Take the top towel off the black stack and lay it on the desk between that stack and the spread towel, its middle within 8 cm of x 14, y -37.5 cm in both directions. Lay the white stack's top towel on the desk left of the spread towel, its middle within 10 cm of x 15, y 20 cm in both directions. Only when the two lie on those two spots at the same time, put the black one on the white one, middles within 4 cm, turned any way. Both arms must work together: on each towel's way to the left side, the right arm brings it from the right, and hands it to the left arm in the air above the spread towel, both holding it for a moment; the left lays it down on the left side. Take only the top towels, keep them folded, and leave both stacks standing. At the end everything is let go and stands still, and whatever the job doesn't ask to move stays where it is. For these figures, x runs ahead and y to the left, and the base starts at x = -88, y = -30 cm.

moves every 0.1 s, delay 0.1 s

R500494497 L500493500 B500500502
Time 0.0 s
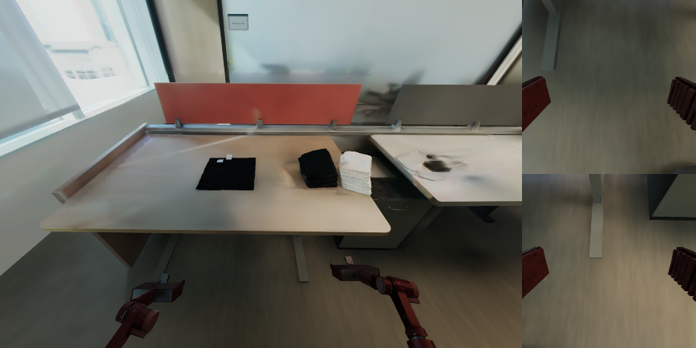C537 R600720356500582558600500501092e606653220 L399727339501581558600499500092e396651204 E500536

R501487493 L497482504
R501476487500500500481 L497470504501500500484
R502466482500500500481 L497459504501500500484
R502457480500498498475 L499449504501500500477
R502451478500496497479 L500440505501499499481
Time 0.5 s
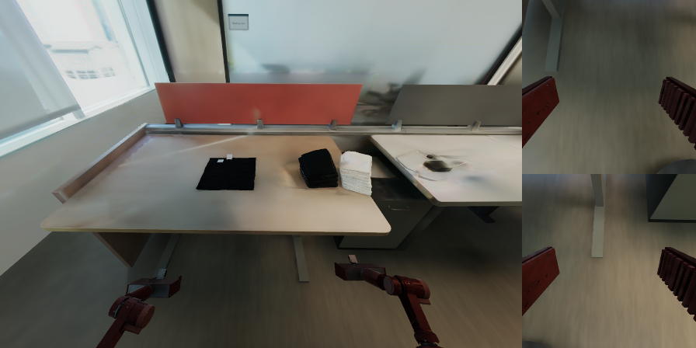C537 R599707351499581558600500502069e608652217 L400714339501582558600498501072e396651204 E500536

R501448483501490493488 L505440507501495494484
R501451487500485490493 L510444507500491490488
R501450493500479486500 L517447509499486485495
R501450498501474483500 L523450511499483480500
R501452499501473483500 L526451512499481478500
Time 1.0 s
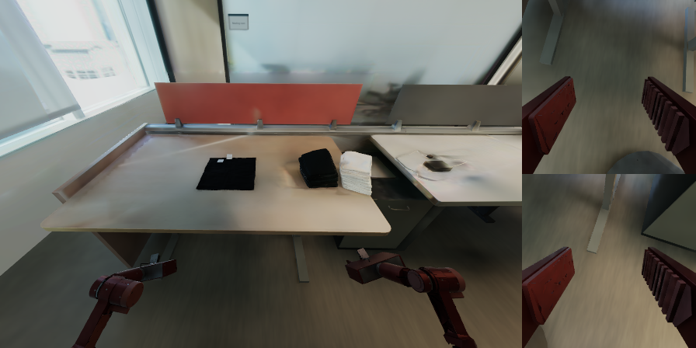C537 R599681344498582557594482530051e620649218 L406686340506583555596480518051e402652212 E500536

R501452499501474483500 L527452512499479477500
R500449499501474483500 L529452513499479476500
R501447499501473483500 L529452513498480477500e515498532
R501445499501473482495 L529451514498482479500e505497533
R498443499501473482495 L528450515499483481500
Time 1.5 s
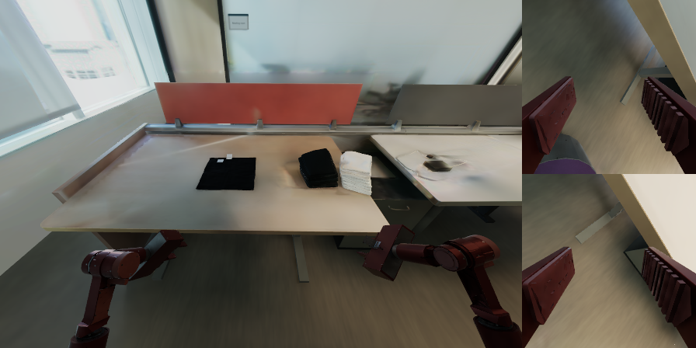C537 R599657344495583556562459567051e637643233 L422665344521581556567447552051e419652226 E500536

R498441499501473483495 L529449517500484483500
R498440498501473484500 L530449518500486484500e511491537
R499448498501477486495 L530449519500487485500e502491539
R499456498501481488500 L530448520500488486500
R499470499501487492500 L529447520500487486500
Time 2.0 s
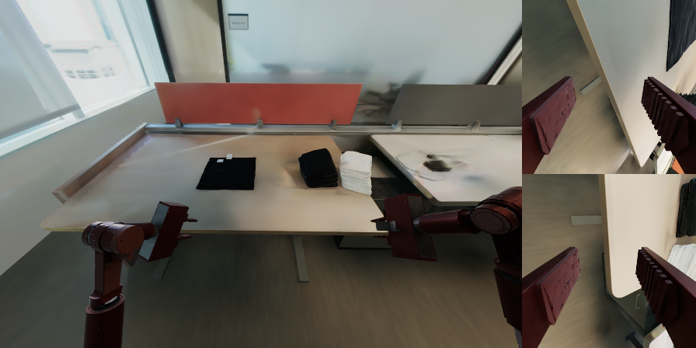C537 R597625343493585553503447585042e646628260 L439637352529575560526434570051e428647246 E500536

R499482499501493495500 L531448519500487486500e512482538
R499492498500497497500e494499508 L530449519500488486500e505482537
Re493504502 L529449519500488486500
L526454517500489488500
L522460515500491490500e494484530
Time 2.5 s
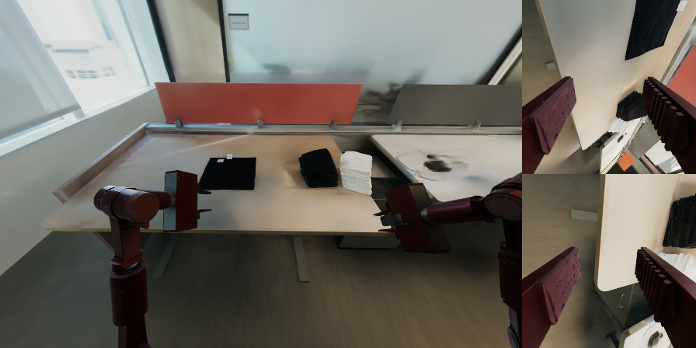C537 R597617342494585553491447584041e646624268 L457612361533568565489434575051e438637264 E500536

L514472511500494493500e488490523
L507481508501496496500
L502489505501497498500
L499495502e492500504
L498497502e490502503
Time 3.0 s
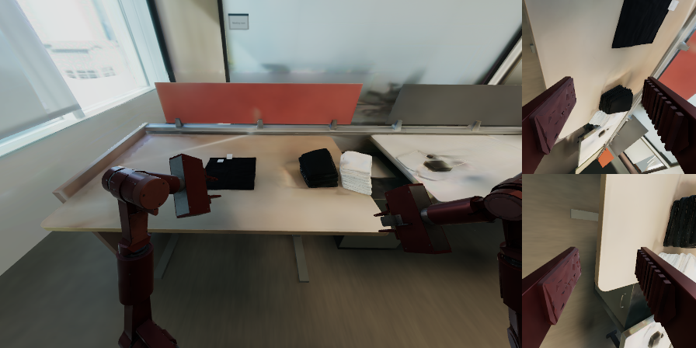C537 R597618342494585553491447584041e646624267 L464602365534566567477437574051e438632272 E500536

L497497502
L497497502
L498498502
L499499501
hold
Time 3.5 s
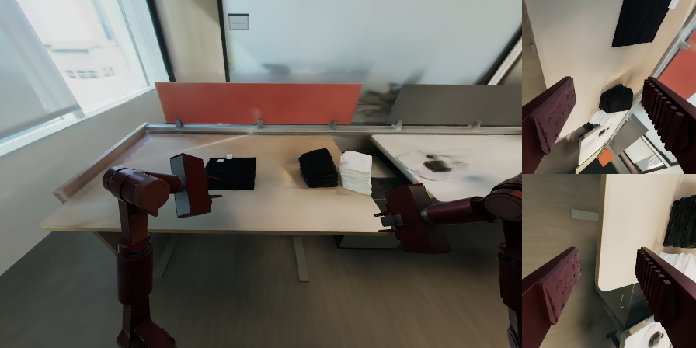C537 R597618342494585553491447584041e646624268 L464602365534566567477437574051e436632273 E500536

hold
B505501500
B510503500
B514504500
B518505500
B519505500
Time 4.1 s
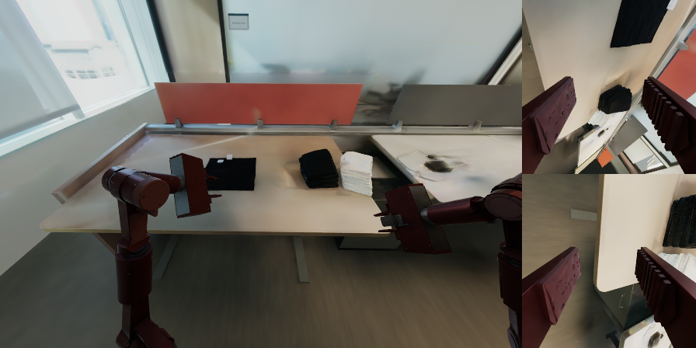C538 R598618341494585553491447584041e646625266 L464602364534566567477437574051e437633272 E500536

B519505500
B519506500
B519506500
B519506500
B520506500
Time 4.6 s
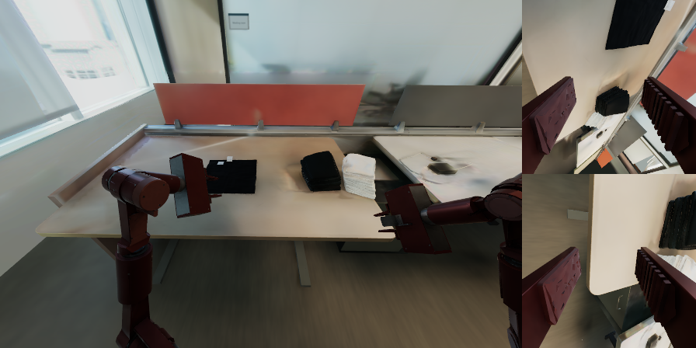C537 R602619342494585553491447584041e650625267 L468603365534566567477437574051e441634274 E500536

B520506500
B520506500
B519506500
B519505500
B519505500
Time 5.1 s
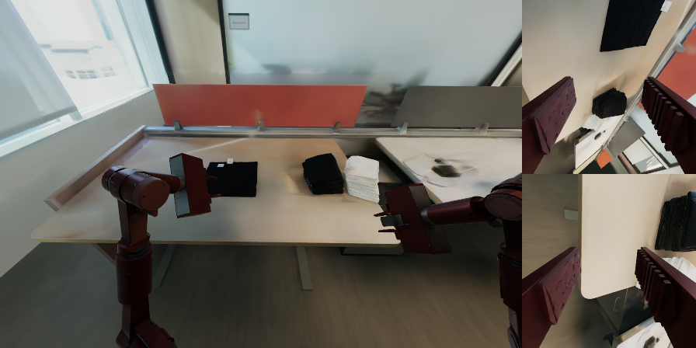C538 R597618342494585553491447584041e645624267 L464602365534566567477437574051e436633273 E500536

B519505500
B519506500
B519506500
B519506500
B519506500
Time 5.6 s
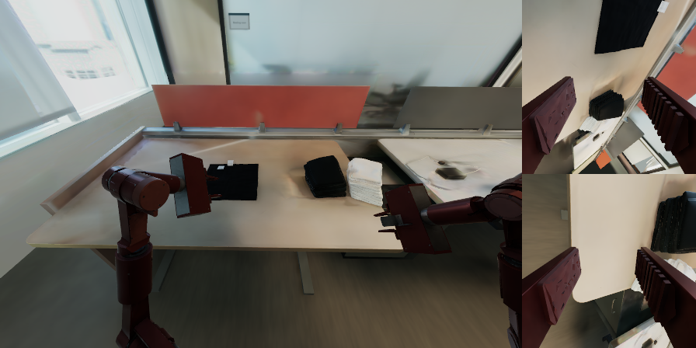C539 R597620338494585553491447584041e646626264 L463604361534566567476437574051e436635269 E500536

B519506500
B520506500
B520506500
B520506500
B519506500
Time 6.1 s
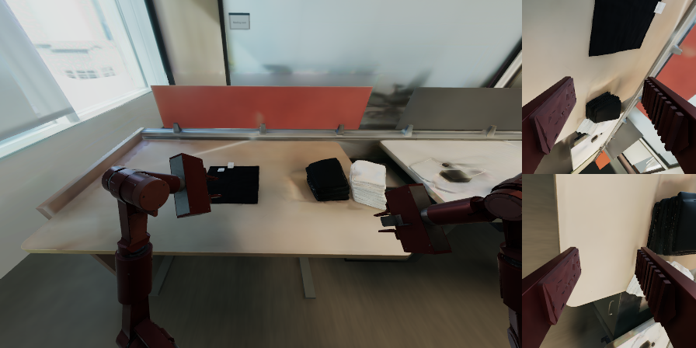C538 R599618343495585553492447584041e647624268 L466602367535566567477437574051e438633276 E500536

B519505500
B519505500
B519505500
B519506500
B519506500
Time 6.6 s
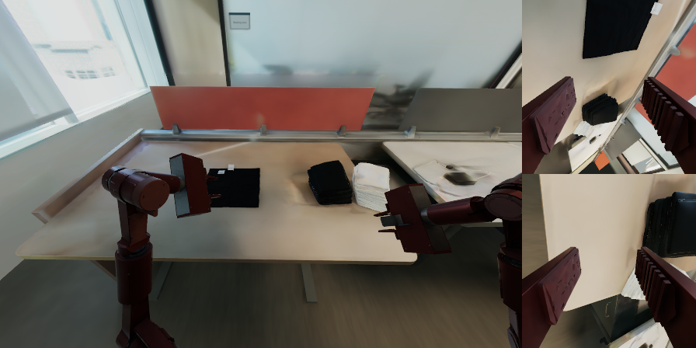C537 R598619344494585553490447584041e647625270 L464603366534566567476437574051e437634274 E500536

B519506500
B519506500
B520506500
B520506500
B520506500
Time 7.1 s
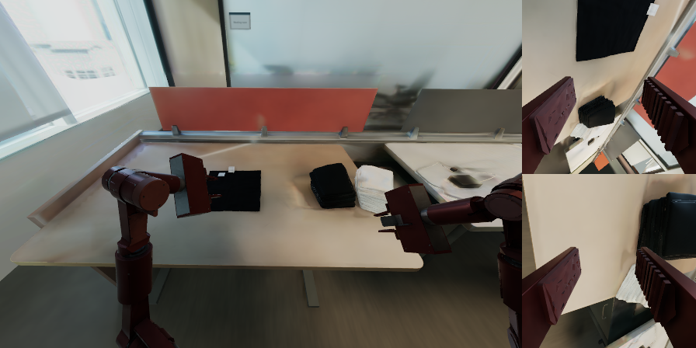C537 R595620342494585553491447584041e643626267 L461604365534566567477437574051e433635273 E500536

B519506500
B519506500
B519505500
B519505500
B519505500
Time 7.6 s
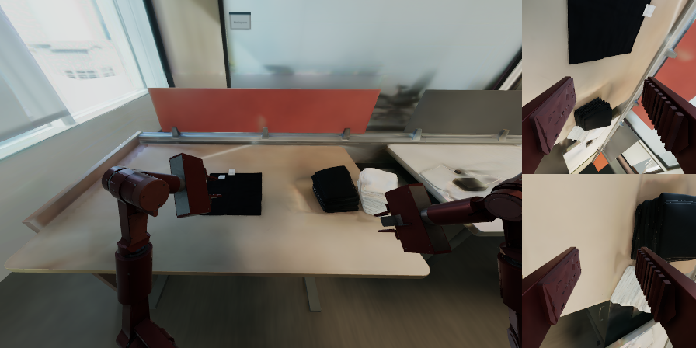C537 R598618342494585553491447584041e646624267 L464601365534566567476437574051e437632273 E500536

B519506500
B519506500
B519506500
B520506500
B520506500
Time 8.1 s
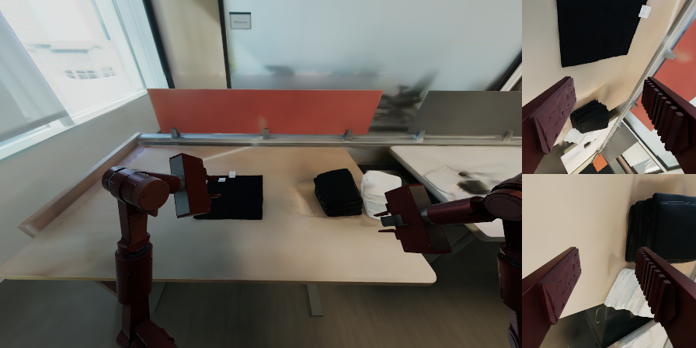C537 R598619339495585553492447584041e646626263 L465603363535566567477437574051e436634272 E500536

B520506500
B519506500
B519506500
B519506500
B519505500
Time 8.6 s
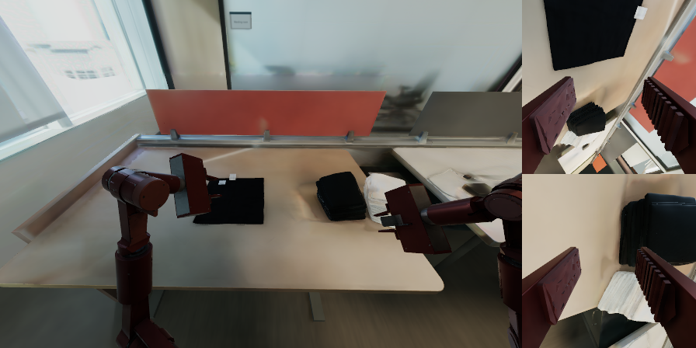C537 R598618342494585553491447584041e647625267 L465602365534566567477437574051e437633273 E500536

B519505500
B519505500
B519506500
B519506500
B520506500
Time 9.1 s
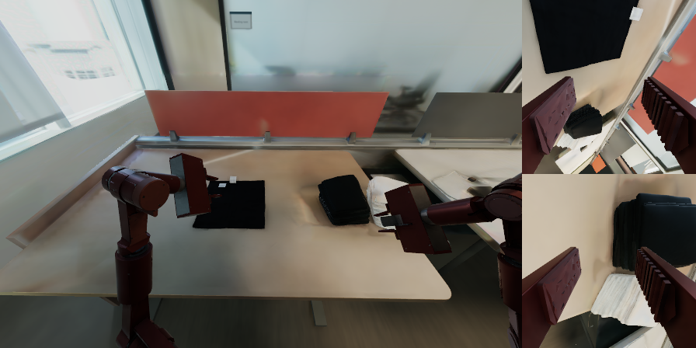C537 R596618339495585553493447585041e643624263 L463602364536566567478437574051e434633273 E500536

B520506500
B520506500
B519506500
B519506500
B519506500
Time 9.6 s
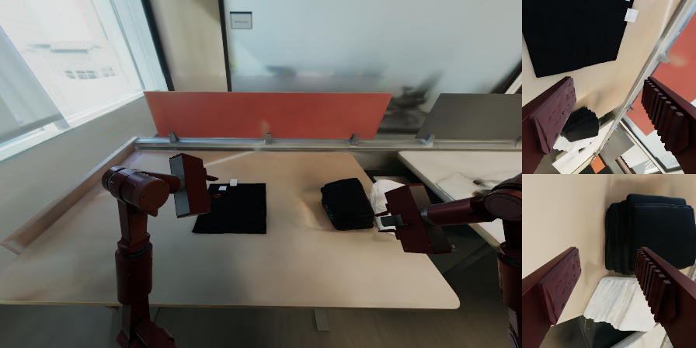C538 R598619341494585553491447584041e646625266 L464603364534566567477437574051e437634272 E500536

B519506500
B519505500
B519505500
B519505500
B519506500
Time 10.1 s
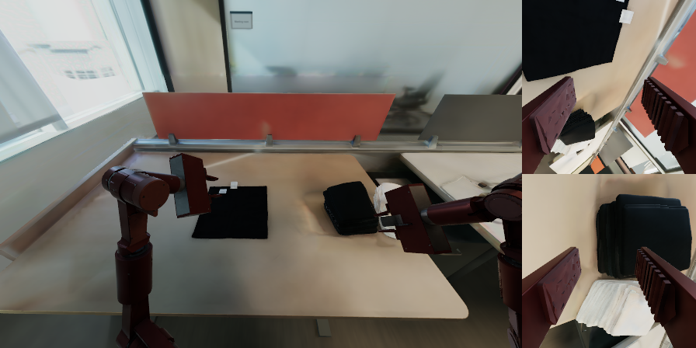C538 R599619335494585553491447584041e648625260 L466602358534566567477437574051e438633266 E500536

B515505500
B510504500
B505502500
hold
hold
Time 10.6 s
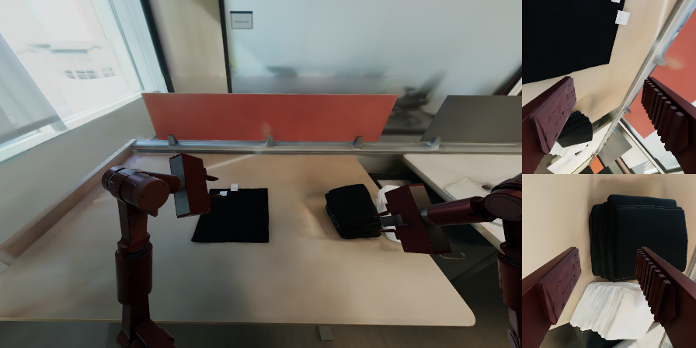C538 R599618340494585553491447584041e647625265 L465602363534566567477437574051e437633271 E500536

hold
R500506505500499498500
R500511509501499497500
R501521517501500494500
R501530524501500491500
R500535526501500491500e487513496
R500537528501499491500e483516496
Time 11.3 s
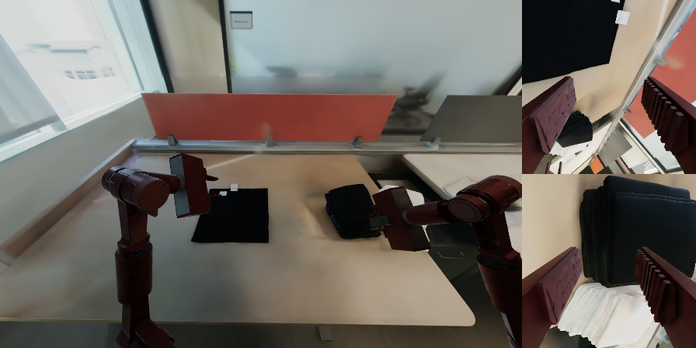C538 R599628349503584554484447583041e646626264 L465602363534566567477437574051e437633271 E500536

R501532523501500493500
R501525518500500495500
R502518512
R501512507e489510494
R501509505e487511494
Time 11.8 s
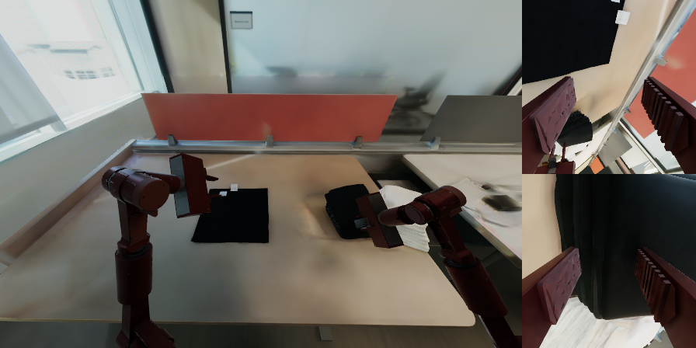C538 R600642358511583555479448583041e642631262 L465602363534566567477437574051e437633271 E500536

R499506503
R499503501
hold
R501502498500500500486
R501503496500500500486
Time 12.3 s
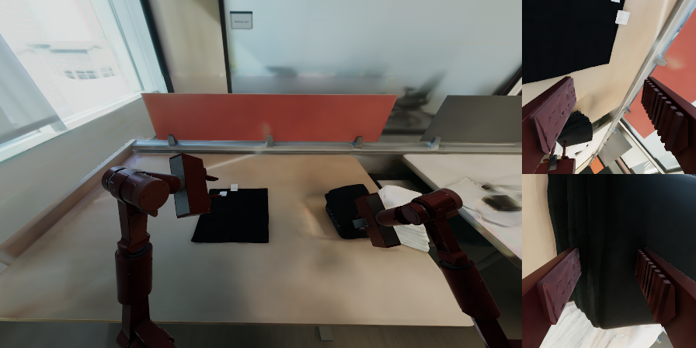C538 R600644360511583555478448583036e638633261 L465602363534566567477437574051e437633271 E500536

R501503495500500500481
R502503495500500500485e494507491
R502504495500500500481e493508491
R501504495500500501484
R501502497500500500492
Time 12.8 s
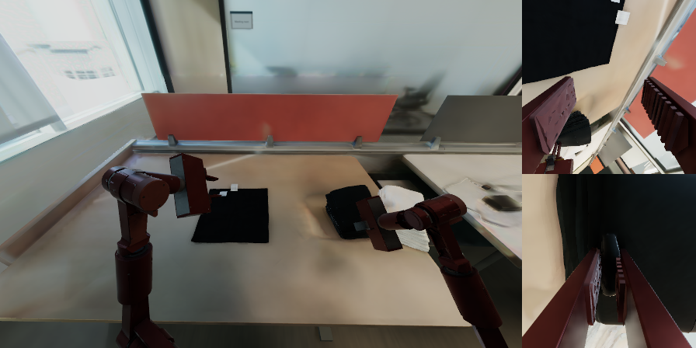C538 R600645358511582556478447582009e637636258 L465602363534566567477437574051e437633271 E500536

R500501498500500500492
R500501499500500500492
hold
hold
hold
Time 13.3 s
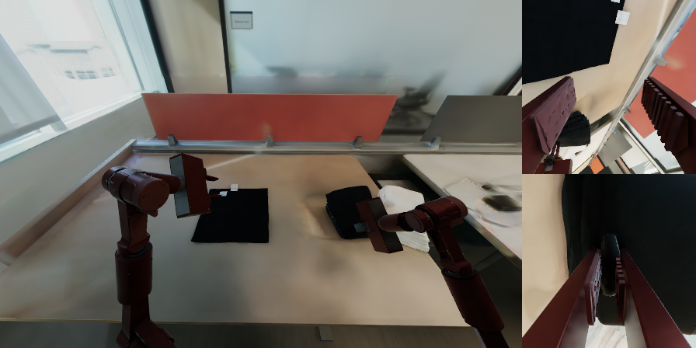C538 R600646357510582556478447582009e638636257 L465602363534566567477437574051e437633271 E500536

hold
hold
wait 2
R500498501
R499496502500500502492
R499492503500500503492
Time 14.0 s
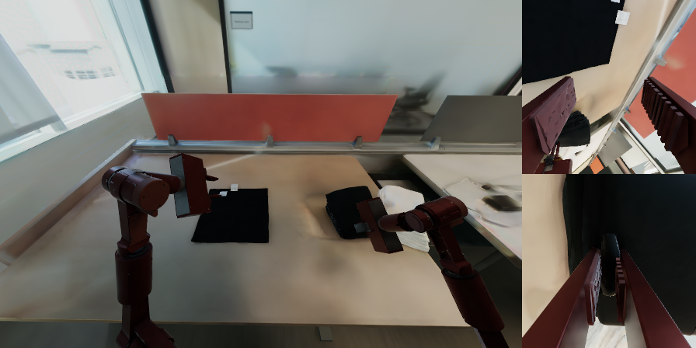C538 R600646357510583556478447582009e637636257 L465602363534566567477437574051e437633271 E500536

R499489504501500503492
R499486506501500504492
R499484506501500505492e491500507
R499483507501500505492e490501508
R498483506501500506492
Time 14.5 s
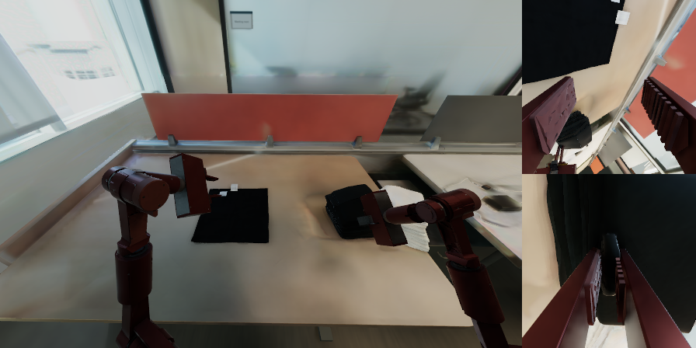C538 R600640359505582557482445582009e636635259 L465602363534566567477437574051e437633271 E500536

R498483506501500506492
R499483507501500505492
R499482507501500505492
R498482507501499505492
R498480507503499504492e490499509
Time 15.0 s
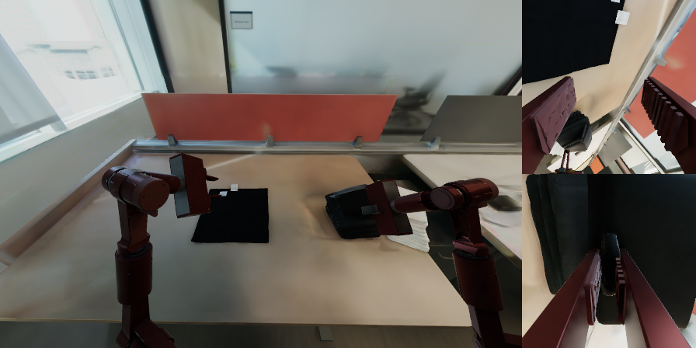C538 R600630363496581558489442581009e634633265 L465602363534566567477437574051e437633271 E500536

R499479507504500503492e489500508
R499478507505500502492
R499475508507500501492
R498473508508500501492
R497472508508500501492
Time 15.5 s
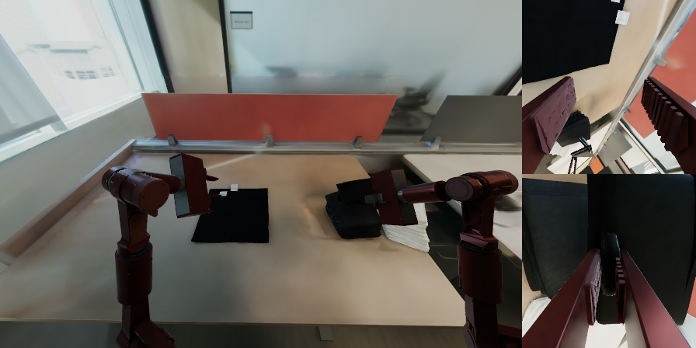C538 R599618367492576565491435575009e630632269 L465602363534566567477437574051e437633271 E500536

R492468508509501501492e487499510
R486464508511502502492e482500511
R475466511511502502492
R467471515510503501492
R459481521507503500492
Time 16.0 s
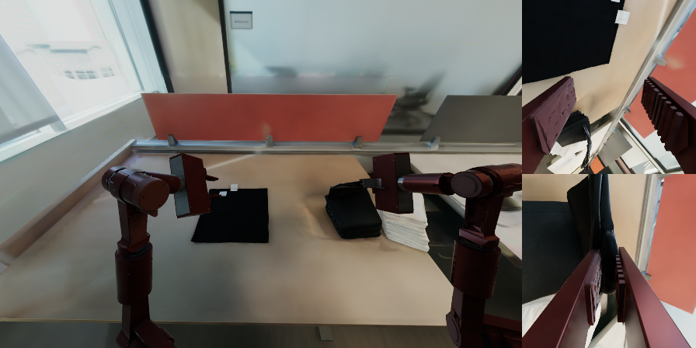C538 R593602372493563577495423563009e625631274 L465602363534566567477437574051e437633271 E500536

R453490525505503500492e456498518
R448498528503502500492e448499516
R446502530501502500492
R447503531501502500492
R446504531501502500492e447493509
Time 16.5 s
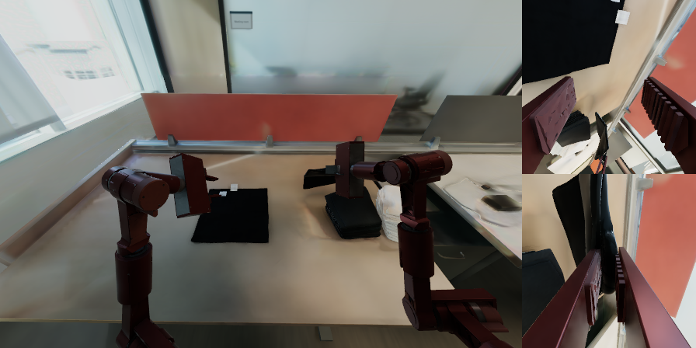C538 R565597387497556583498417556009e602628284 L465602363534566567477437574051e437633271 E500536

R454503527501502500492e447494504
R456503522501502500492
R471501516
R483501510e472497496
R491501505e478501494
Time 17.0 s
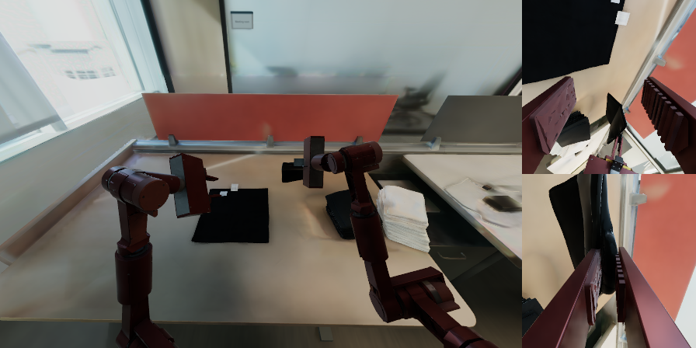C538 R545599399500555583500417555009e583624288 L465602363534566567477437574051e437633271 E500536

R496500501
hold
hold
hold
hold
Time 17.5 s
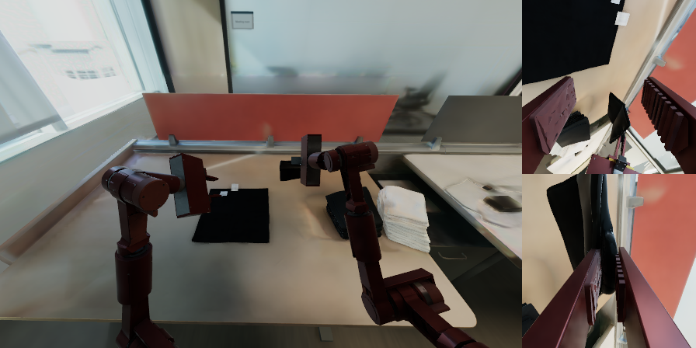C538 R543598400500554584500416554009e577624287 L465602363534566567477437574051e437633271 E500536

R499506504
R499511509
R497521516498500500492e489502495
R496530521497501500492e486501495
R495540520494501501492
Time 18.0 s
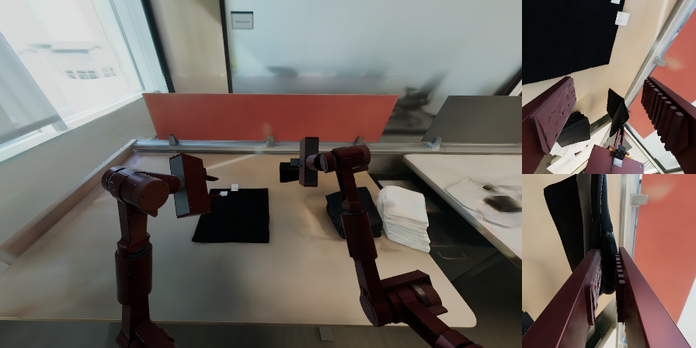C538 R543604406501556583500417556009e576624286 L465602363534566567477437574051e437633271 E500536

R495547520491500500492
R497548509487500500492
R499548498484500500492
R499545486484500500492e490496500
R499540478484500500492
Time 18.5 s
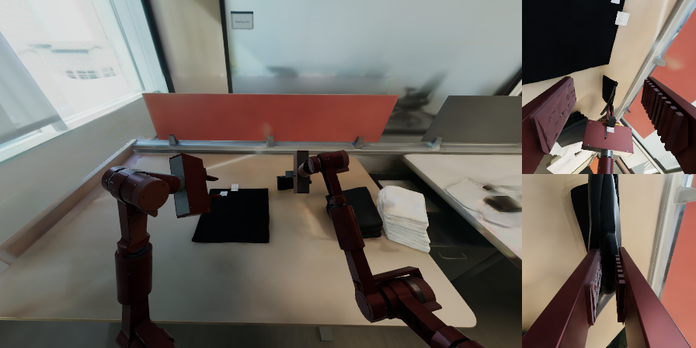C538 R542627411501570571501429570009e573622287 L465602363534566567477437574051e437633271 E500536

R499537470485500500492
R500532466486500500492
R500528462487500500492
R499524460490499500492
R499520460492499500492
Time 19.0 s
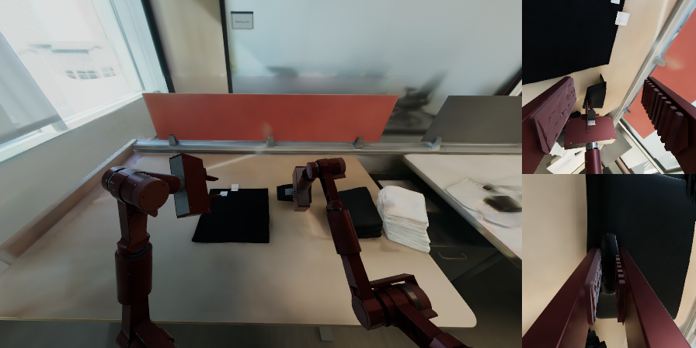C538 R542647393501588547501453588009e570625283 L465602363534566567477437574051e437633271 E500536

R500517460493500500492
R500514462494500500492
R500513464495500500492
R500510467
R499509469498500500492
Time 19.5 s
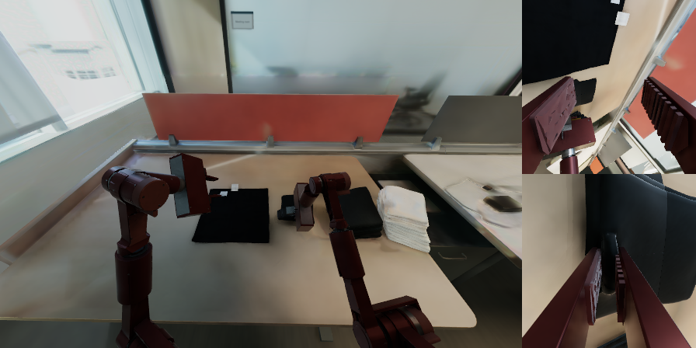C538 R541655373500593537501463593009e570633274 L465602363534566567477437574051e437633271 E500536

R499507474
R500506479e509509490
R500504486499500500514e510506496
R501503491499500500508
R500501496499500500523
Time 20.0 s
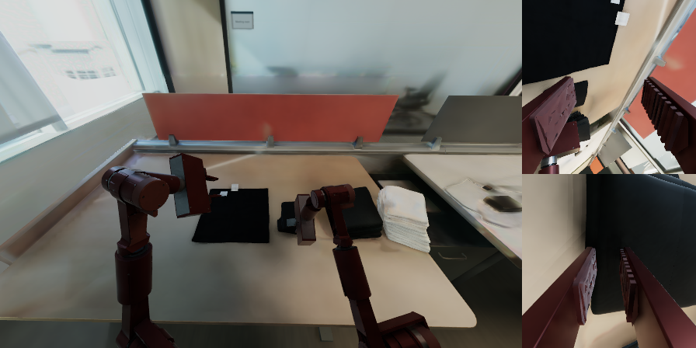C538 R541658361501594535501465593018e572638267 L465602363534566567477437574051e437633271 E500536

R500501499499500500521
R500500500500500500506
hold
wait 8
R500496497
R500492494
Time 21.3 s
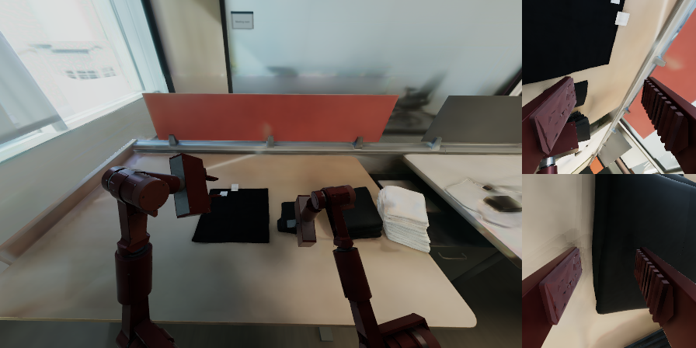C538 R541658360501594535501465594040e572638266 L465602363534566567477437574051e437633271 E500536

R504484489
R509477485
R518470481
R525465477
R534464479e518498510
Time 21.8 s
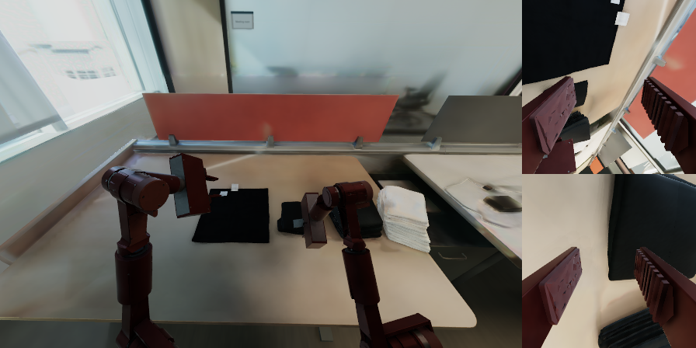C538 R546646352501594534501466594040e574638268 L465602363534566567477437574051e437633271 E500536

R542465481
R548468486
R550472492
R555477496
R558479499e527492513
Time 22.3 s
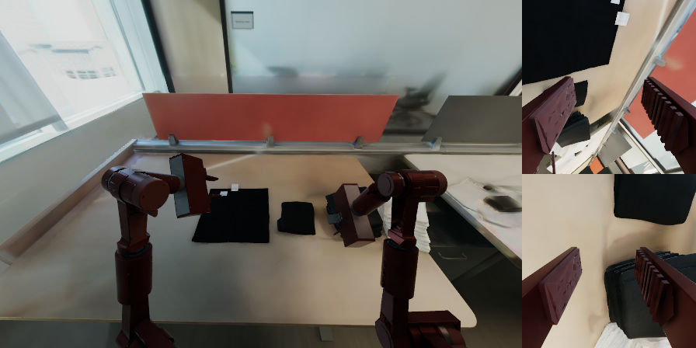C538 R568630344501594534501466594040e584636274 L465602363534566567477437574051e437633271 E500536

R558481502501502500500e526492512
R558482503502505500500
R559485506503509499500
R558488509504513499500
R559489511506516499500
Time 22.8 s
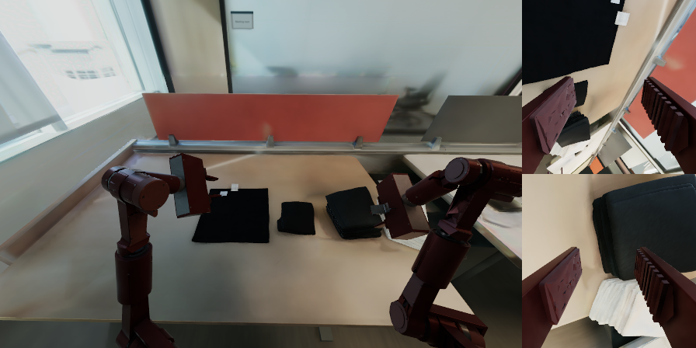C538 R598620345503593537507463593040e595632280 L465602363534566567477437574051e437633271 E500536

R560491513506518499500
R552493512505516499500
R545494510505514499500e509498501
R532496506504510499500e503499500
R520498504502506499500
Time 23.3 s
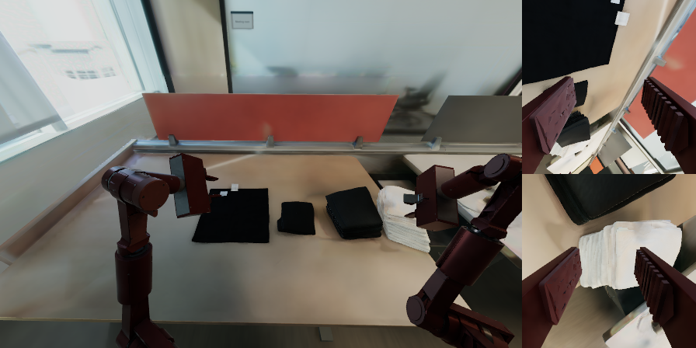C538 R629615351518588544533453581040e605630281 L465602363534566567477437574051e437633271 E500536

R509499502501503500500
hold
hold
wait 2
R504506502
R508511505
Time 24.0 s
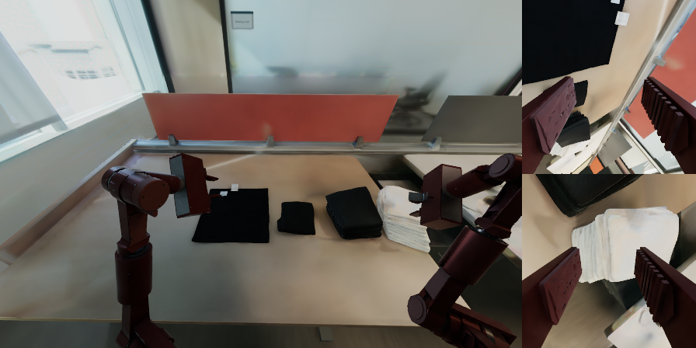C538 R633614352520587544536451579040e606629281 L465602363534566567477437574050e437633271 E500536

R514521508
R519529511
R522533513
R523536514
R517532512499499499500
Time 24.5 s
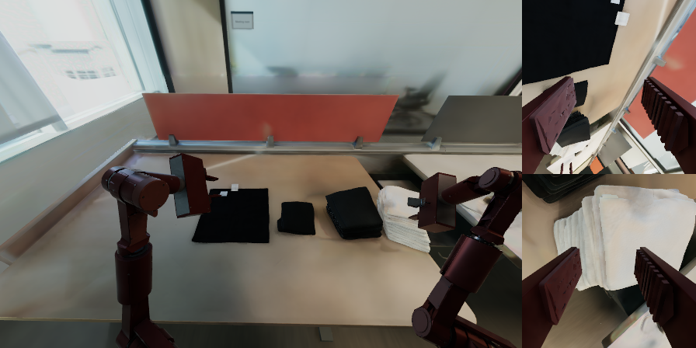C538 R641625357520587545537451579040e607634276 L465602363534566567477437574050e437633271 E500536

R512525509
R507518507
R503513505e506503493
R502508504e507503495
R502505502
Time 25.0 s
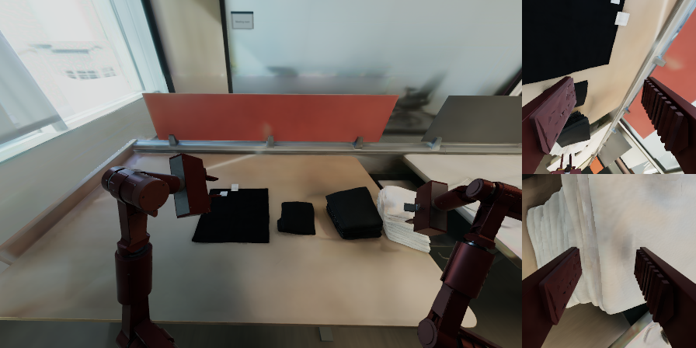C538 R648638363520587545536451579040e609637271 L465602363534566567477437574050e437633271 E500536

R500503501
hold
R499502498500500500487
R498503496500500500487
R498503495500500500482
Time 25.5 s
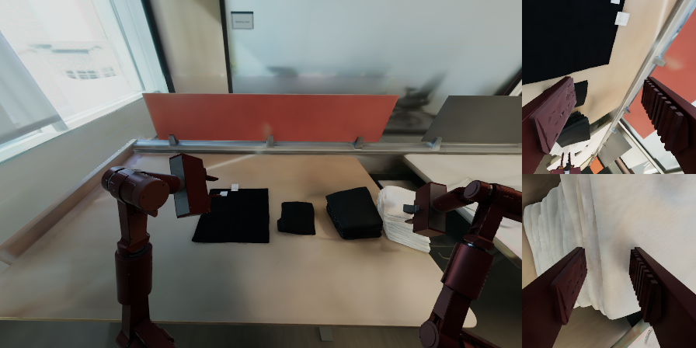C538 R648639363521587544536451580030e610637269 L465602363534566567476437574050e437633271 E500536

R498503495500500500485
R498503495500500500481
R497504495500500501484
R499502497500500501492
R500501499500500500492
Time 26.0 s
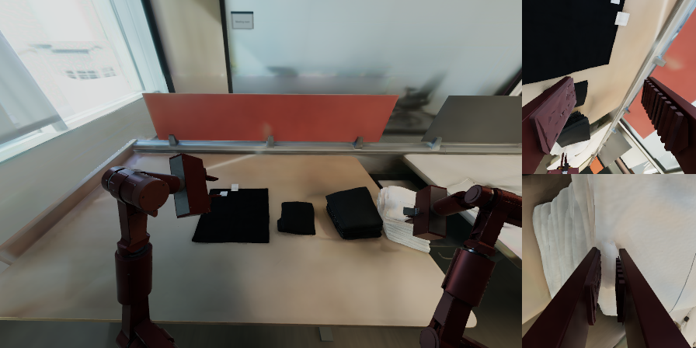C538 R647640360521587545536451579009e609639267 L465602363534566567476437574050e437633271 E500536

R500501500500500500492
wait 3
R500496501
R501492503501500499492
R502485506503500498492 Le477503507
R503478508504500498492 Le470503510
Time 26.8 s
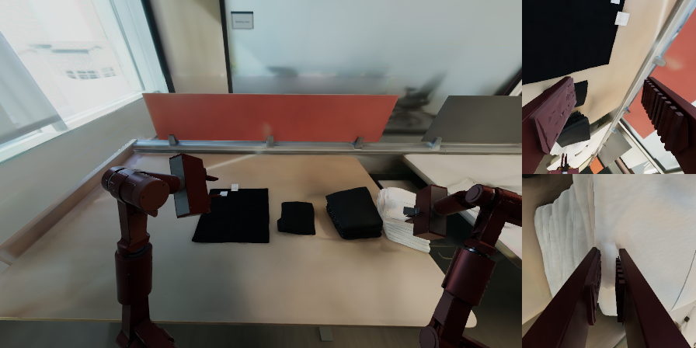C538 R647639361520587545536450579009e609638268 L465602363534566567476437574050e436633271 E500536

R504471510504500498492 L499500502
R505467512505500498492 L499500503
R506463513507500497492e512489512 L500501506e468499511
R506460513508500496492e514489511 L499501509e460498515
R504455512511498495492 L498502510
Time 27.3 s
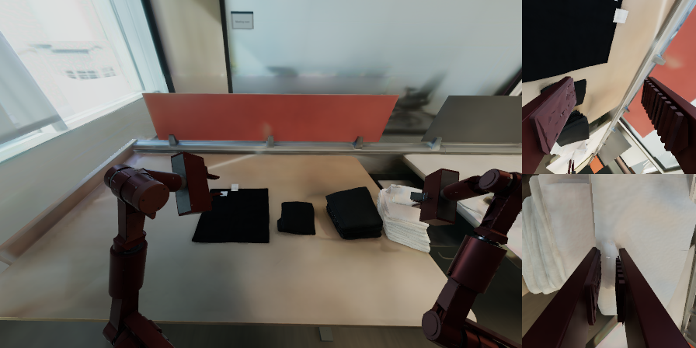C538 R650622367525581554533441573009e612634274 L465601365534565568476436573050e427633275 E500536

R501451512513497495492 L498502510500501500500
R491453509513493496492 L499502505e472497509
R483454507514489495492 L500502501e469497509
R469463502512487496492e505502495 L499503500
R457472497510487497492e503505494 L499503499
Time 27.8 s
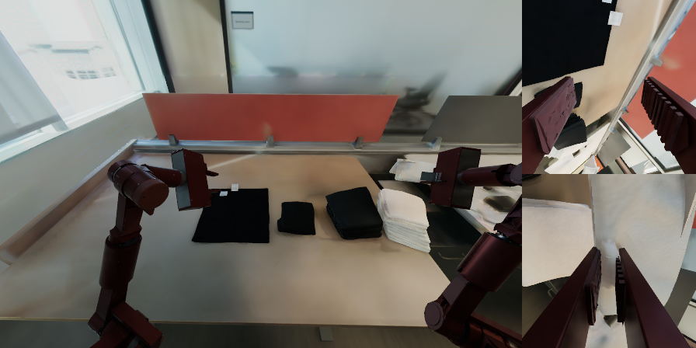C538 R647599372524564573520424561009e614631278 L464602369535565568477436573050e418632279 E500536

R449483494506490498492 L500503499
R443491492503493499492 L500503499e477497506
R440495493502494500492 Le477496506
R440497495502494500492e484504499 L498501500
R439500498501493500492e486504499
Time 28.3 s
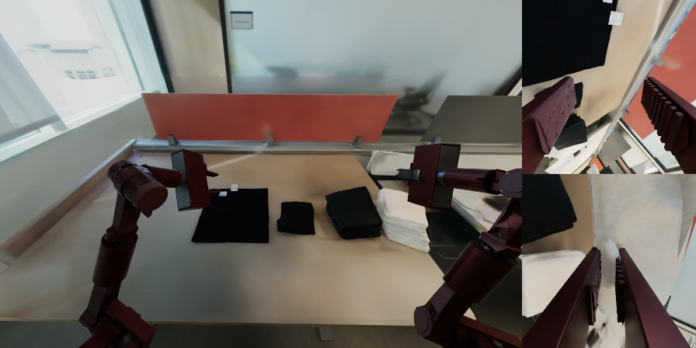C538 R616589369511555583508416554009e607633276 L464602369534565568477436573050e412631280 E500536

R439502500501492499492
R439502502501491500492 Le486497504
R439503503500491500492 Le486497504
R438503503501491500492
R439503503501491500492
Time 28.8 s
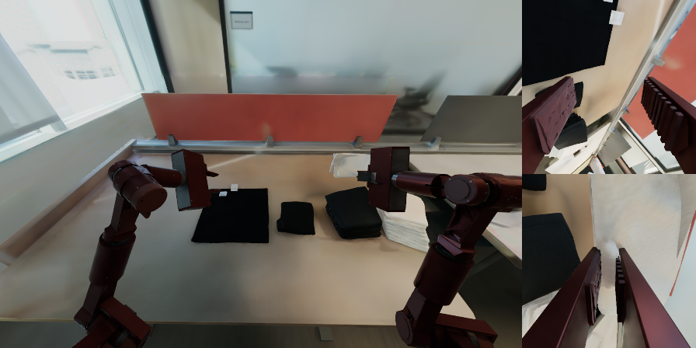C538 R583590369498553585499415553009e596635276 L464602368535565568477436573050e410631281 E500536

R439505504500492500492
R439506505500493500492
R440508506501494500492
R441510507501495500492
R441512507501496500492e468501491 Le493498502
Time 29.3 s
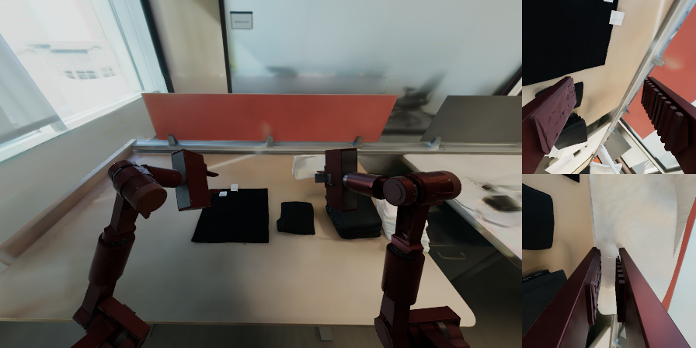C538 R550593372487552584492415552009e583635275 L464602368535565567477436573050e409631281 E500536

R441513508501496500492e468500491 Le493498502
R439512508500496501492
R441513509500496501492
R441513509501496500492
R441513509501496500492
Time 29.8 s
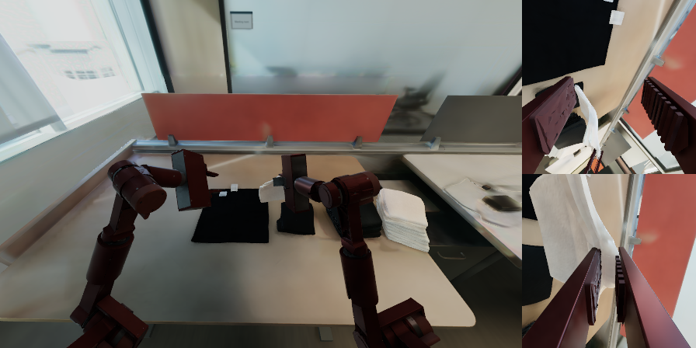C538 R518601377481551584489414550009e568634272 L464602368535565567477436573050e407630282 E500536

R441512508501496500492
R441512508500496500492
R449511507500496500492e486488508
R456510506500497500492e489489508
R469506505
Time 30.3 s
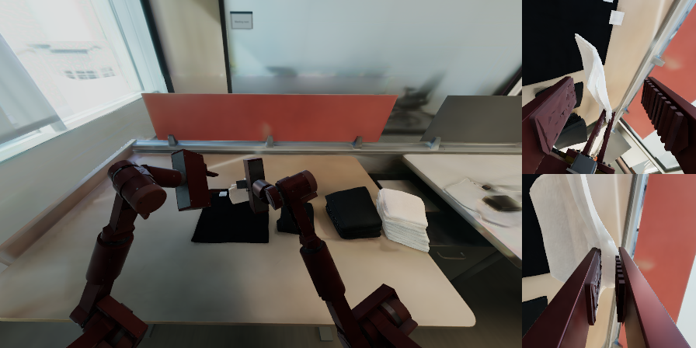C538 R488607382475550583486414548009e558629273 L464602368535565568477436573050e407630282 E500536

R480504503501499500492
R490502501
R497500500
hold
hold
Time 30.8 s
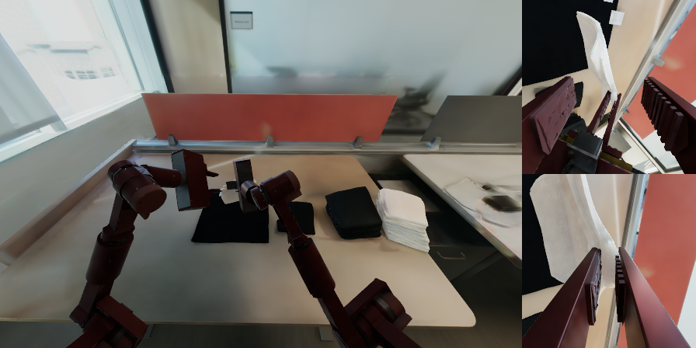C538 R481609383474550583485413547009e556627274 L464602368535565568477436573050e407630282 E500536

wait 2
L502503503
L503506506
L505511511
L508515515
L510520519500499501500
L511523522
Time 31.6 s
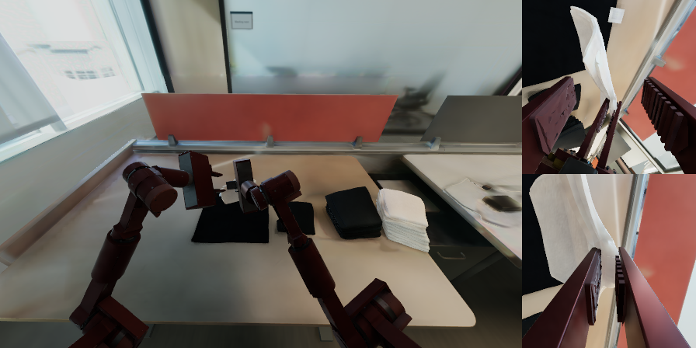C538 R481609383474550583485413547009e556627274 L467607374534565568477436573050e407631281 E500536

L510521520500500500494
L509518517500500500494
L506513511
L504508507
L502503504500500500460e495498503
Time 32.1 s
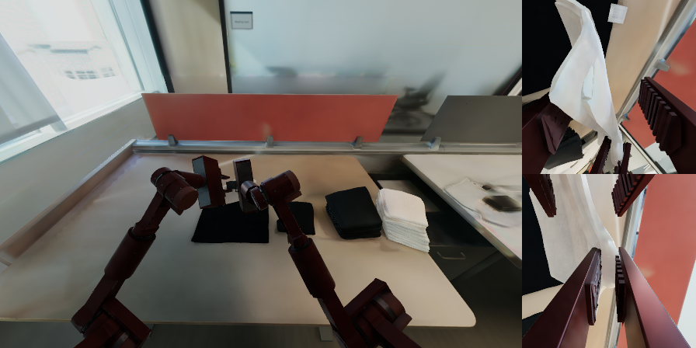C538 R481609383474550583485413547009e556627274 L471616383533565568476436573046e408632280 E500536

L500501501500500500460e495498502
L499500500500500500476
L500500500500500500491
L500500500500500501491
L500501500500500500491
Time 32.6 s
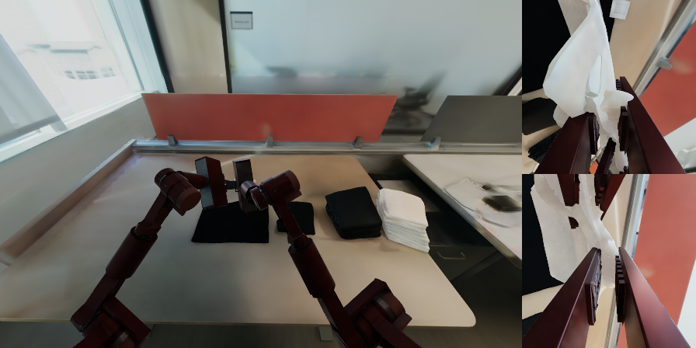C538 R481608383474549583486413547009e556627274 L472617383534565568477436573009e408631280 E500536

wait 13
R500500500500500500514
hold
R500500500500500500494
R500500500499500500489
hold
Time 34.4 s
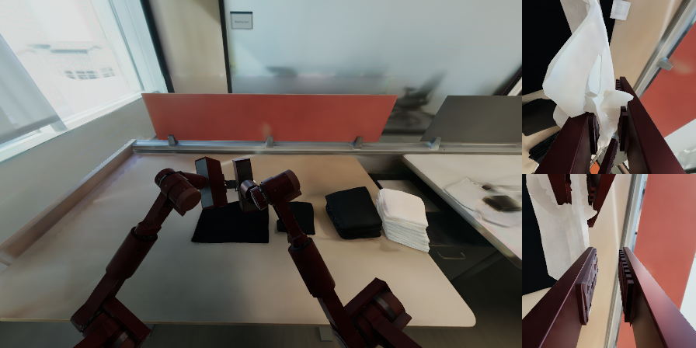C538 R481608383474549583486413547014e556627274 L472617383534565568477436573009e408631280 E500536

hold
hold
hold
R500501500500500500504
hold
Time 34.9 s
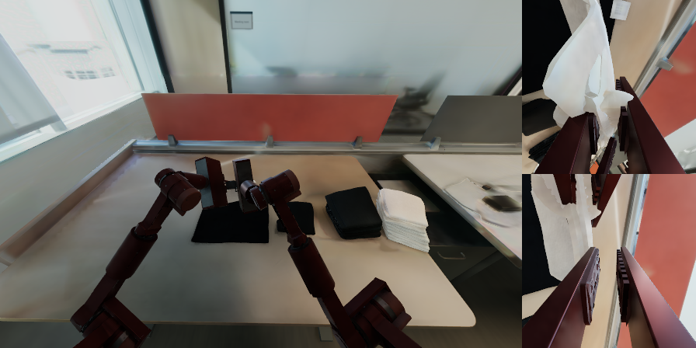C538 R481608383474550583485413547013e555627274 L472617383534565568477436573009e408631280 E500536

hold
hold
hold
hold
R503499498500500500519
R505497497500500500519
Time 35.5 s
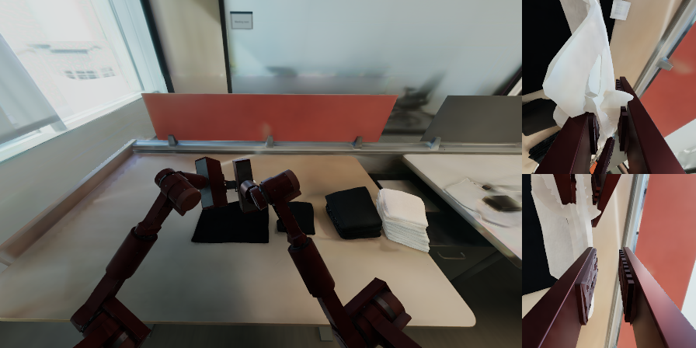C538 R481608383474550583485413547022e556627274 L472617383534565568477436573009e408631280 E500536

R510494492500500500510 L496500501
R517492487500500499506 L492501502501501501491
R524493483497501499500 L481503505502502501491
R529497481495503500500 L472505508502503501491
R531506481492505500500 L461506511504504501491
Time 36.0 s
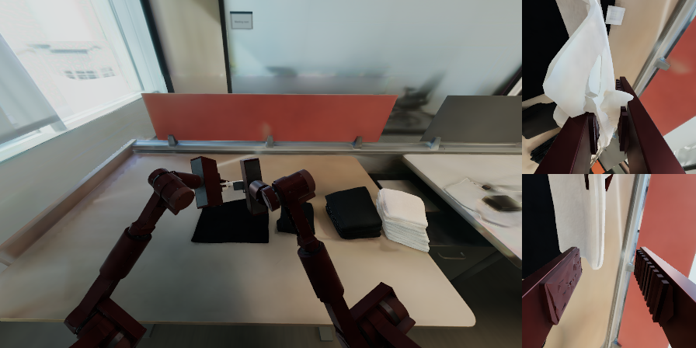C538 R490605377476552582485415550040e558629273 L467617385535564569479434572009e403632279 E500536

R532513481489506499500 L453507513505504501491
R533520482487507498500e506500504 L449508514504504501491
R533523483486508498500e508499506 L449508514504505501491
R534524483485508498500 L449508515505504501491
R534523483485508499500 L449508514505504501491e477502488
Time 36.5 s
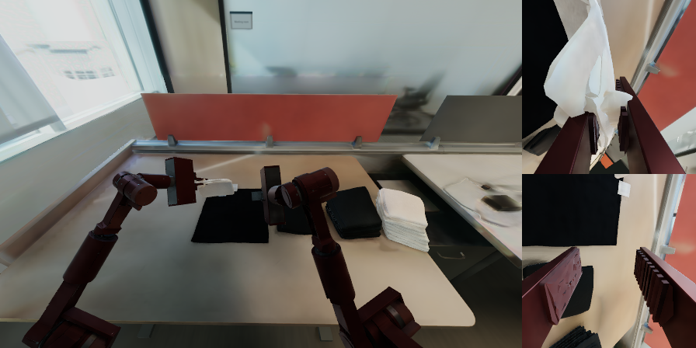C538 R507615366487571570491429570040e560630273 L442620393540558571487427567009e386634274 E500536

R534524483485508499500 L449508514505505502491e479500490
R534524482485508498500 L449508514505505501491
R533523483485509498500 L449507514505504501491
R532524483485509499500e511500506 L449507514504504501491
R528520485487507499500e512501505 L449508514504505501491
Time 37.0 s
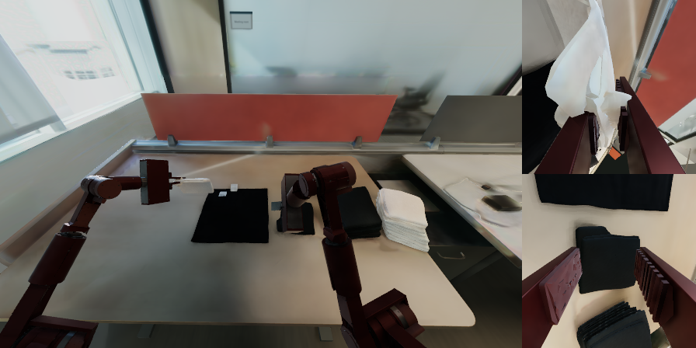C538 R524625357497586551500449586040e561630274 L417625400545553572494421561009e374633269 E500536

R525517488489506498500 L450507514505505500491
R517512492493504499500 L456506512504503500491
R510507495496502500500 L463504510503503501491
R505504497 L473503508502502501491e497494506
L483501505502501500491e500497505
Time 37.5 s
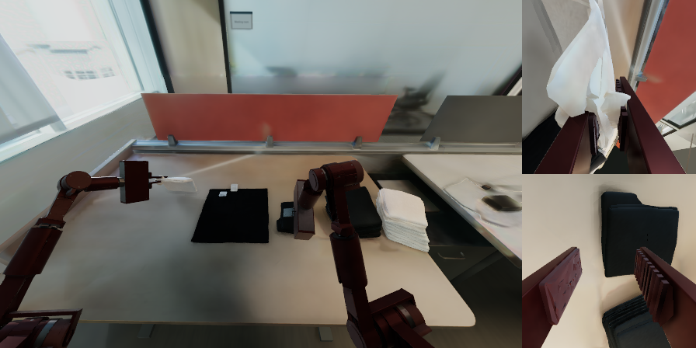C538 R535633352503594535509465593040e566630275 L392629407550548572501416555009e365628270 E500536

L493501502
L498500500
hold
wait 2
L500504496
L500506491502500500491
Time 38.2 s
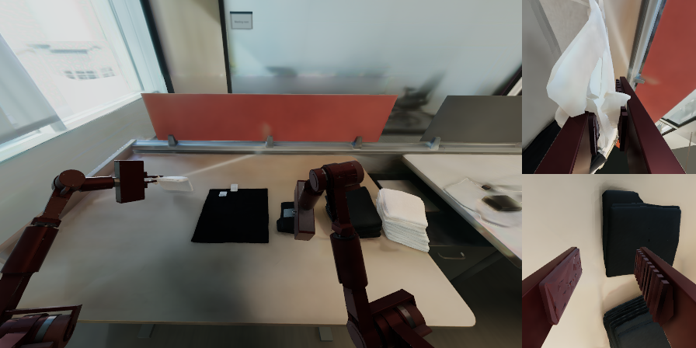C538 R536634351503594535509465593040e566630275 L388629408551547572502415553009e365628269 E500536

L500510481504500499491
L499515473504501499491
L499519466504501500491
L499519461505500500491
L499520462504500500491
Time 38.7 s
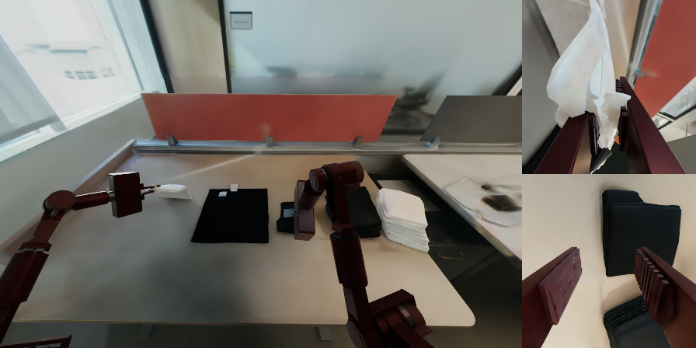C538 R536634351503594535509465593040e566630275 L389633397552541575501412547009e364635257 E500536

L499520464502500500491
L500518471502500500491
L500519476
L500515483500499499504
L500512488e507506487
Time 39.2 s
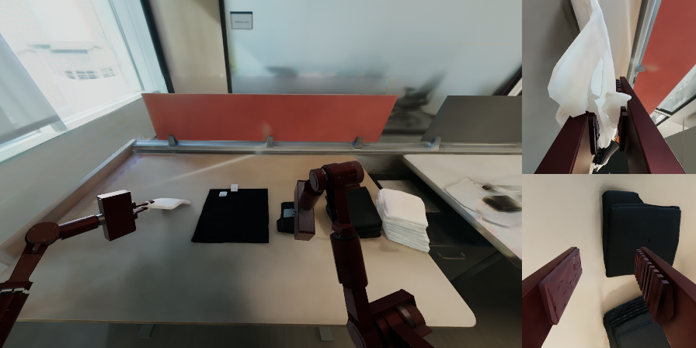C538 R536634351503594535509465593040e566630275 L387642380552535578501409541009e365643237 E500536

L499510492498500500516
L500508495496500500516
L499510495491500500510
L498513493487500501505
L496515488485500501500
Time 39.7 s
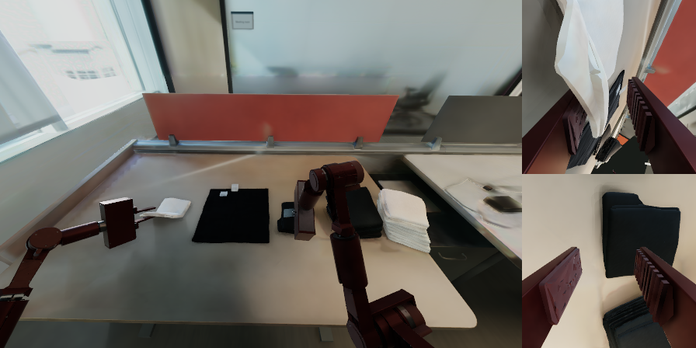C538 R536634351503594534509465593040e566630275 L388649375552543573500414551028e365643234 E500536

L496516484483501500500
L494510479484501501500
L493504477487500501500
L493494475491500500500
L493485474493500500500
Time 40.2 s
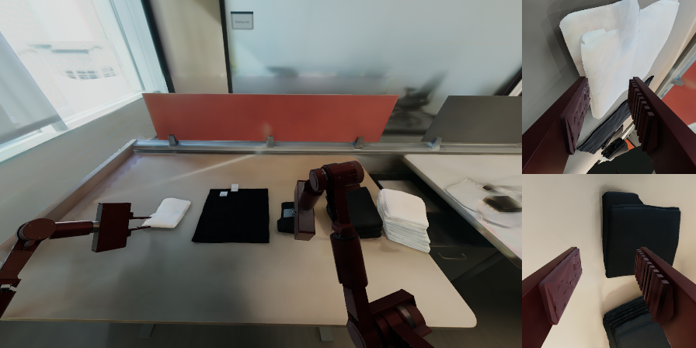C538 R536634351503594534509465593040e566630275 L385653365552562559501431572029e357638237 E500536

L492472477495500501506
L492462480497500501506
L493460486499500500511
L494462492500500500510
L496472496e496494510
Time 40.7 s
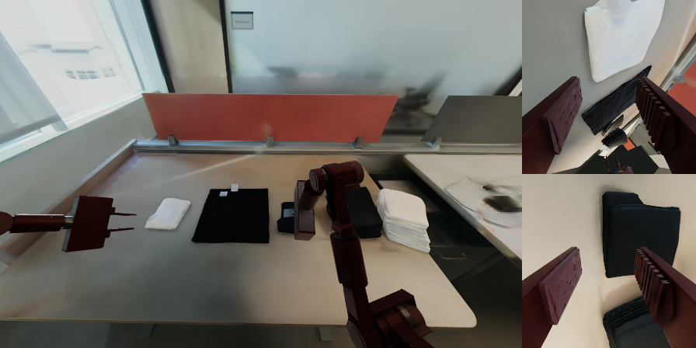C538 R536634351503594534509465593040e566630275 L382639355552566554501436577041e350633236 E500536

L498482498e499497508
L500491499
L500498500
L500500500
hold
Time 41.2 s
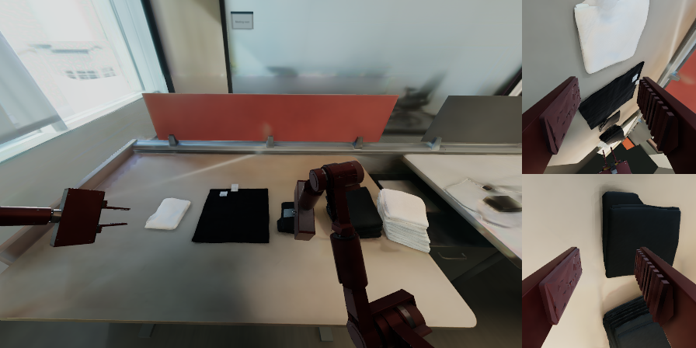C538 R536634351503594534509465593040e566631275 L380630354552566554501436577044e348631239 E500536

R502506503
R504513506
R508525510500498500500
R511534514
R511538514500498500500
R510539514
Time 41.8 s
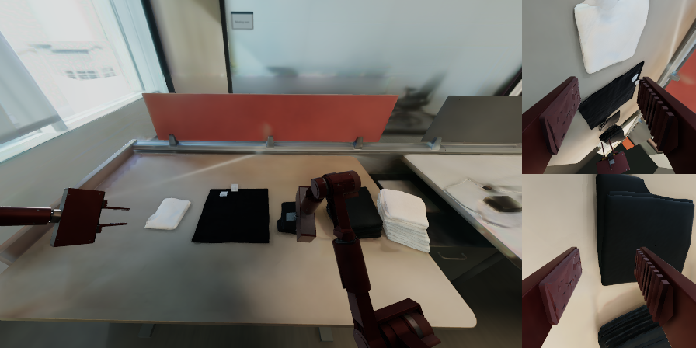C538 R539645357503594535507465593040e570634272 L380630354552566554501436577044e348631239 E500536

R507530511
R503521507
R501513504
R501507503
R500504501
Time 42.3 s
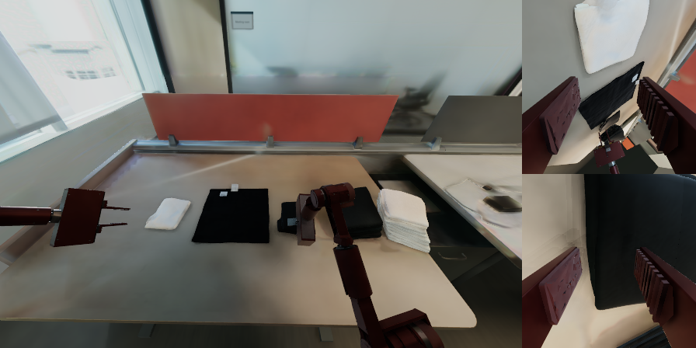C538 R542657361502594535506465593040e573638268 L380630354552566554501436577044e348631239 E500536

hold
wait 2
R500501500
R500502500
R500503500
R500502500
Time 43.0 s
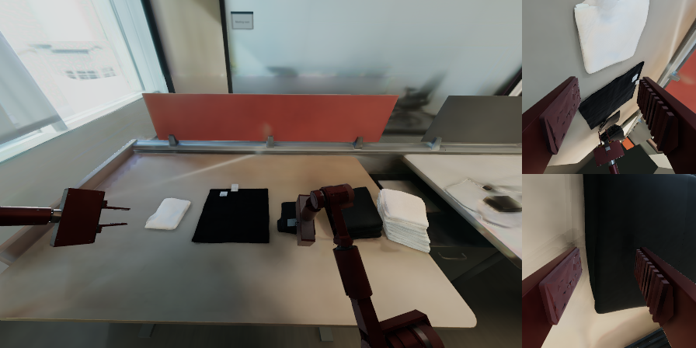C538 R542659361502594535506465593040e573638268 L380630354552566554501436577044e348631239 E500536

R500502500
R500503500
R500503500
R500502500
R500502500
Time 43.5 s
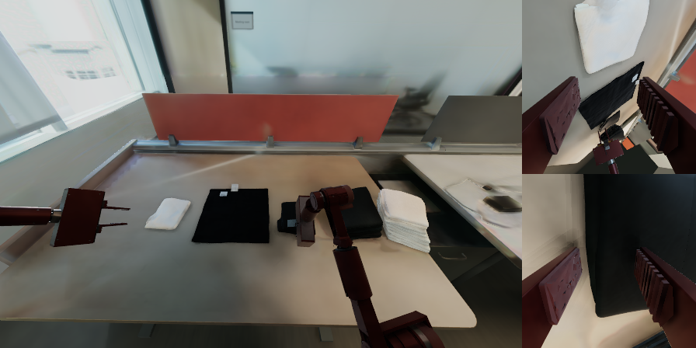C538 R542660362502594535506465594040e574639267 L380630354552566554501436577044e348631239 E500536

R500503500
R500503500
R500502500
R500500500
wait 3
R500501499500500500487
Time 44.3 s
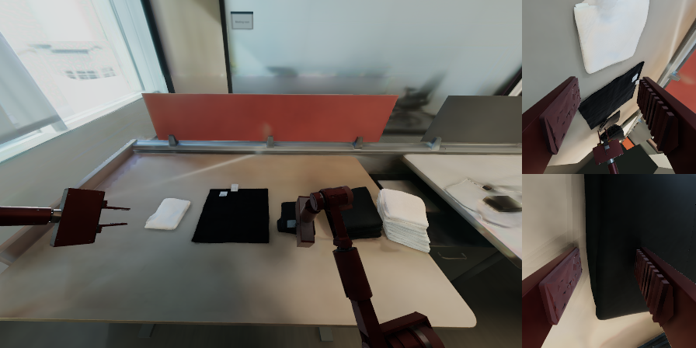C538 R542660362502594535506465593040e574639267 L380630354552566554501436577044e348631239 E500536

R500501497500500500487
R500501497500500500495
R500501497
R500501497500500500486
R500502498500500500486
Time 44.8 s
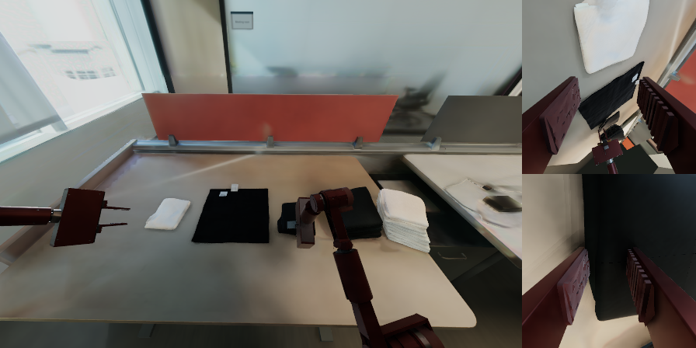C538 R542661361502594535506465593024e574639266 L380630354552566554501436577044e348631239 E500536

R500502498500500500492
R500501497500500500494
R500501497500500500494
R500501498500500500481
R500501498500500500481
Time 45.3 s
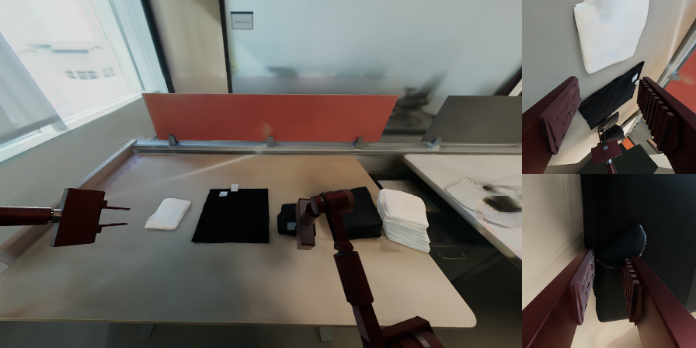C538 R542661360502593535506464593018e574640265 L380630354552566554501436577044e348631239 E500536

R500501497500500500483
R500501497500500500487
R500501498500500500488e505501501
R500501498500500500489e505500502
hold
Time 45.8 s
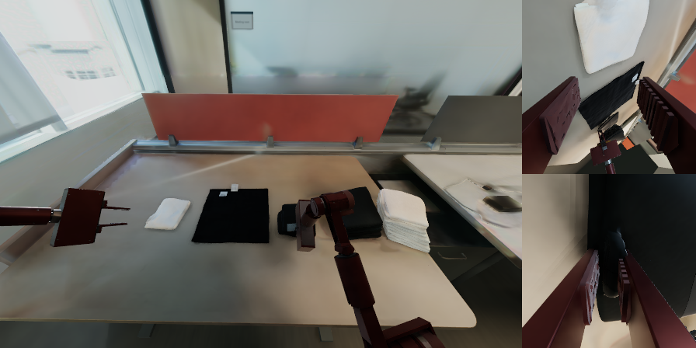C538 R542662359502593536506464593012e575641264 L380630354552566554501436577044e348631239 E500536

hold
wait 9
R500499500
R500497500500500500514
R500495499500500500508
R498488497500500500512
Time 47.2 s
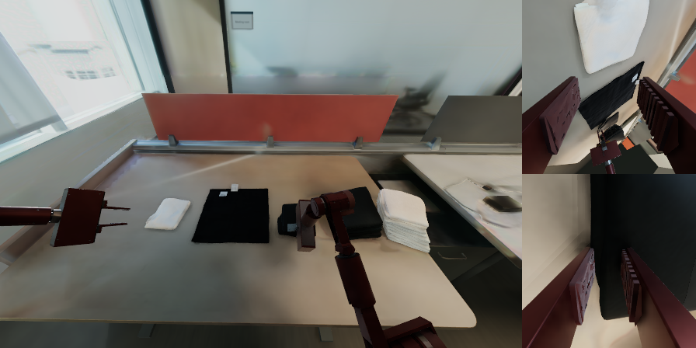C538 R542661358502594535506465593020e575640265 L380630354552566554501436577044e348631239 E500536

R497481495500500500510
R496473492500500500506
R496468490
R495464489
R494462488
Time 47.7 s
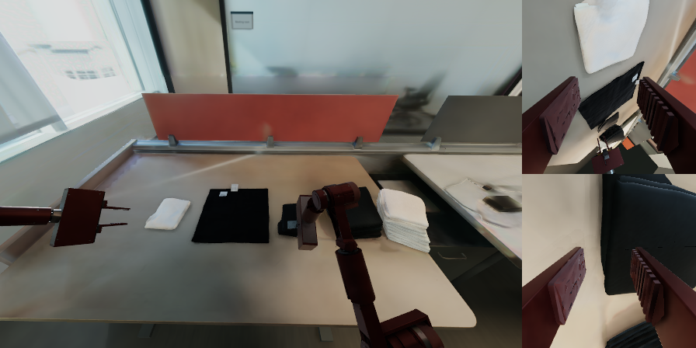C538 R540650353502594534506466594034e573638268 L380630354552566554501436577044e348631239 E500536

R495467490500500500506
R496473492500499500506
R497481495
R498487497
R499493499
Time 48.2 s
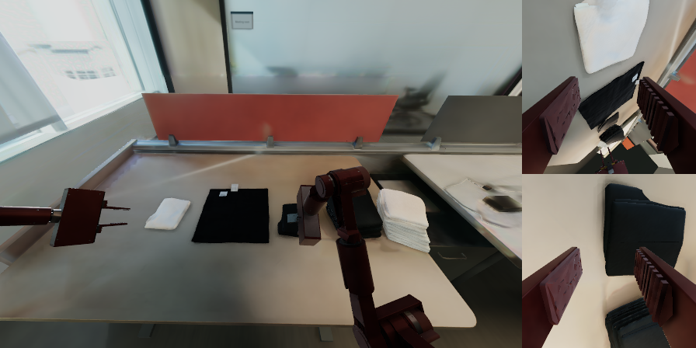C538 R538636348502594534505466594039e569633274 L380630354552566554501436577044e348631239 E500536

hold
hold
hold
R501505503
R502510505
R504519508
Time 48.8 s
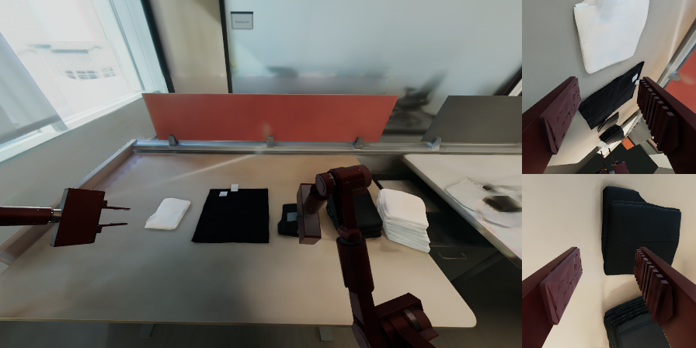C538 R538634349502594535505465594039e569632274 L380630354552566554501436577044e348631239 E500536

R506526511
R507531513
R507534514
R505532512
R504528511500501500500
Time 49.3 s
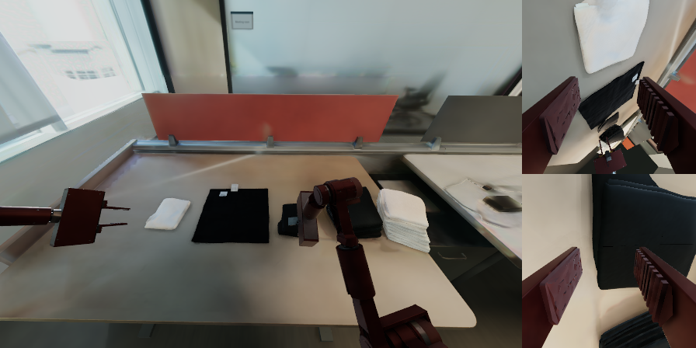C538 R541650356502594535505465594039e573637269 L380630354552566554501436577044e348631239 E500536

R502520508
R501514504
R501509502
R500505502
R500502501
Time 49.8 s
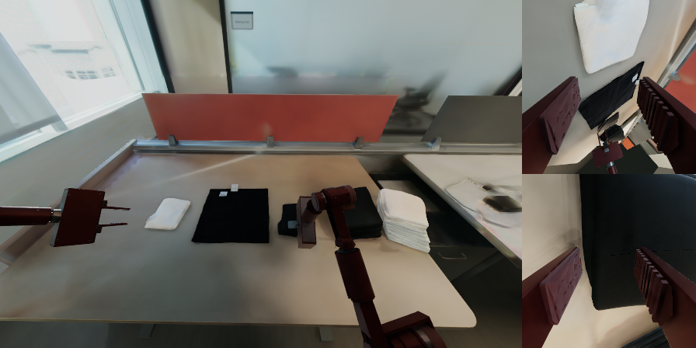C538 R542658359502594535506465594039e575639267 L380630354552566554501436577044e348631239 E500536

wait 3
R500501500
R500503500
R500503500
R500502500
R500502500
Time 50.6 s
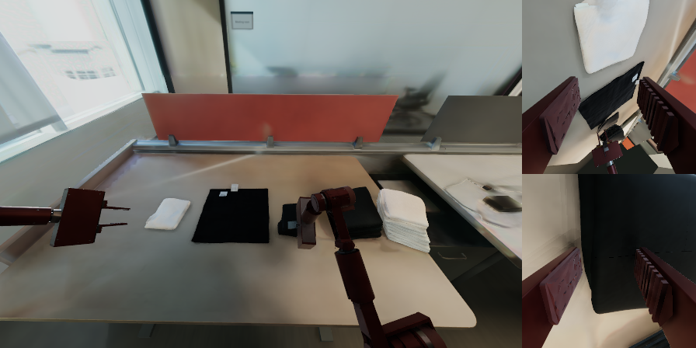C538 R542659359502594535506465594039e575639266 L380630354552566554501436577044e348631239 E500536

R500503500
R500503500
R500502500
R500502500
R500503500
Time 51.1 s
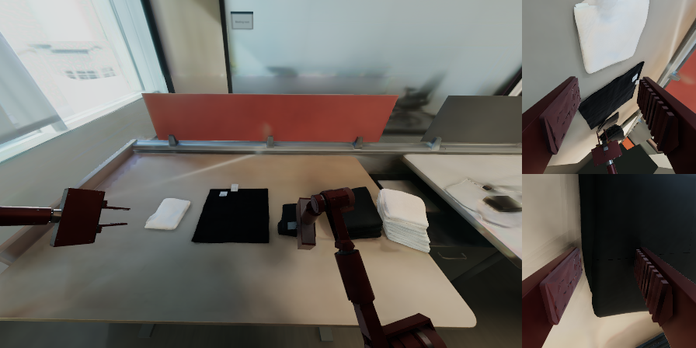C538 R542660359502594535506465594039e575640266 L380630354552566554501436577044e348631239 E500536

R500503500
R500500500
hold
hold
hold
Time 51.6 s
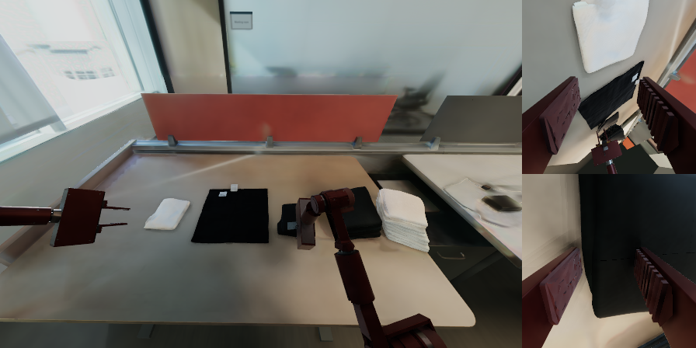C538 R542660359502594535506465593039e575640266 L380630354552566554501436577044e348631239 E500536

R500501498500500500487
R500501497500500500487
R500501497
R500501498
R500501498500500500486
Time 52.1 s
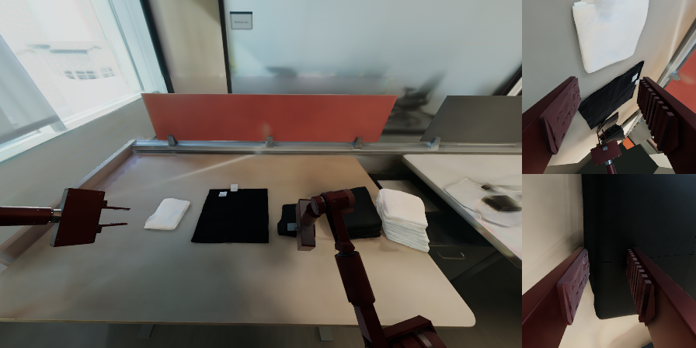C538 R542661359502594535506465593027e575640265 L380630354552566554501436577044e348631239 E500536

R500502497500500500486
R500502497500500500492
R500502497500500500493
R500501498500500500494
R500501498500500500480
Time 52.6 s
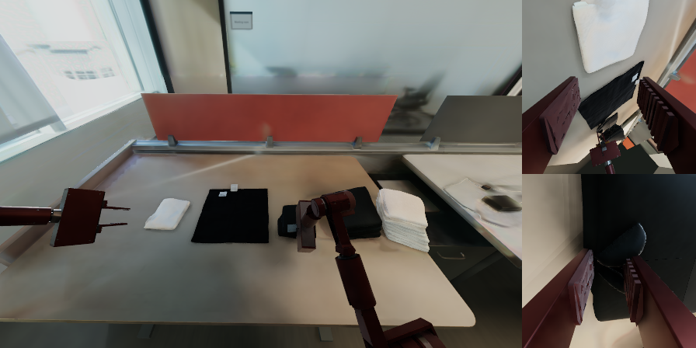C538 R542661357502593536506464593020e575641264 L380630354552566554501436577044e348631239 E500536

R500501497500500500480
R500502497499500500481
R500502497
R500501498
hold
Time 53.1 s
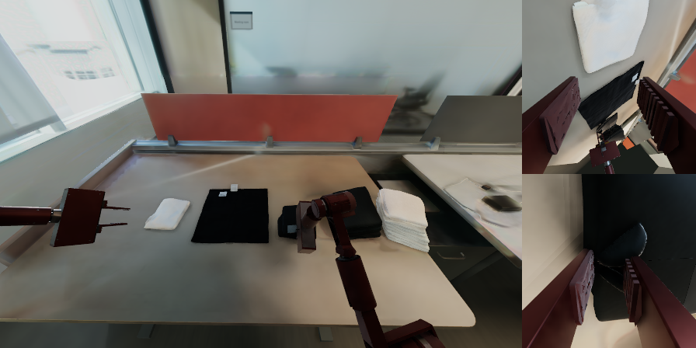C538 R542661357502593536506464593019e576641263 L380630354552566554501436577044e348631239 E500536

hold
hold
hold
hold
hold
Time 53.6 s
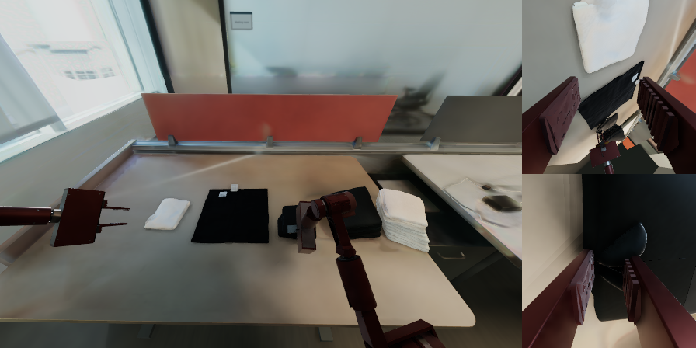C538 R542661357502593535506465593018e576641263 L380630354552566554501436577044e348631239 E500536

hold
hold
hold
hold
R500501499500500500487
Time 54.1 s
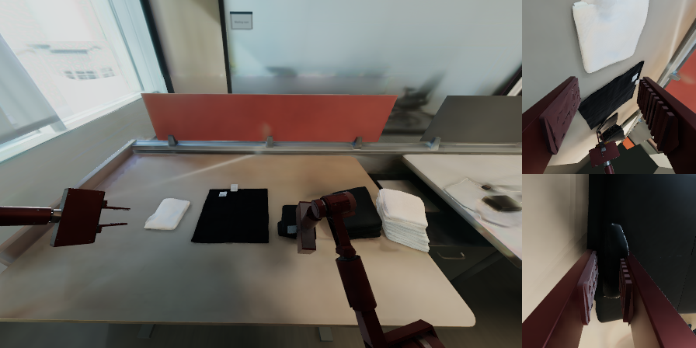C538 R542662356501594535506465594013e576641263 L380630354552566554501436577044e348631239 E500536

R500500500500500500488
R500501500500500500488
hold
hold
hold
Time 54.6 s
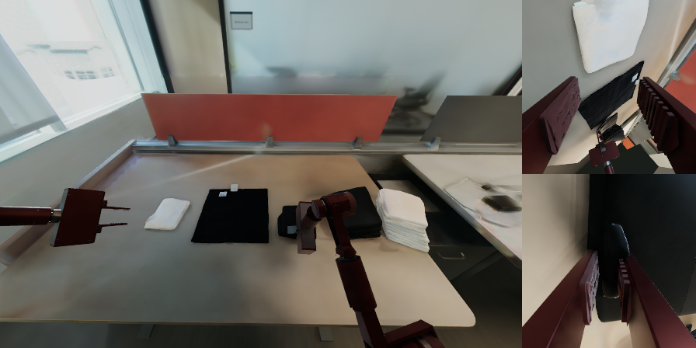C538 R542662356501594535506465593012e576641263 L380630354552566554501436577044e348631239 E500536

R500498502500500500514
R500495504500500500511
R500496503
hold
R500501497500500500476
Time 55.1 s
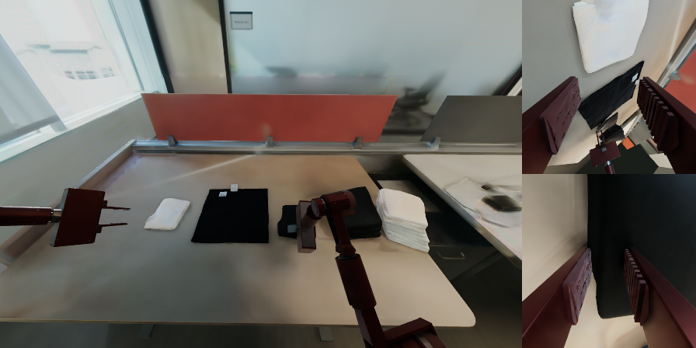C538 R542661357502594535506465594024e576641264 L380630354552566554501436577044e348631239 E500536

R500503495500500500477
R499502497500500500492
R500501499500500500492
R500500499500500500492
hold
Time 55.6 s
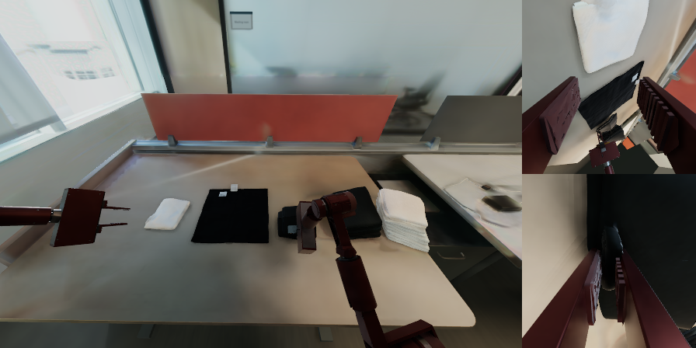C538 R542661356502594535506465593009e576641263 L380630354552566554501436577044e348631239 E500536

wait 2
R500498501501500500492
R500495502502500500492
R500490504504500500492
R501486506506500499492
R501482507507500499492 L501500500
R500479508508500500492 L503499500
R500478509509500500492 L513496502500499500500
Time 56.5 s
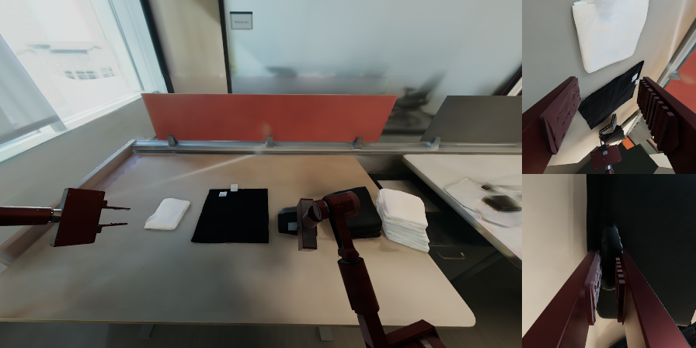C538 R542655358502590543506457590009e576642263 L381629354552566554501436577044e349631239 E500536

R500478509509500499492 L522494504500498500500
R501477509509500499492 L531490506500496500500
R501477509508500500492 L541487508500496500500
R500474509509500500492 L545485509501496500500
R500471509509500499492 L547484509501496499500
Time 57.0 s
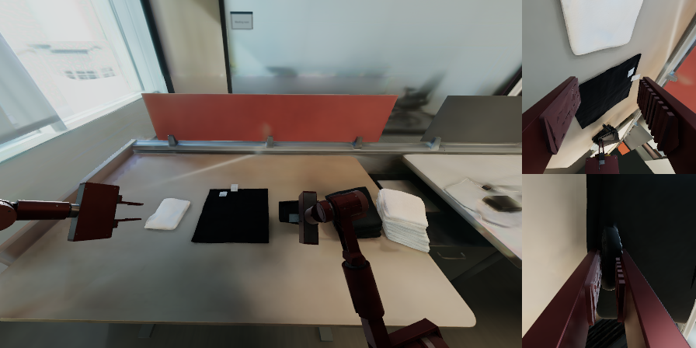C538 R542643363503582557505442582009e577641264 L396625356548567557496437577044e353632245 E500536

R500469510509500499492 L548484508500496500500
R500467511510500500492 L548484508500495500500
R496463513511498500492 L548483509501495500500e529503531
R492460514512496499492 L548484509501496500500e533502533
R481462515512495499492 L548483509501496499500
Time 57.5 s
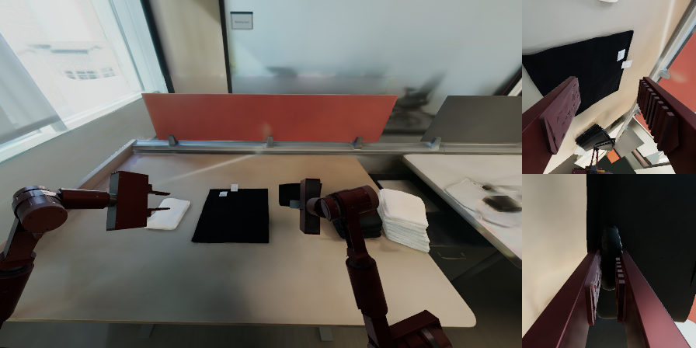C538 R541624369503569572504428569009e577639268 L421616361542566562488436576044e365633259 E500536

R470466516511493500492 L548483509500496499500
R457476514508491501492e481493503 L549484509500496500505
R448485512506491501492e476493501 L548484509501496500505
R442492510505491501492 L548484508501496500500e543494528
R439495510504491500492 L546485508500496500500e546493526
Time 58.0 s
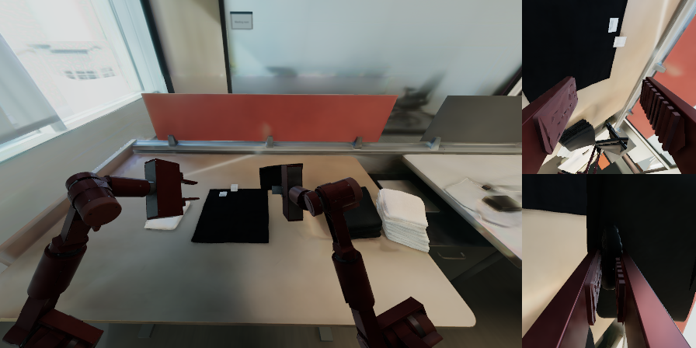C538 R524611376493557582496418557009e572636271 L445608365538565565482436575048e380631275 E500536

R438496509503491500492 L539487506500497499500
R438497509503491501492 L530489505501497500500
R445496508503492501492 L519494503
R453497507503493500492 L510497501e516500503
R468498505502495500492 L504498500e514503500
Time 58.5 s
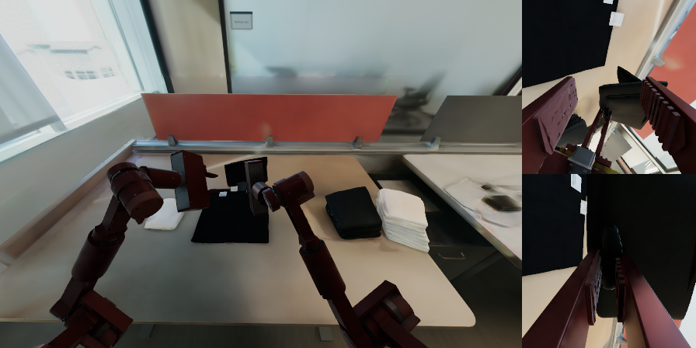C538 R489609382478551583487414549009e561629275 L463602368534565568477436573048e397627284 E500536

R479498502501496500492
R490499501
R498499500
R499499500
hold
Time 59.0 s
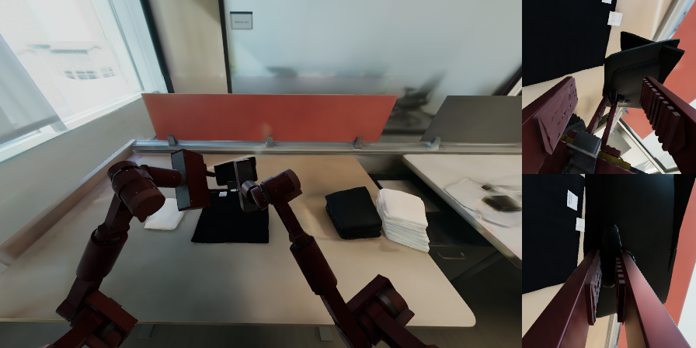C538 R482609383474550583485413548009e558627276 L464601368534565568477435573048e400628284 E500536

hold
hold
hold
hold
hold
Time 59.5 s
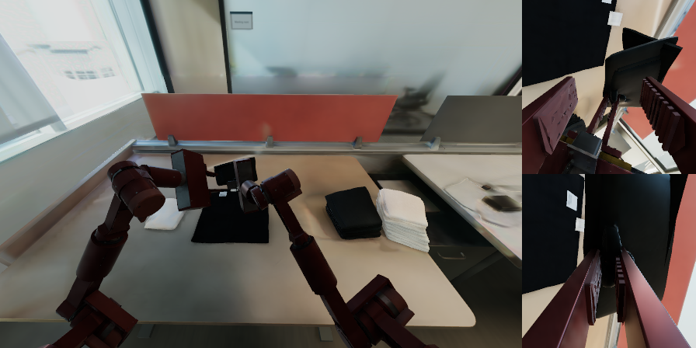C538 R482608383474550583485413548009e558627276 L464602368534565568477435573048e400628284 E500536

L501504503
L503506507
L505510512
L507514516
L509519521
L511522525499499499500e511504497
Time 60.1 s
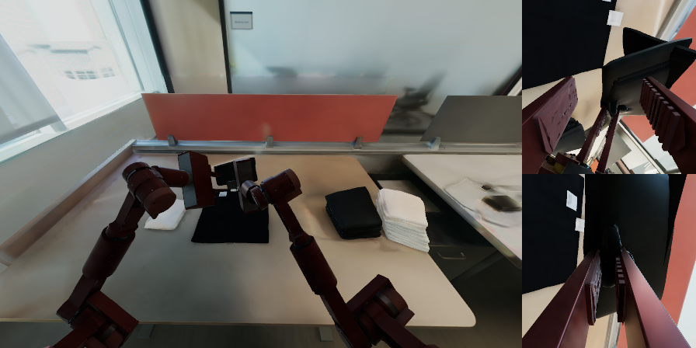C538 R482608383474550583485413547009e558627276 L466607375534565568477436573048e400628283 E500536

L510519522e512503498
L509516518
L506512512
L504508508
L502504504500500500460
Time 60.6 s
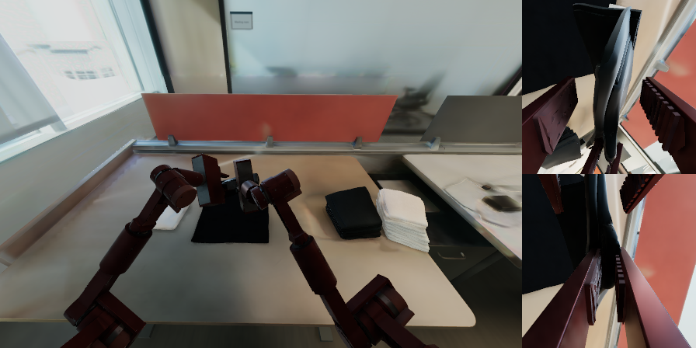C538 R481609383474550583485413548009e558627276 L470615384533565568476436573048e404629283 E500536

L500501501500500500460
L500500500500500500473
L500500500500500500484
L500500500500500500486
L500500500500500500487
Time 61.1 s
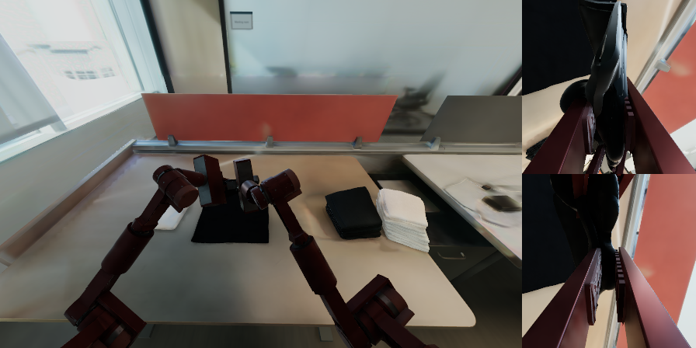C538 R482609383474550583485413547009e558627276 L471616385534566568476436573014e404629283 E500536

L500501500500500500487
hold
hold
hold
hold
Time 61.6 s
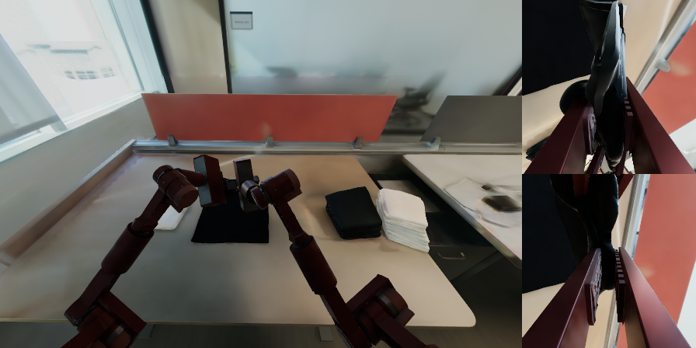C538 R482609383474550583485413547009e558627276 L471616385534566568476436573013e404629283 E500536

hold
hold
hold
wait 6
R500501500500500500514
hold
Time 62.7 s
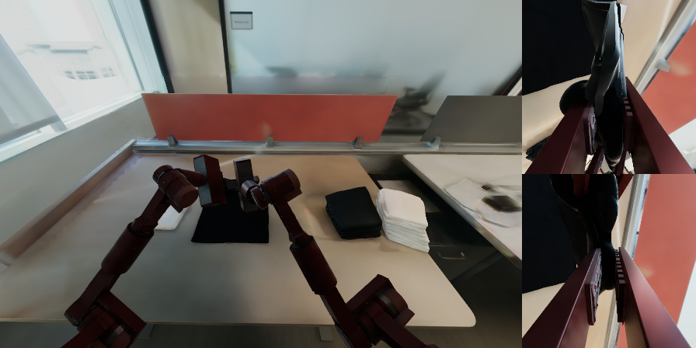C538 R482609383474550583485413547013e558627276 L471616385534565568476436573011e404629283 E500536

R500500501500500500494 L500500500500500500491
R501501500500500500489 L500500500500500500491
L500501500500500500491
hold
hold
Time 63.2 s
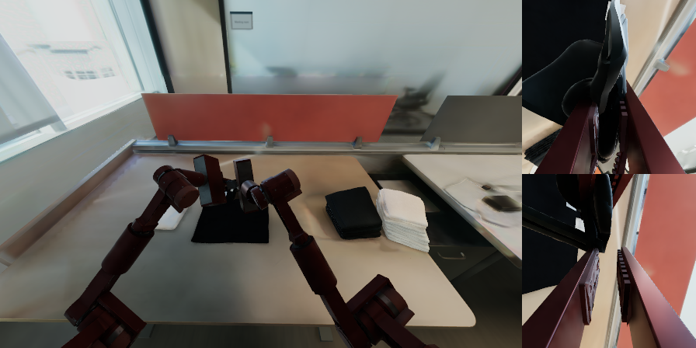C538 R481609383474550583485413547013e558627276 L471616385533565568476436573009e404629283 E500536

hold
R500501500500500500504
hold
hold
hold
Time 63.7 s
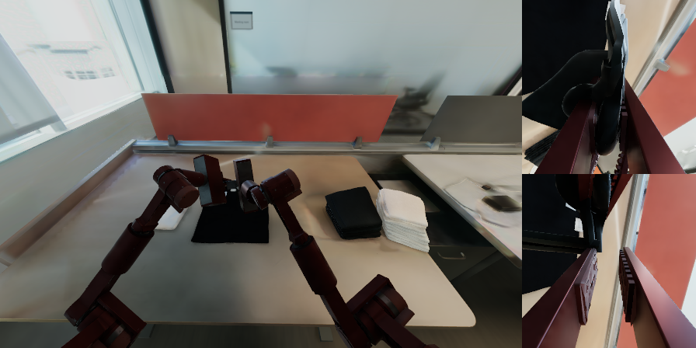C538 R481608383474550583485413547016e558627276 L471616385533565568476436573009e404629283 E500536

hold
hold
R502498498500500500519
R504497496500500500519
R511495492500500500510 L496501501
R517492488499500500505 L492501502501501501491
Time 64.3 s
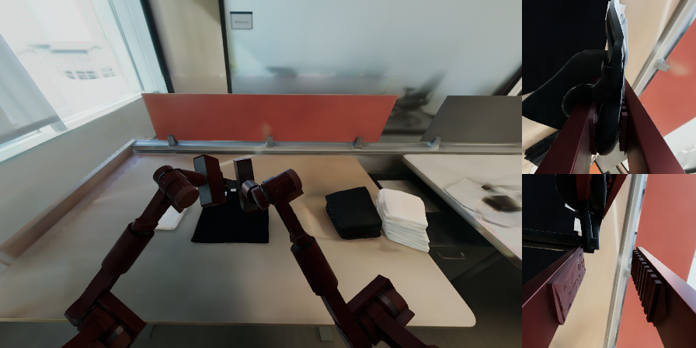C538 R482607382474549583485413547036e558627275 L471616385534565568476436573009e403630282 E500536

R525492482 L481502505502503501491
R530493479499501500500 L471504508502503500491
R534497478498502499500 L460506511504504501491
R535503477497503499500 L453506512505505501491
R536506477497503499500 L450507513504505501491e472506486
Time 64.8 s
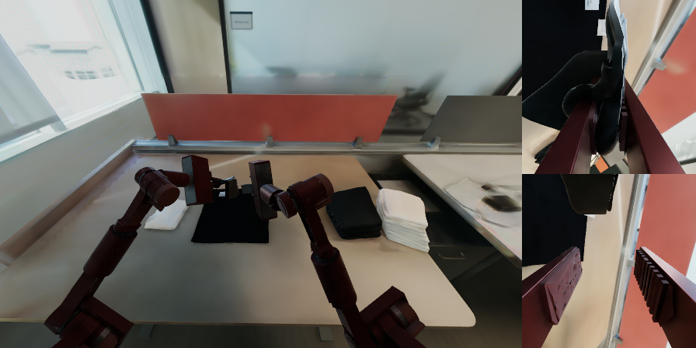C538 R497603371476551582485414549039e564632272 L457617389538562569483432571009e394631279 E500536

R537509477496503499500 L448507514505505501491e474504486
R537510478496503499500 L449507513505505500491
R537510478496503499500 L449507513504505501491
R537510477496503499500 L449506514505505501491
R537510477497503499500 L449506513505505501491
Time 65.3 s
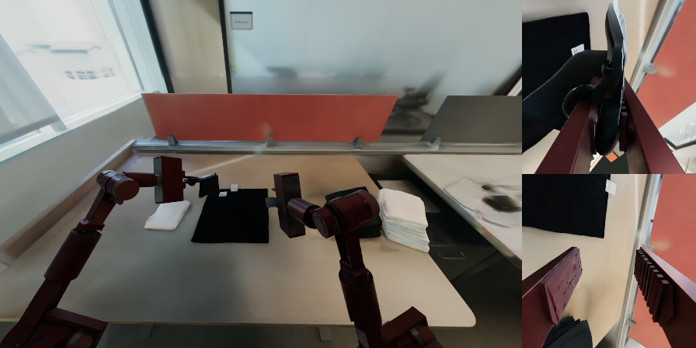C538 R517608359481558580487418556039e572639266 L430621397544556570492425565009e378632273 E500536

R537510478497503499500 L448507513505505501491
R537509478496503499500 L448506514505505501491e483495496
R533508480496503500500 L449506513504505500491e487493500
R528507483497503500500 L449505514505505500491
R520506488 L456505512504504500491
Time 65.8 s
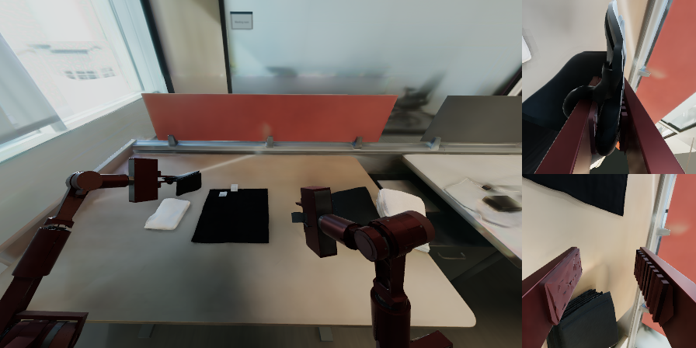C538 R534612348485562577489422561039e579644261 L406625403551551570500419559009e368629270 E500536

R513504492 L462504510503503500491
R506502496 L474501507503503501491
R502501499 L483502505
L493501503
L498500501
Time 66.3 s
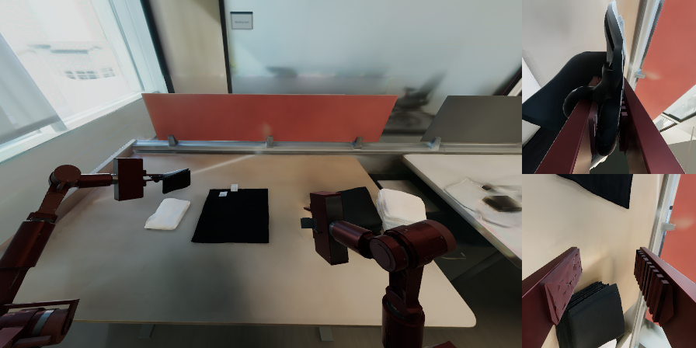C538 R540613344487563576490423563039e582645258 L388626408554547570504416554009e363625272 E500536

hold
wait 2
L504499497501500500491
L507499494501499501491
L514498487502498502491
L520498483503497503491
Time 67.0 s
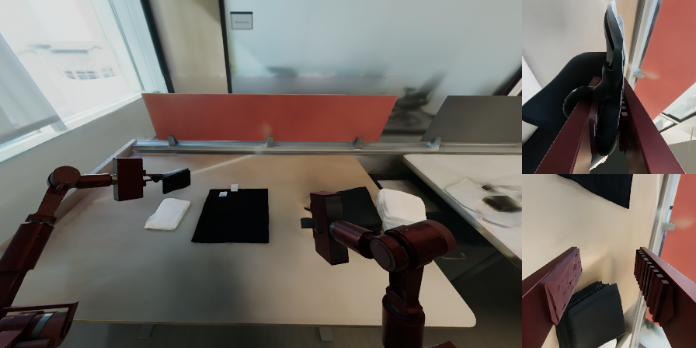C538 R541613344487563576490423563039e582645258 L390625406553546571504415552009e363626270 E500536

L526498478504496504491
L529498474504495505491
L531499472504496505491
L530498473505496504491
L528500473504495504491
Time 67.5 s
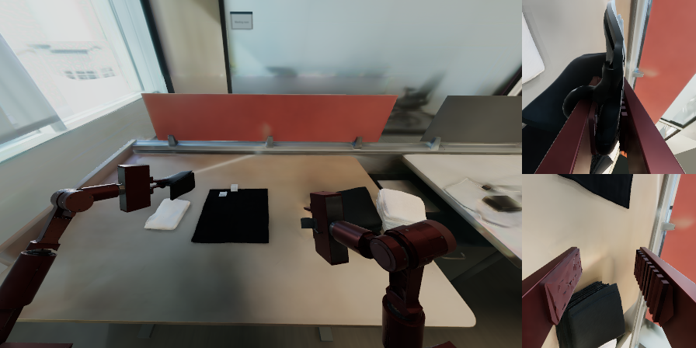C538 R540614344487563576490423563039e582645258 L403623394543544579506411546009e366636256 E500536

L528502474503495504491
L526503475503495503491
L524506476502494502491
L517510479501494501491e529517476
L511511481501495500491e526514476
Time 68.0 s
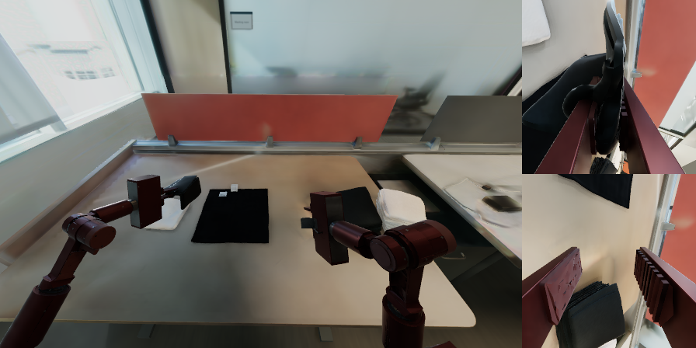C538 R540613344487563576490423563039e582645258 L417623381532541585507409541009e376645244 E500536

L500512486501496500491
L492512490
L483511495
L476510498
L474509498
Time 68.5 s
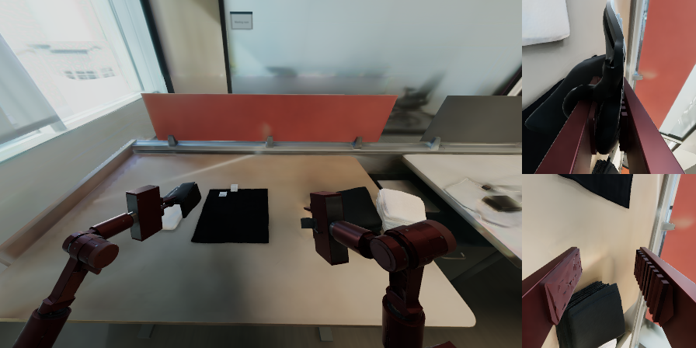C538 R541614344487563576490423563039e582645258 L414629375529540587505409540009e380649234 E500536

L474508498
L477507499e491498492
L480506499e493498494
L486504499
L490503499
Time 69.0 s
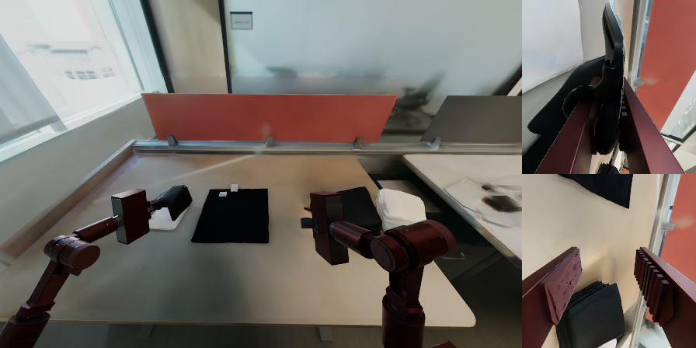C538 R540614344487563576490423563039e582645258 L402632374529540587505409540009e374647229 E500536

L496501500
hold
hold
hold
L497503499500499500491
L495504499
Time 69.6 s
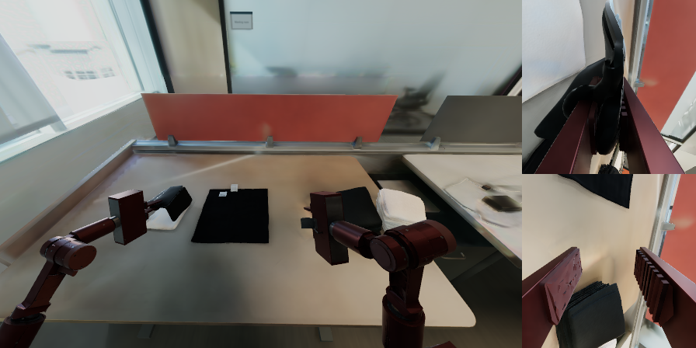C538 R541614344487563576490423563039e582645258 L400633374528540587505409540009e372647228 E500536

L492507498
L488510497499499500491
L485514496
L485517495
L488519495498500500491
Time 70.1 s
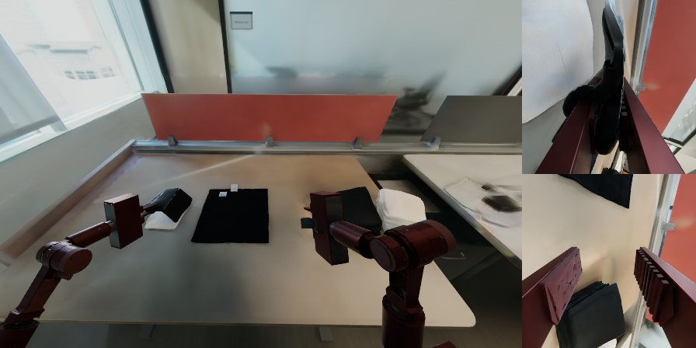C538 R541614344487563576490423563039e582645258 L394638373527540588504409541009e371646225 E500536

L490520495497500500491
L493518495495500500491
L496517495494500500491
L498513497495500501508
L499509498496500501500
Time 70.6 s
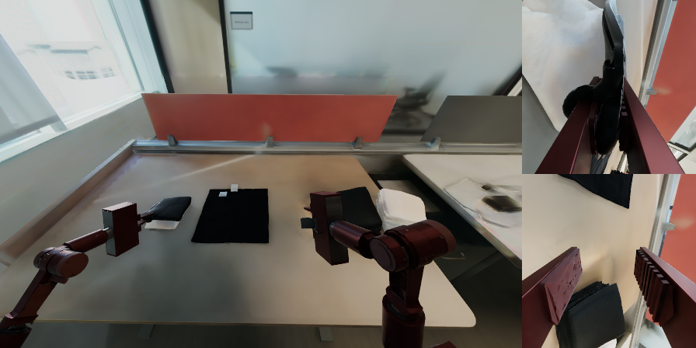C538 R540614344487563576490423563039e582645258 L390648370527547584504412548009e368645222 E500536

L500507497494500500521
L500507496492500501520
L498509492489500502506
L498511488486500501500
L496507482485502500500
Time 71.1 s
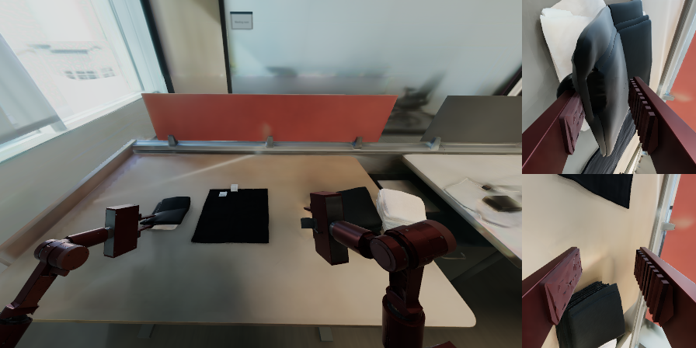C538 R540614344487563576490423563039e582645258 L389653367526561575506421561030e364643226 E500536

L493502479486504498500e486491513
L490492477489508493500e483489508
L489482477493511488500
L485469481495511487500
L483459485496511487500
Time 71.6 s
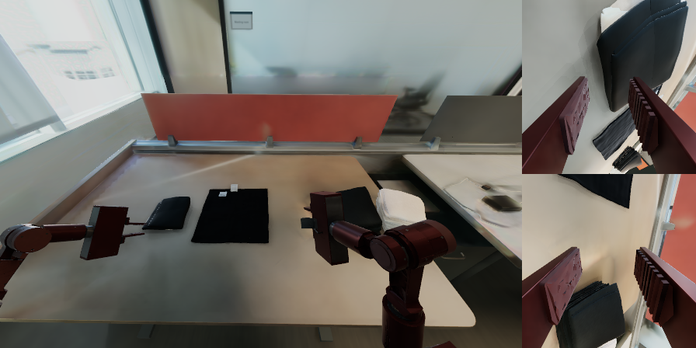C538 R540614344487563576490423563039e582645258 L385649355544571556508435576030e355637232 E500536

L483457492498507492515
L486459496499503496515
L489470498
L492480500
L496491500
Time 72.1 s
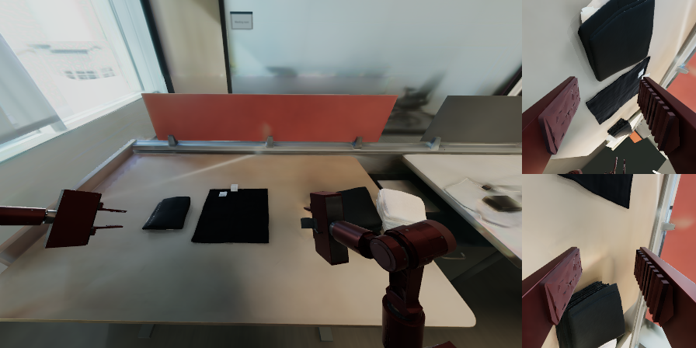C538 R540614344487563576490423563039e582645258 L378631352556566550507436577044e347630239 E500536

L499498500
hold
hold
hold
hold
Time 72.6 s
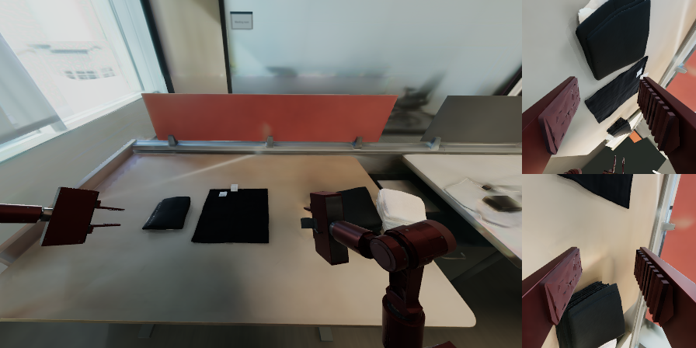C538 R540614344487563576490423563039e582645258 L377628352556566550508436577044e346629240 E500536

hold
hold
hold
hold
hold
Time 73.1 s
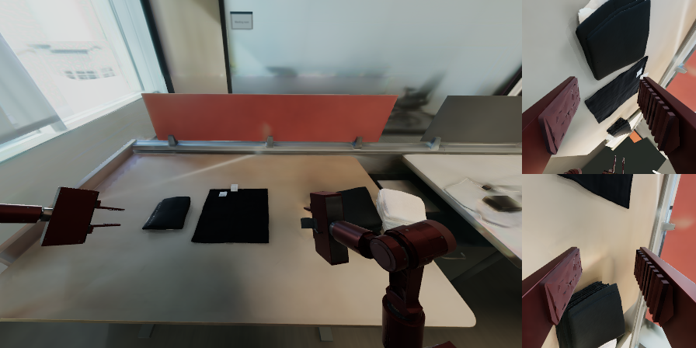C538 R540614344487563576490423563039e582645258 L377628352556566550507436577044e346629240 E500536

hold
hold
hold
hold
hold
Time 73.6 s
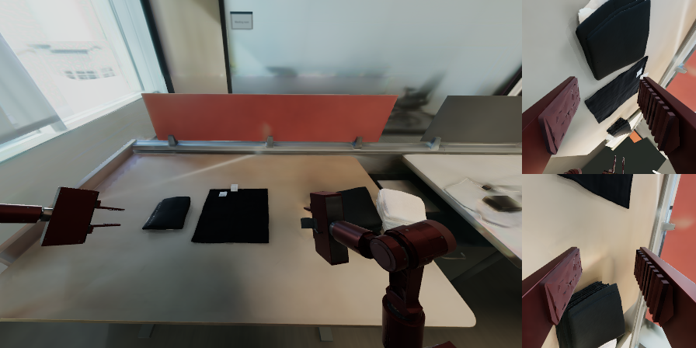C538 R540614344487563576490423563039e582645258 L377628352556566550507436577044e346629240 E500536

done
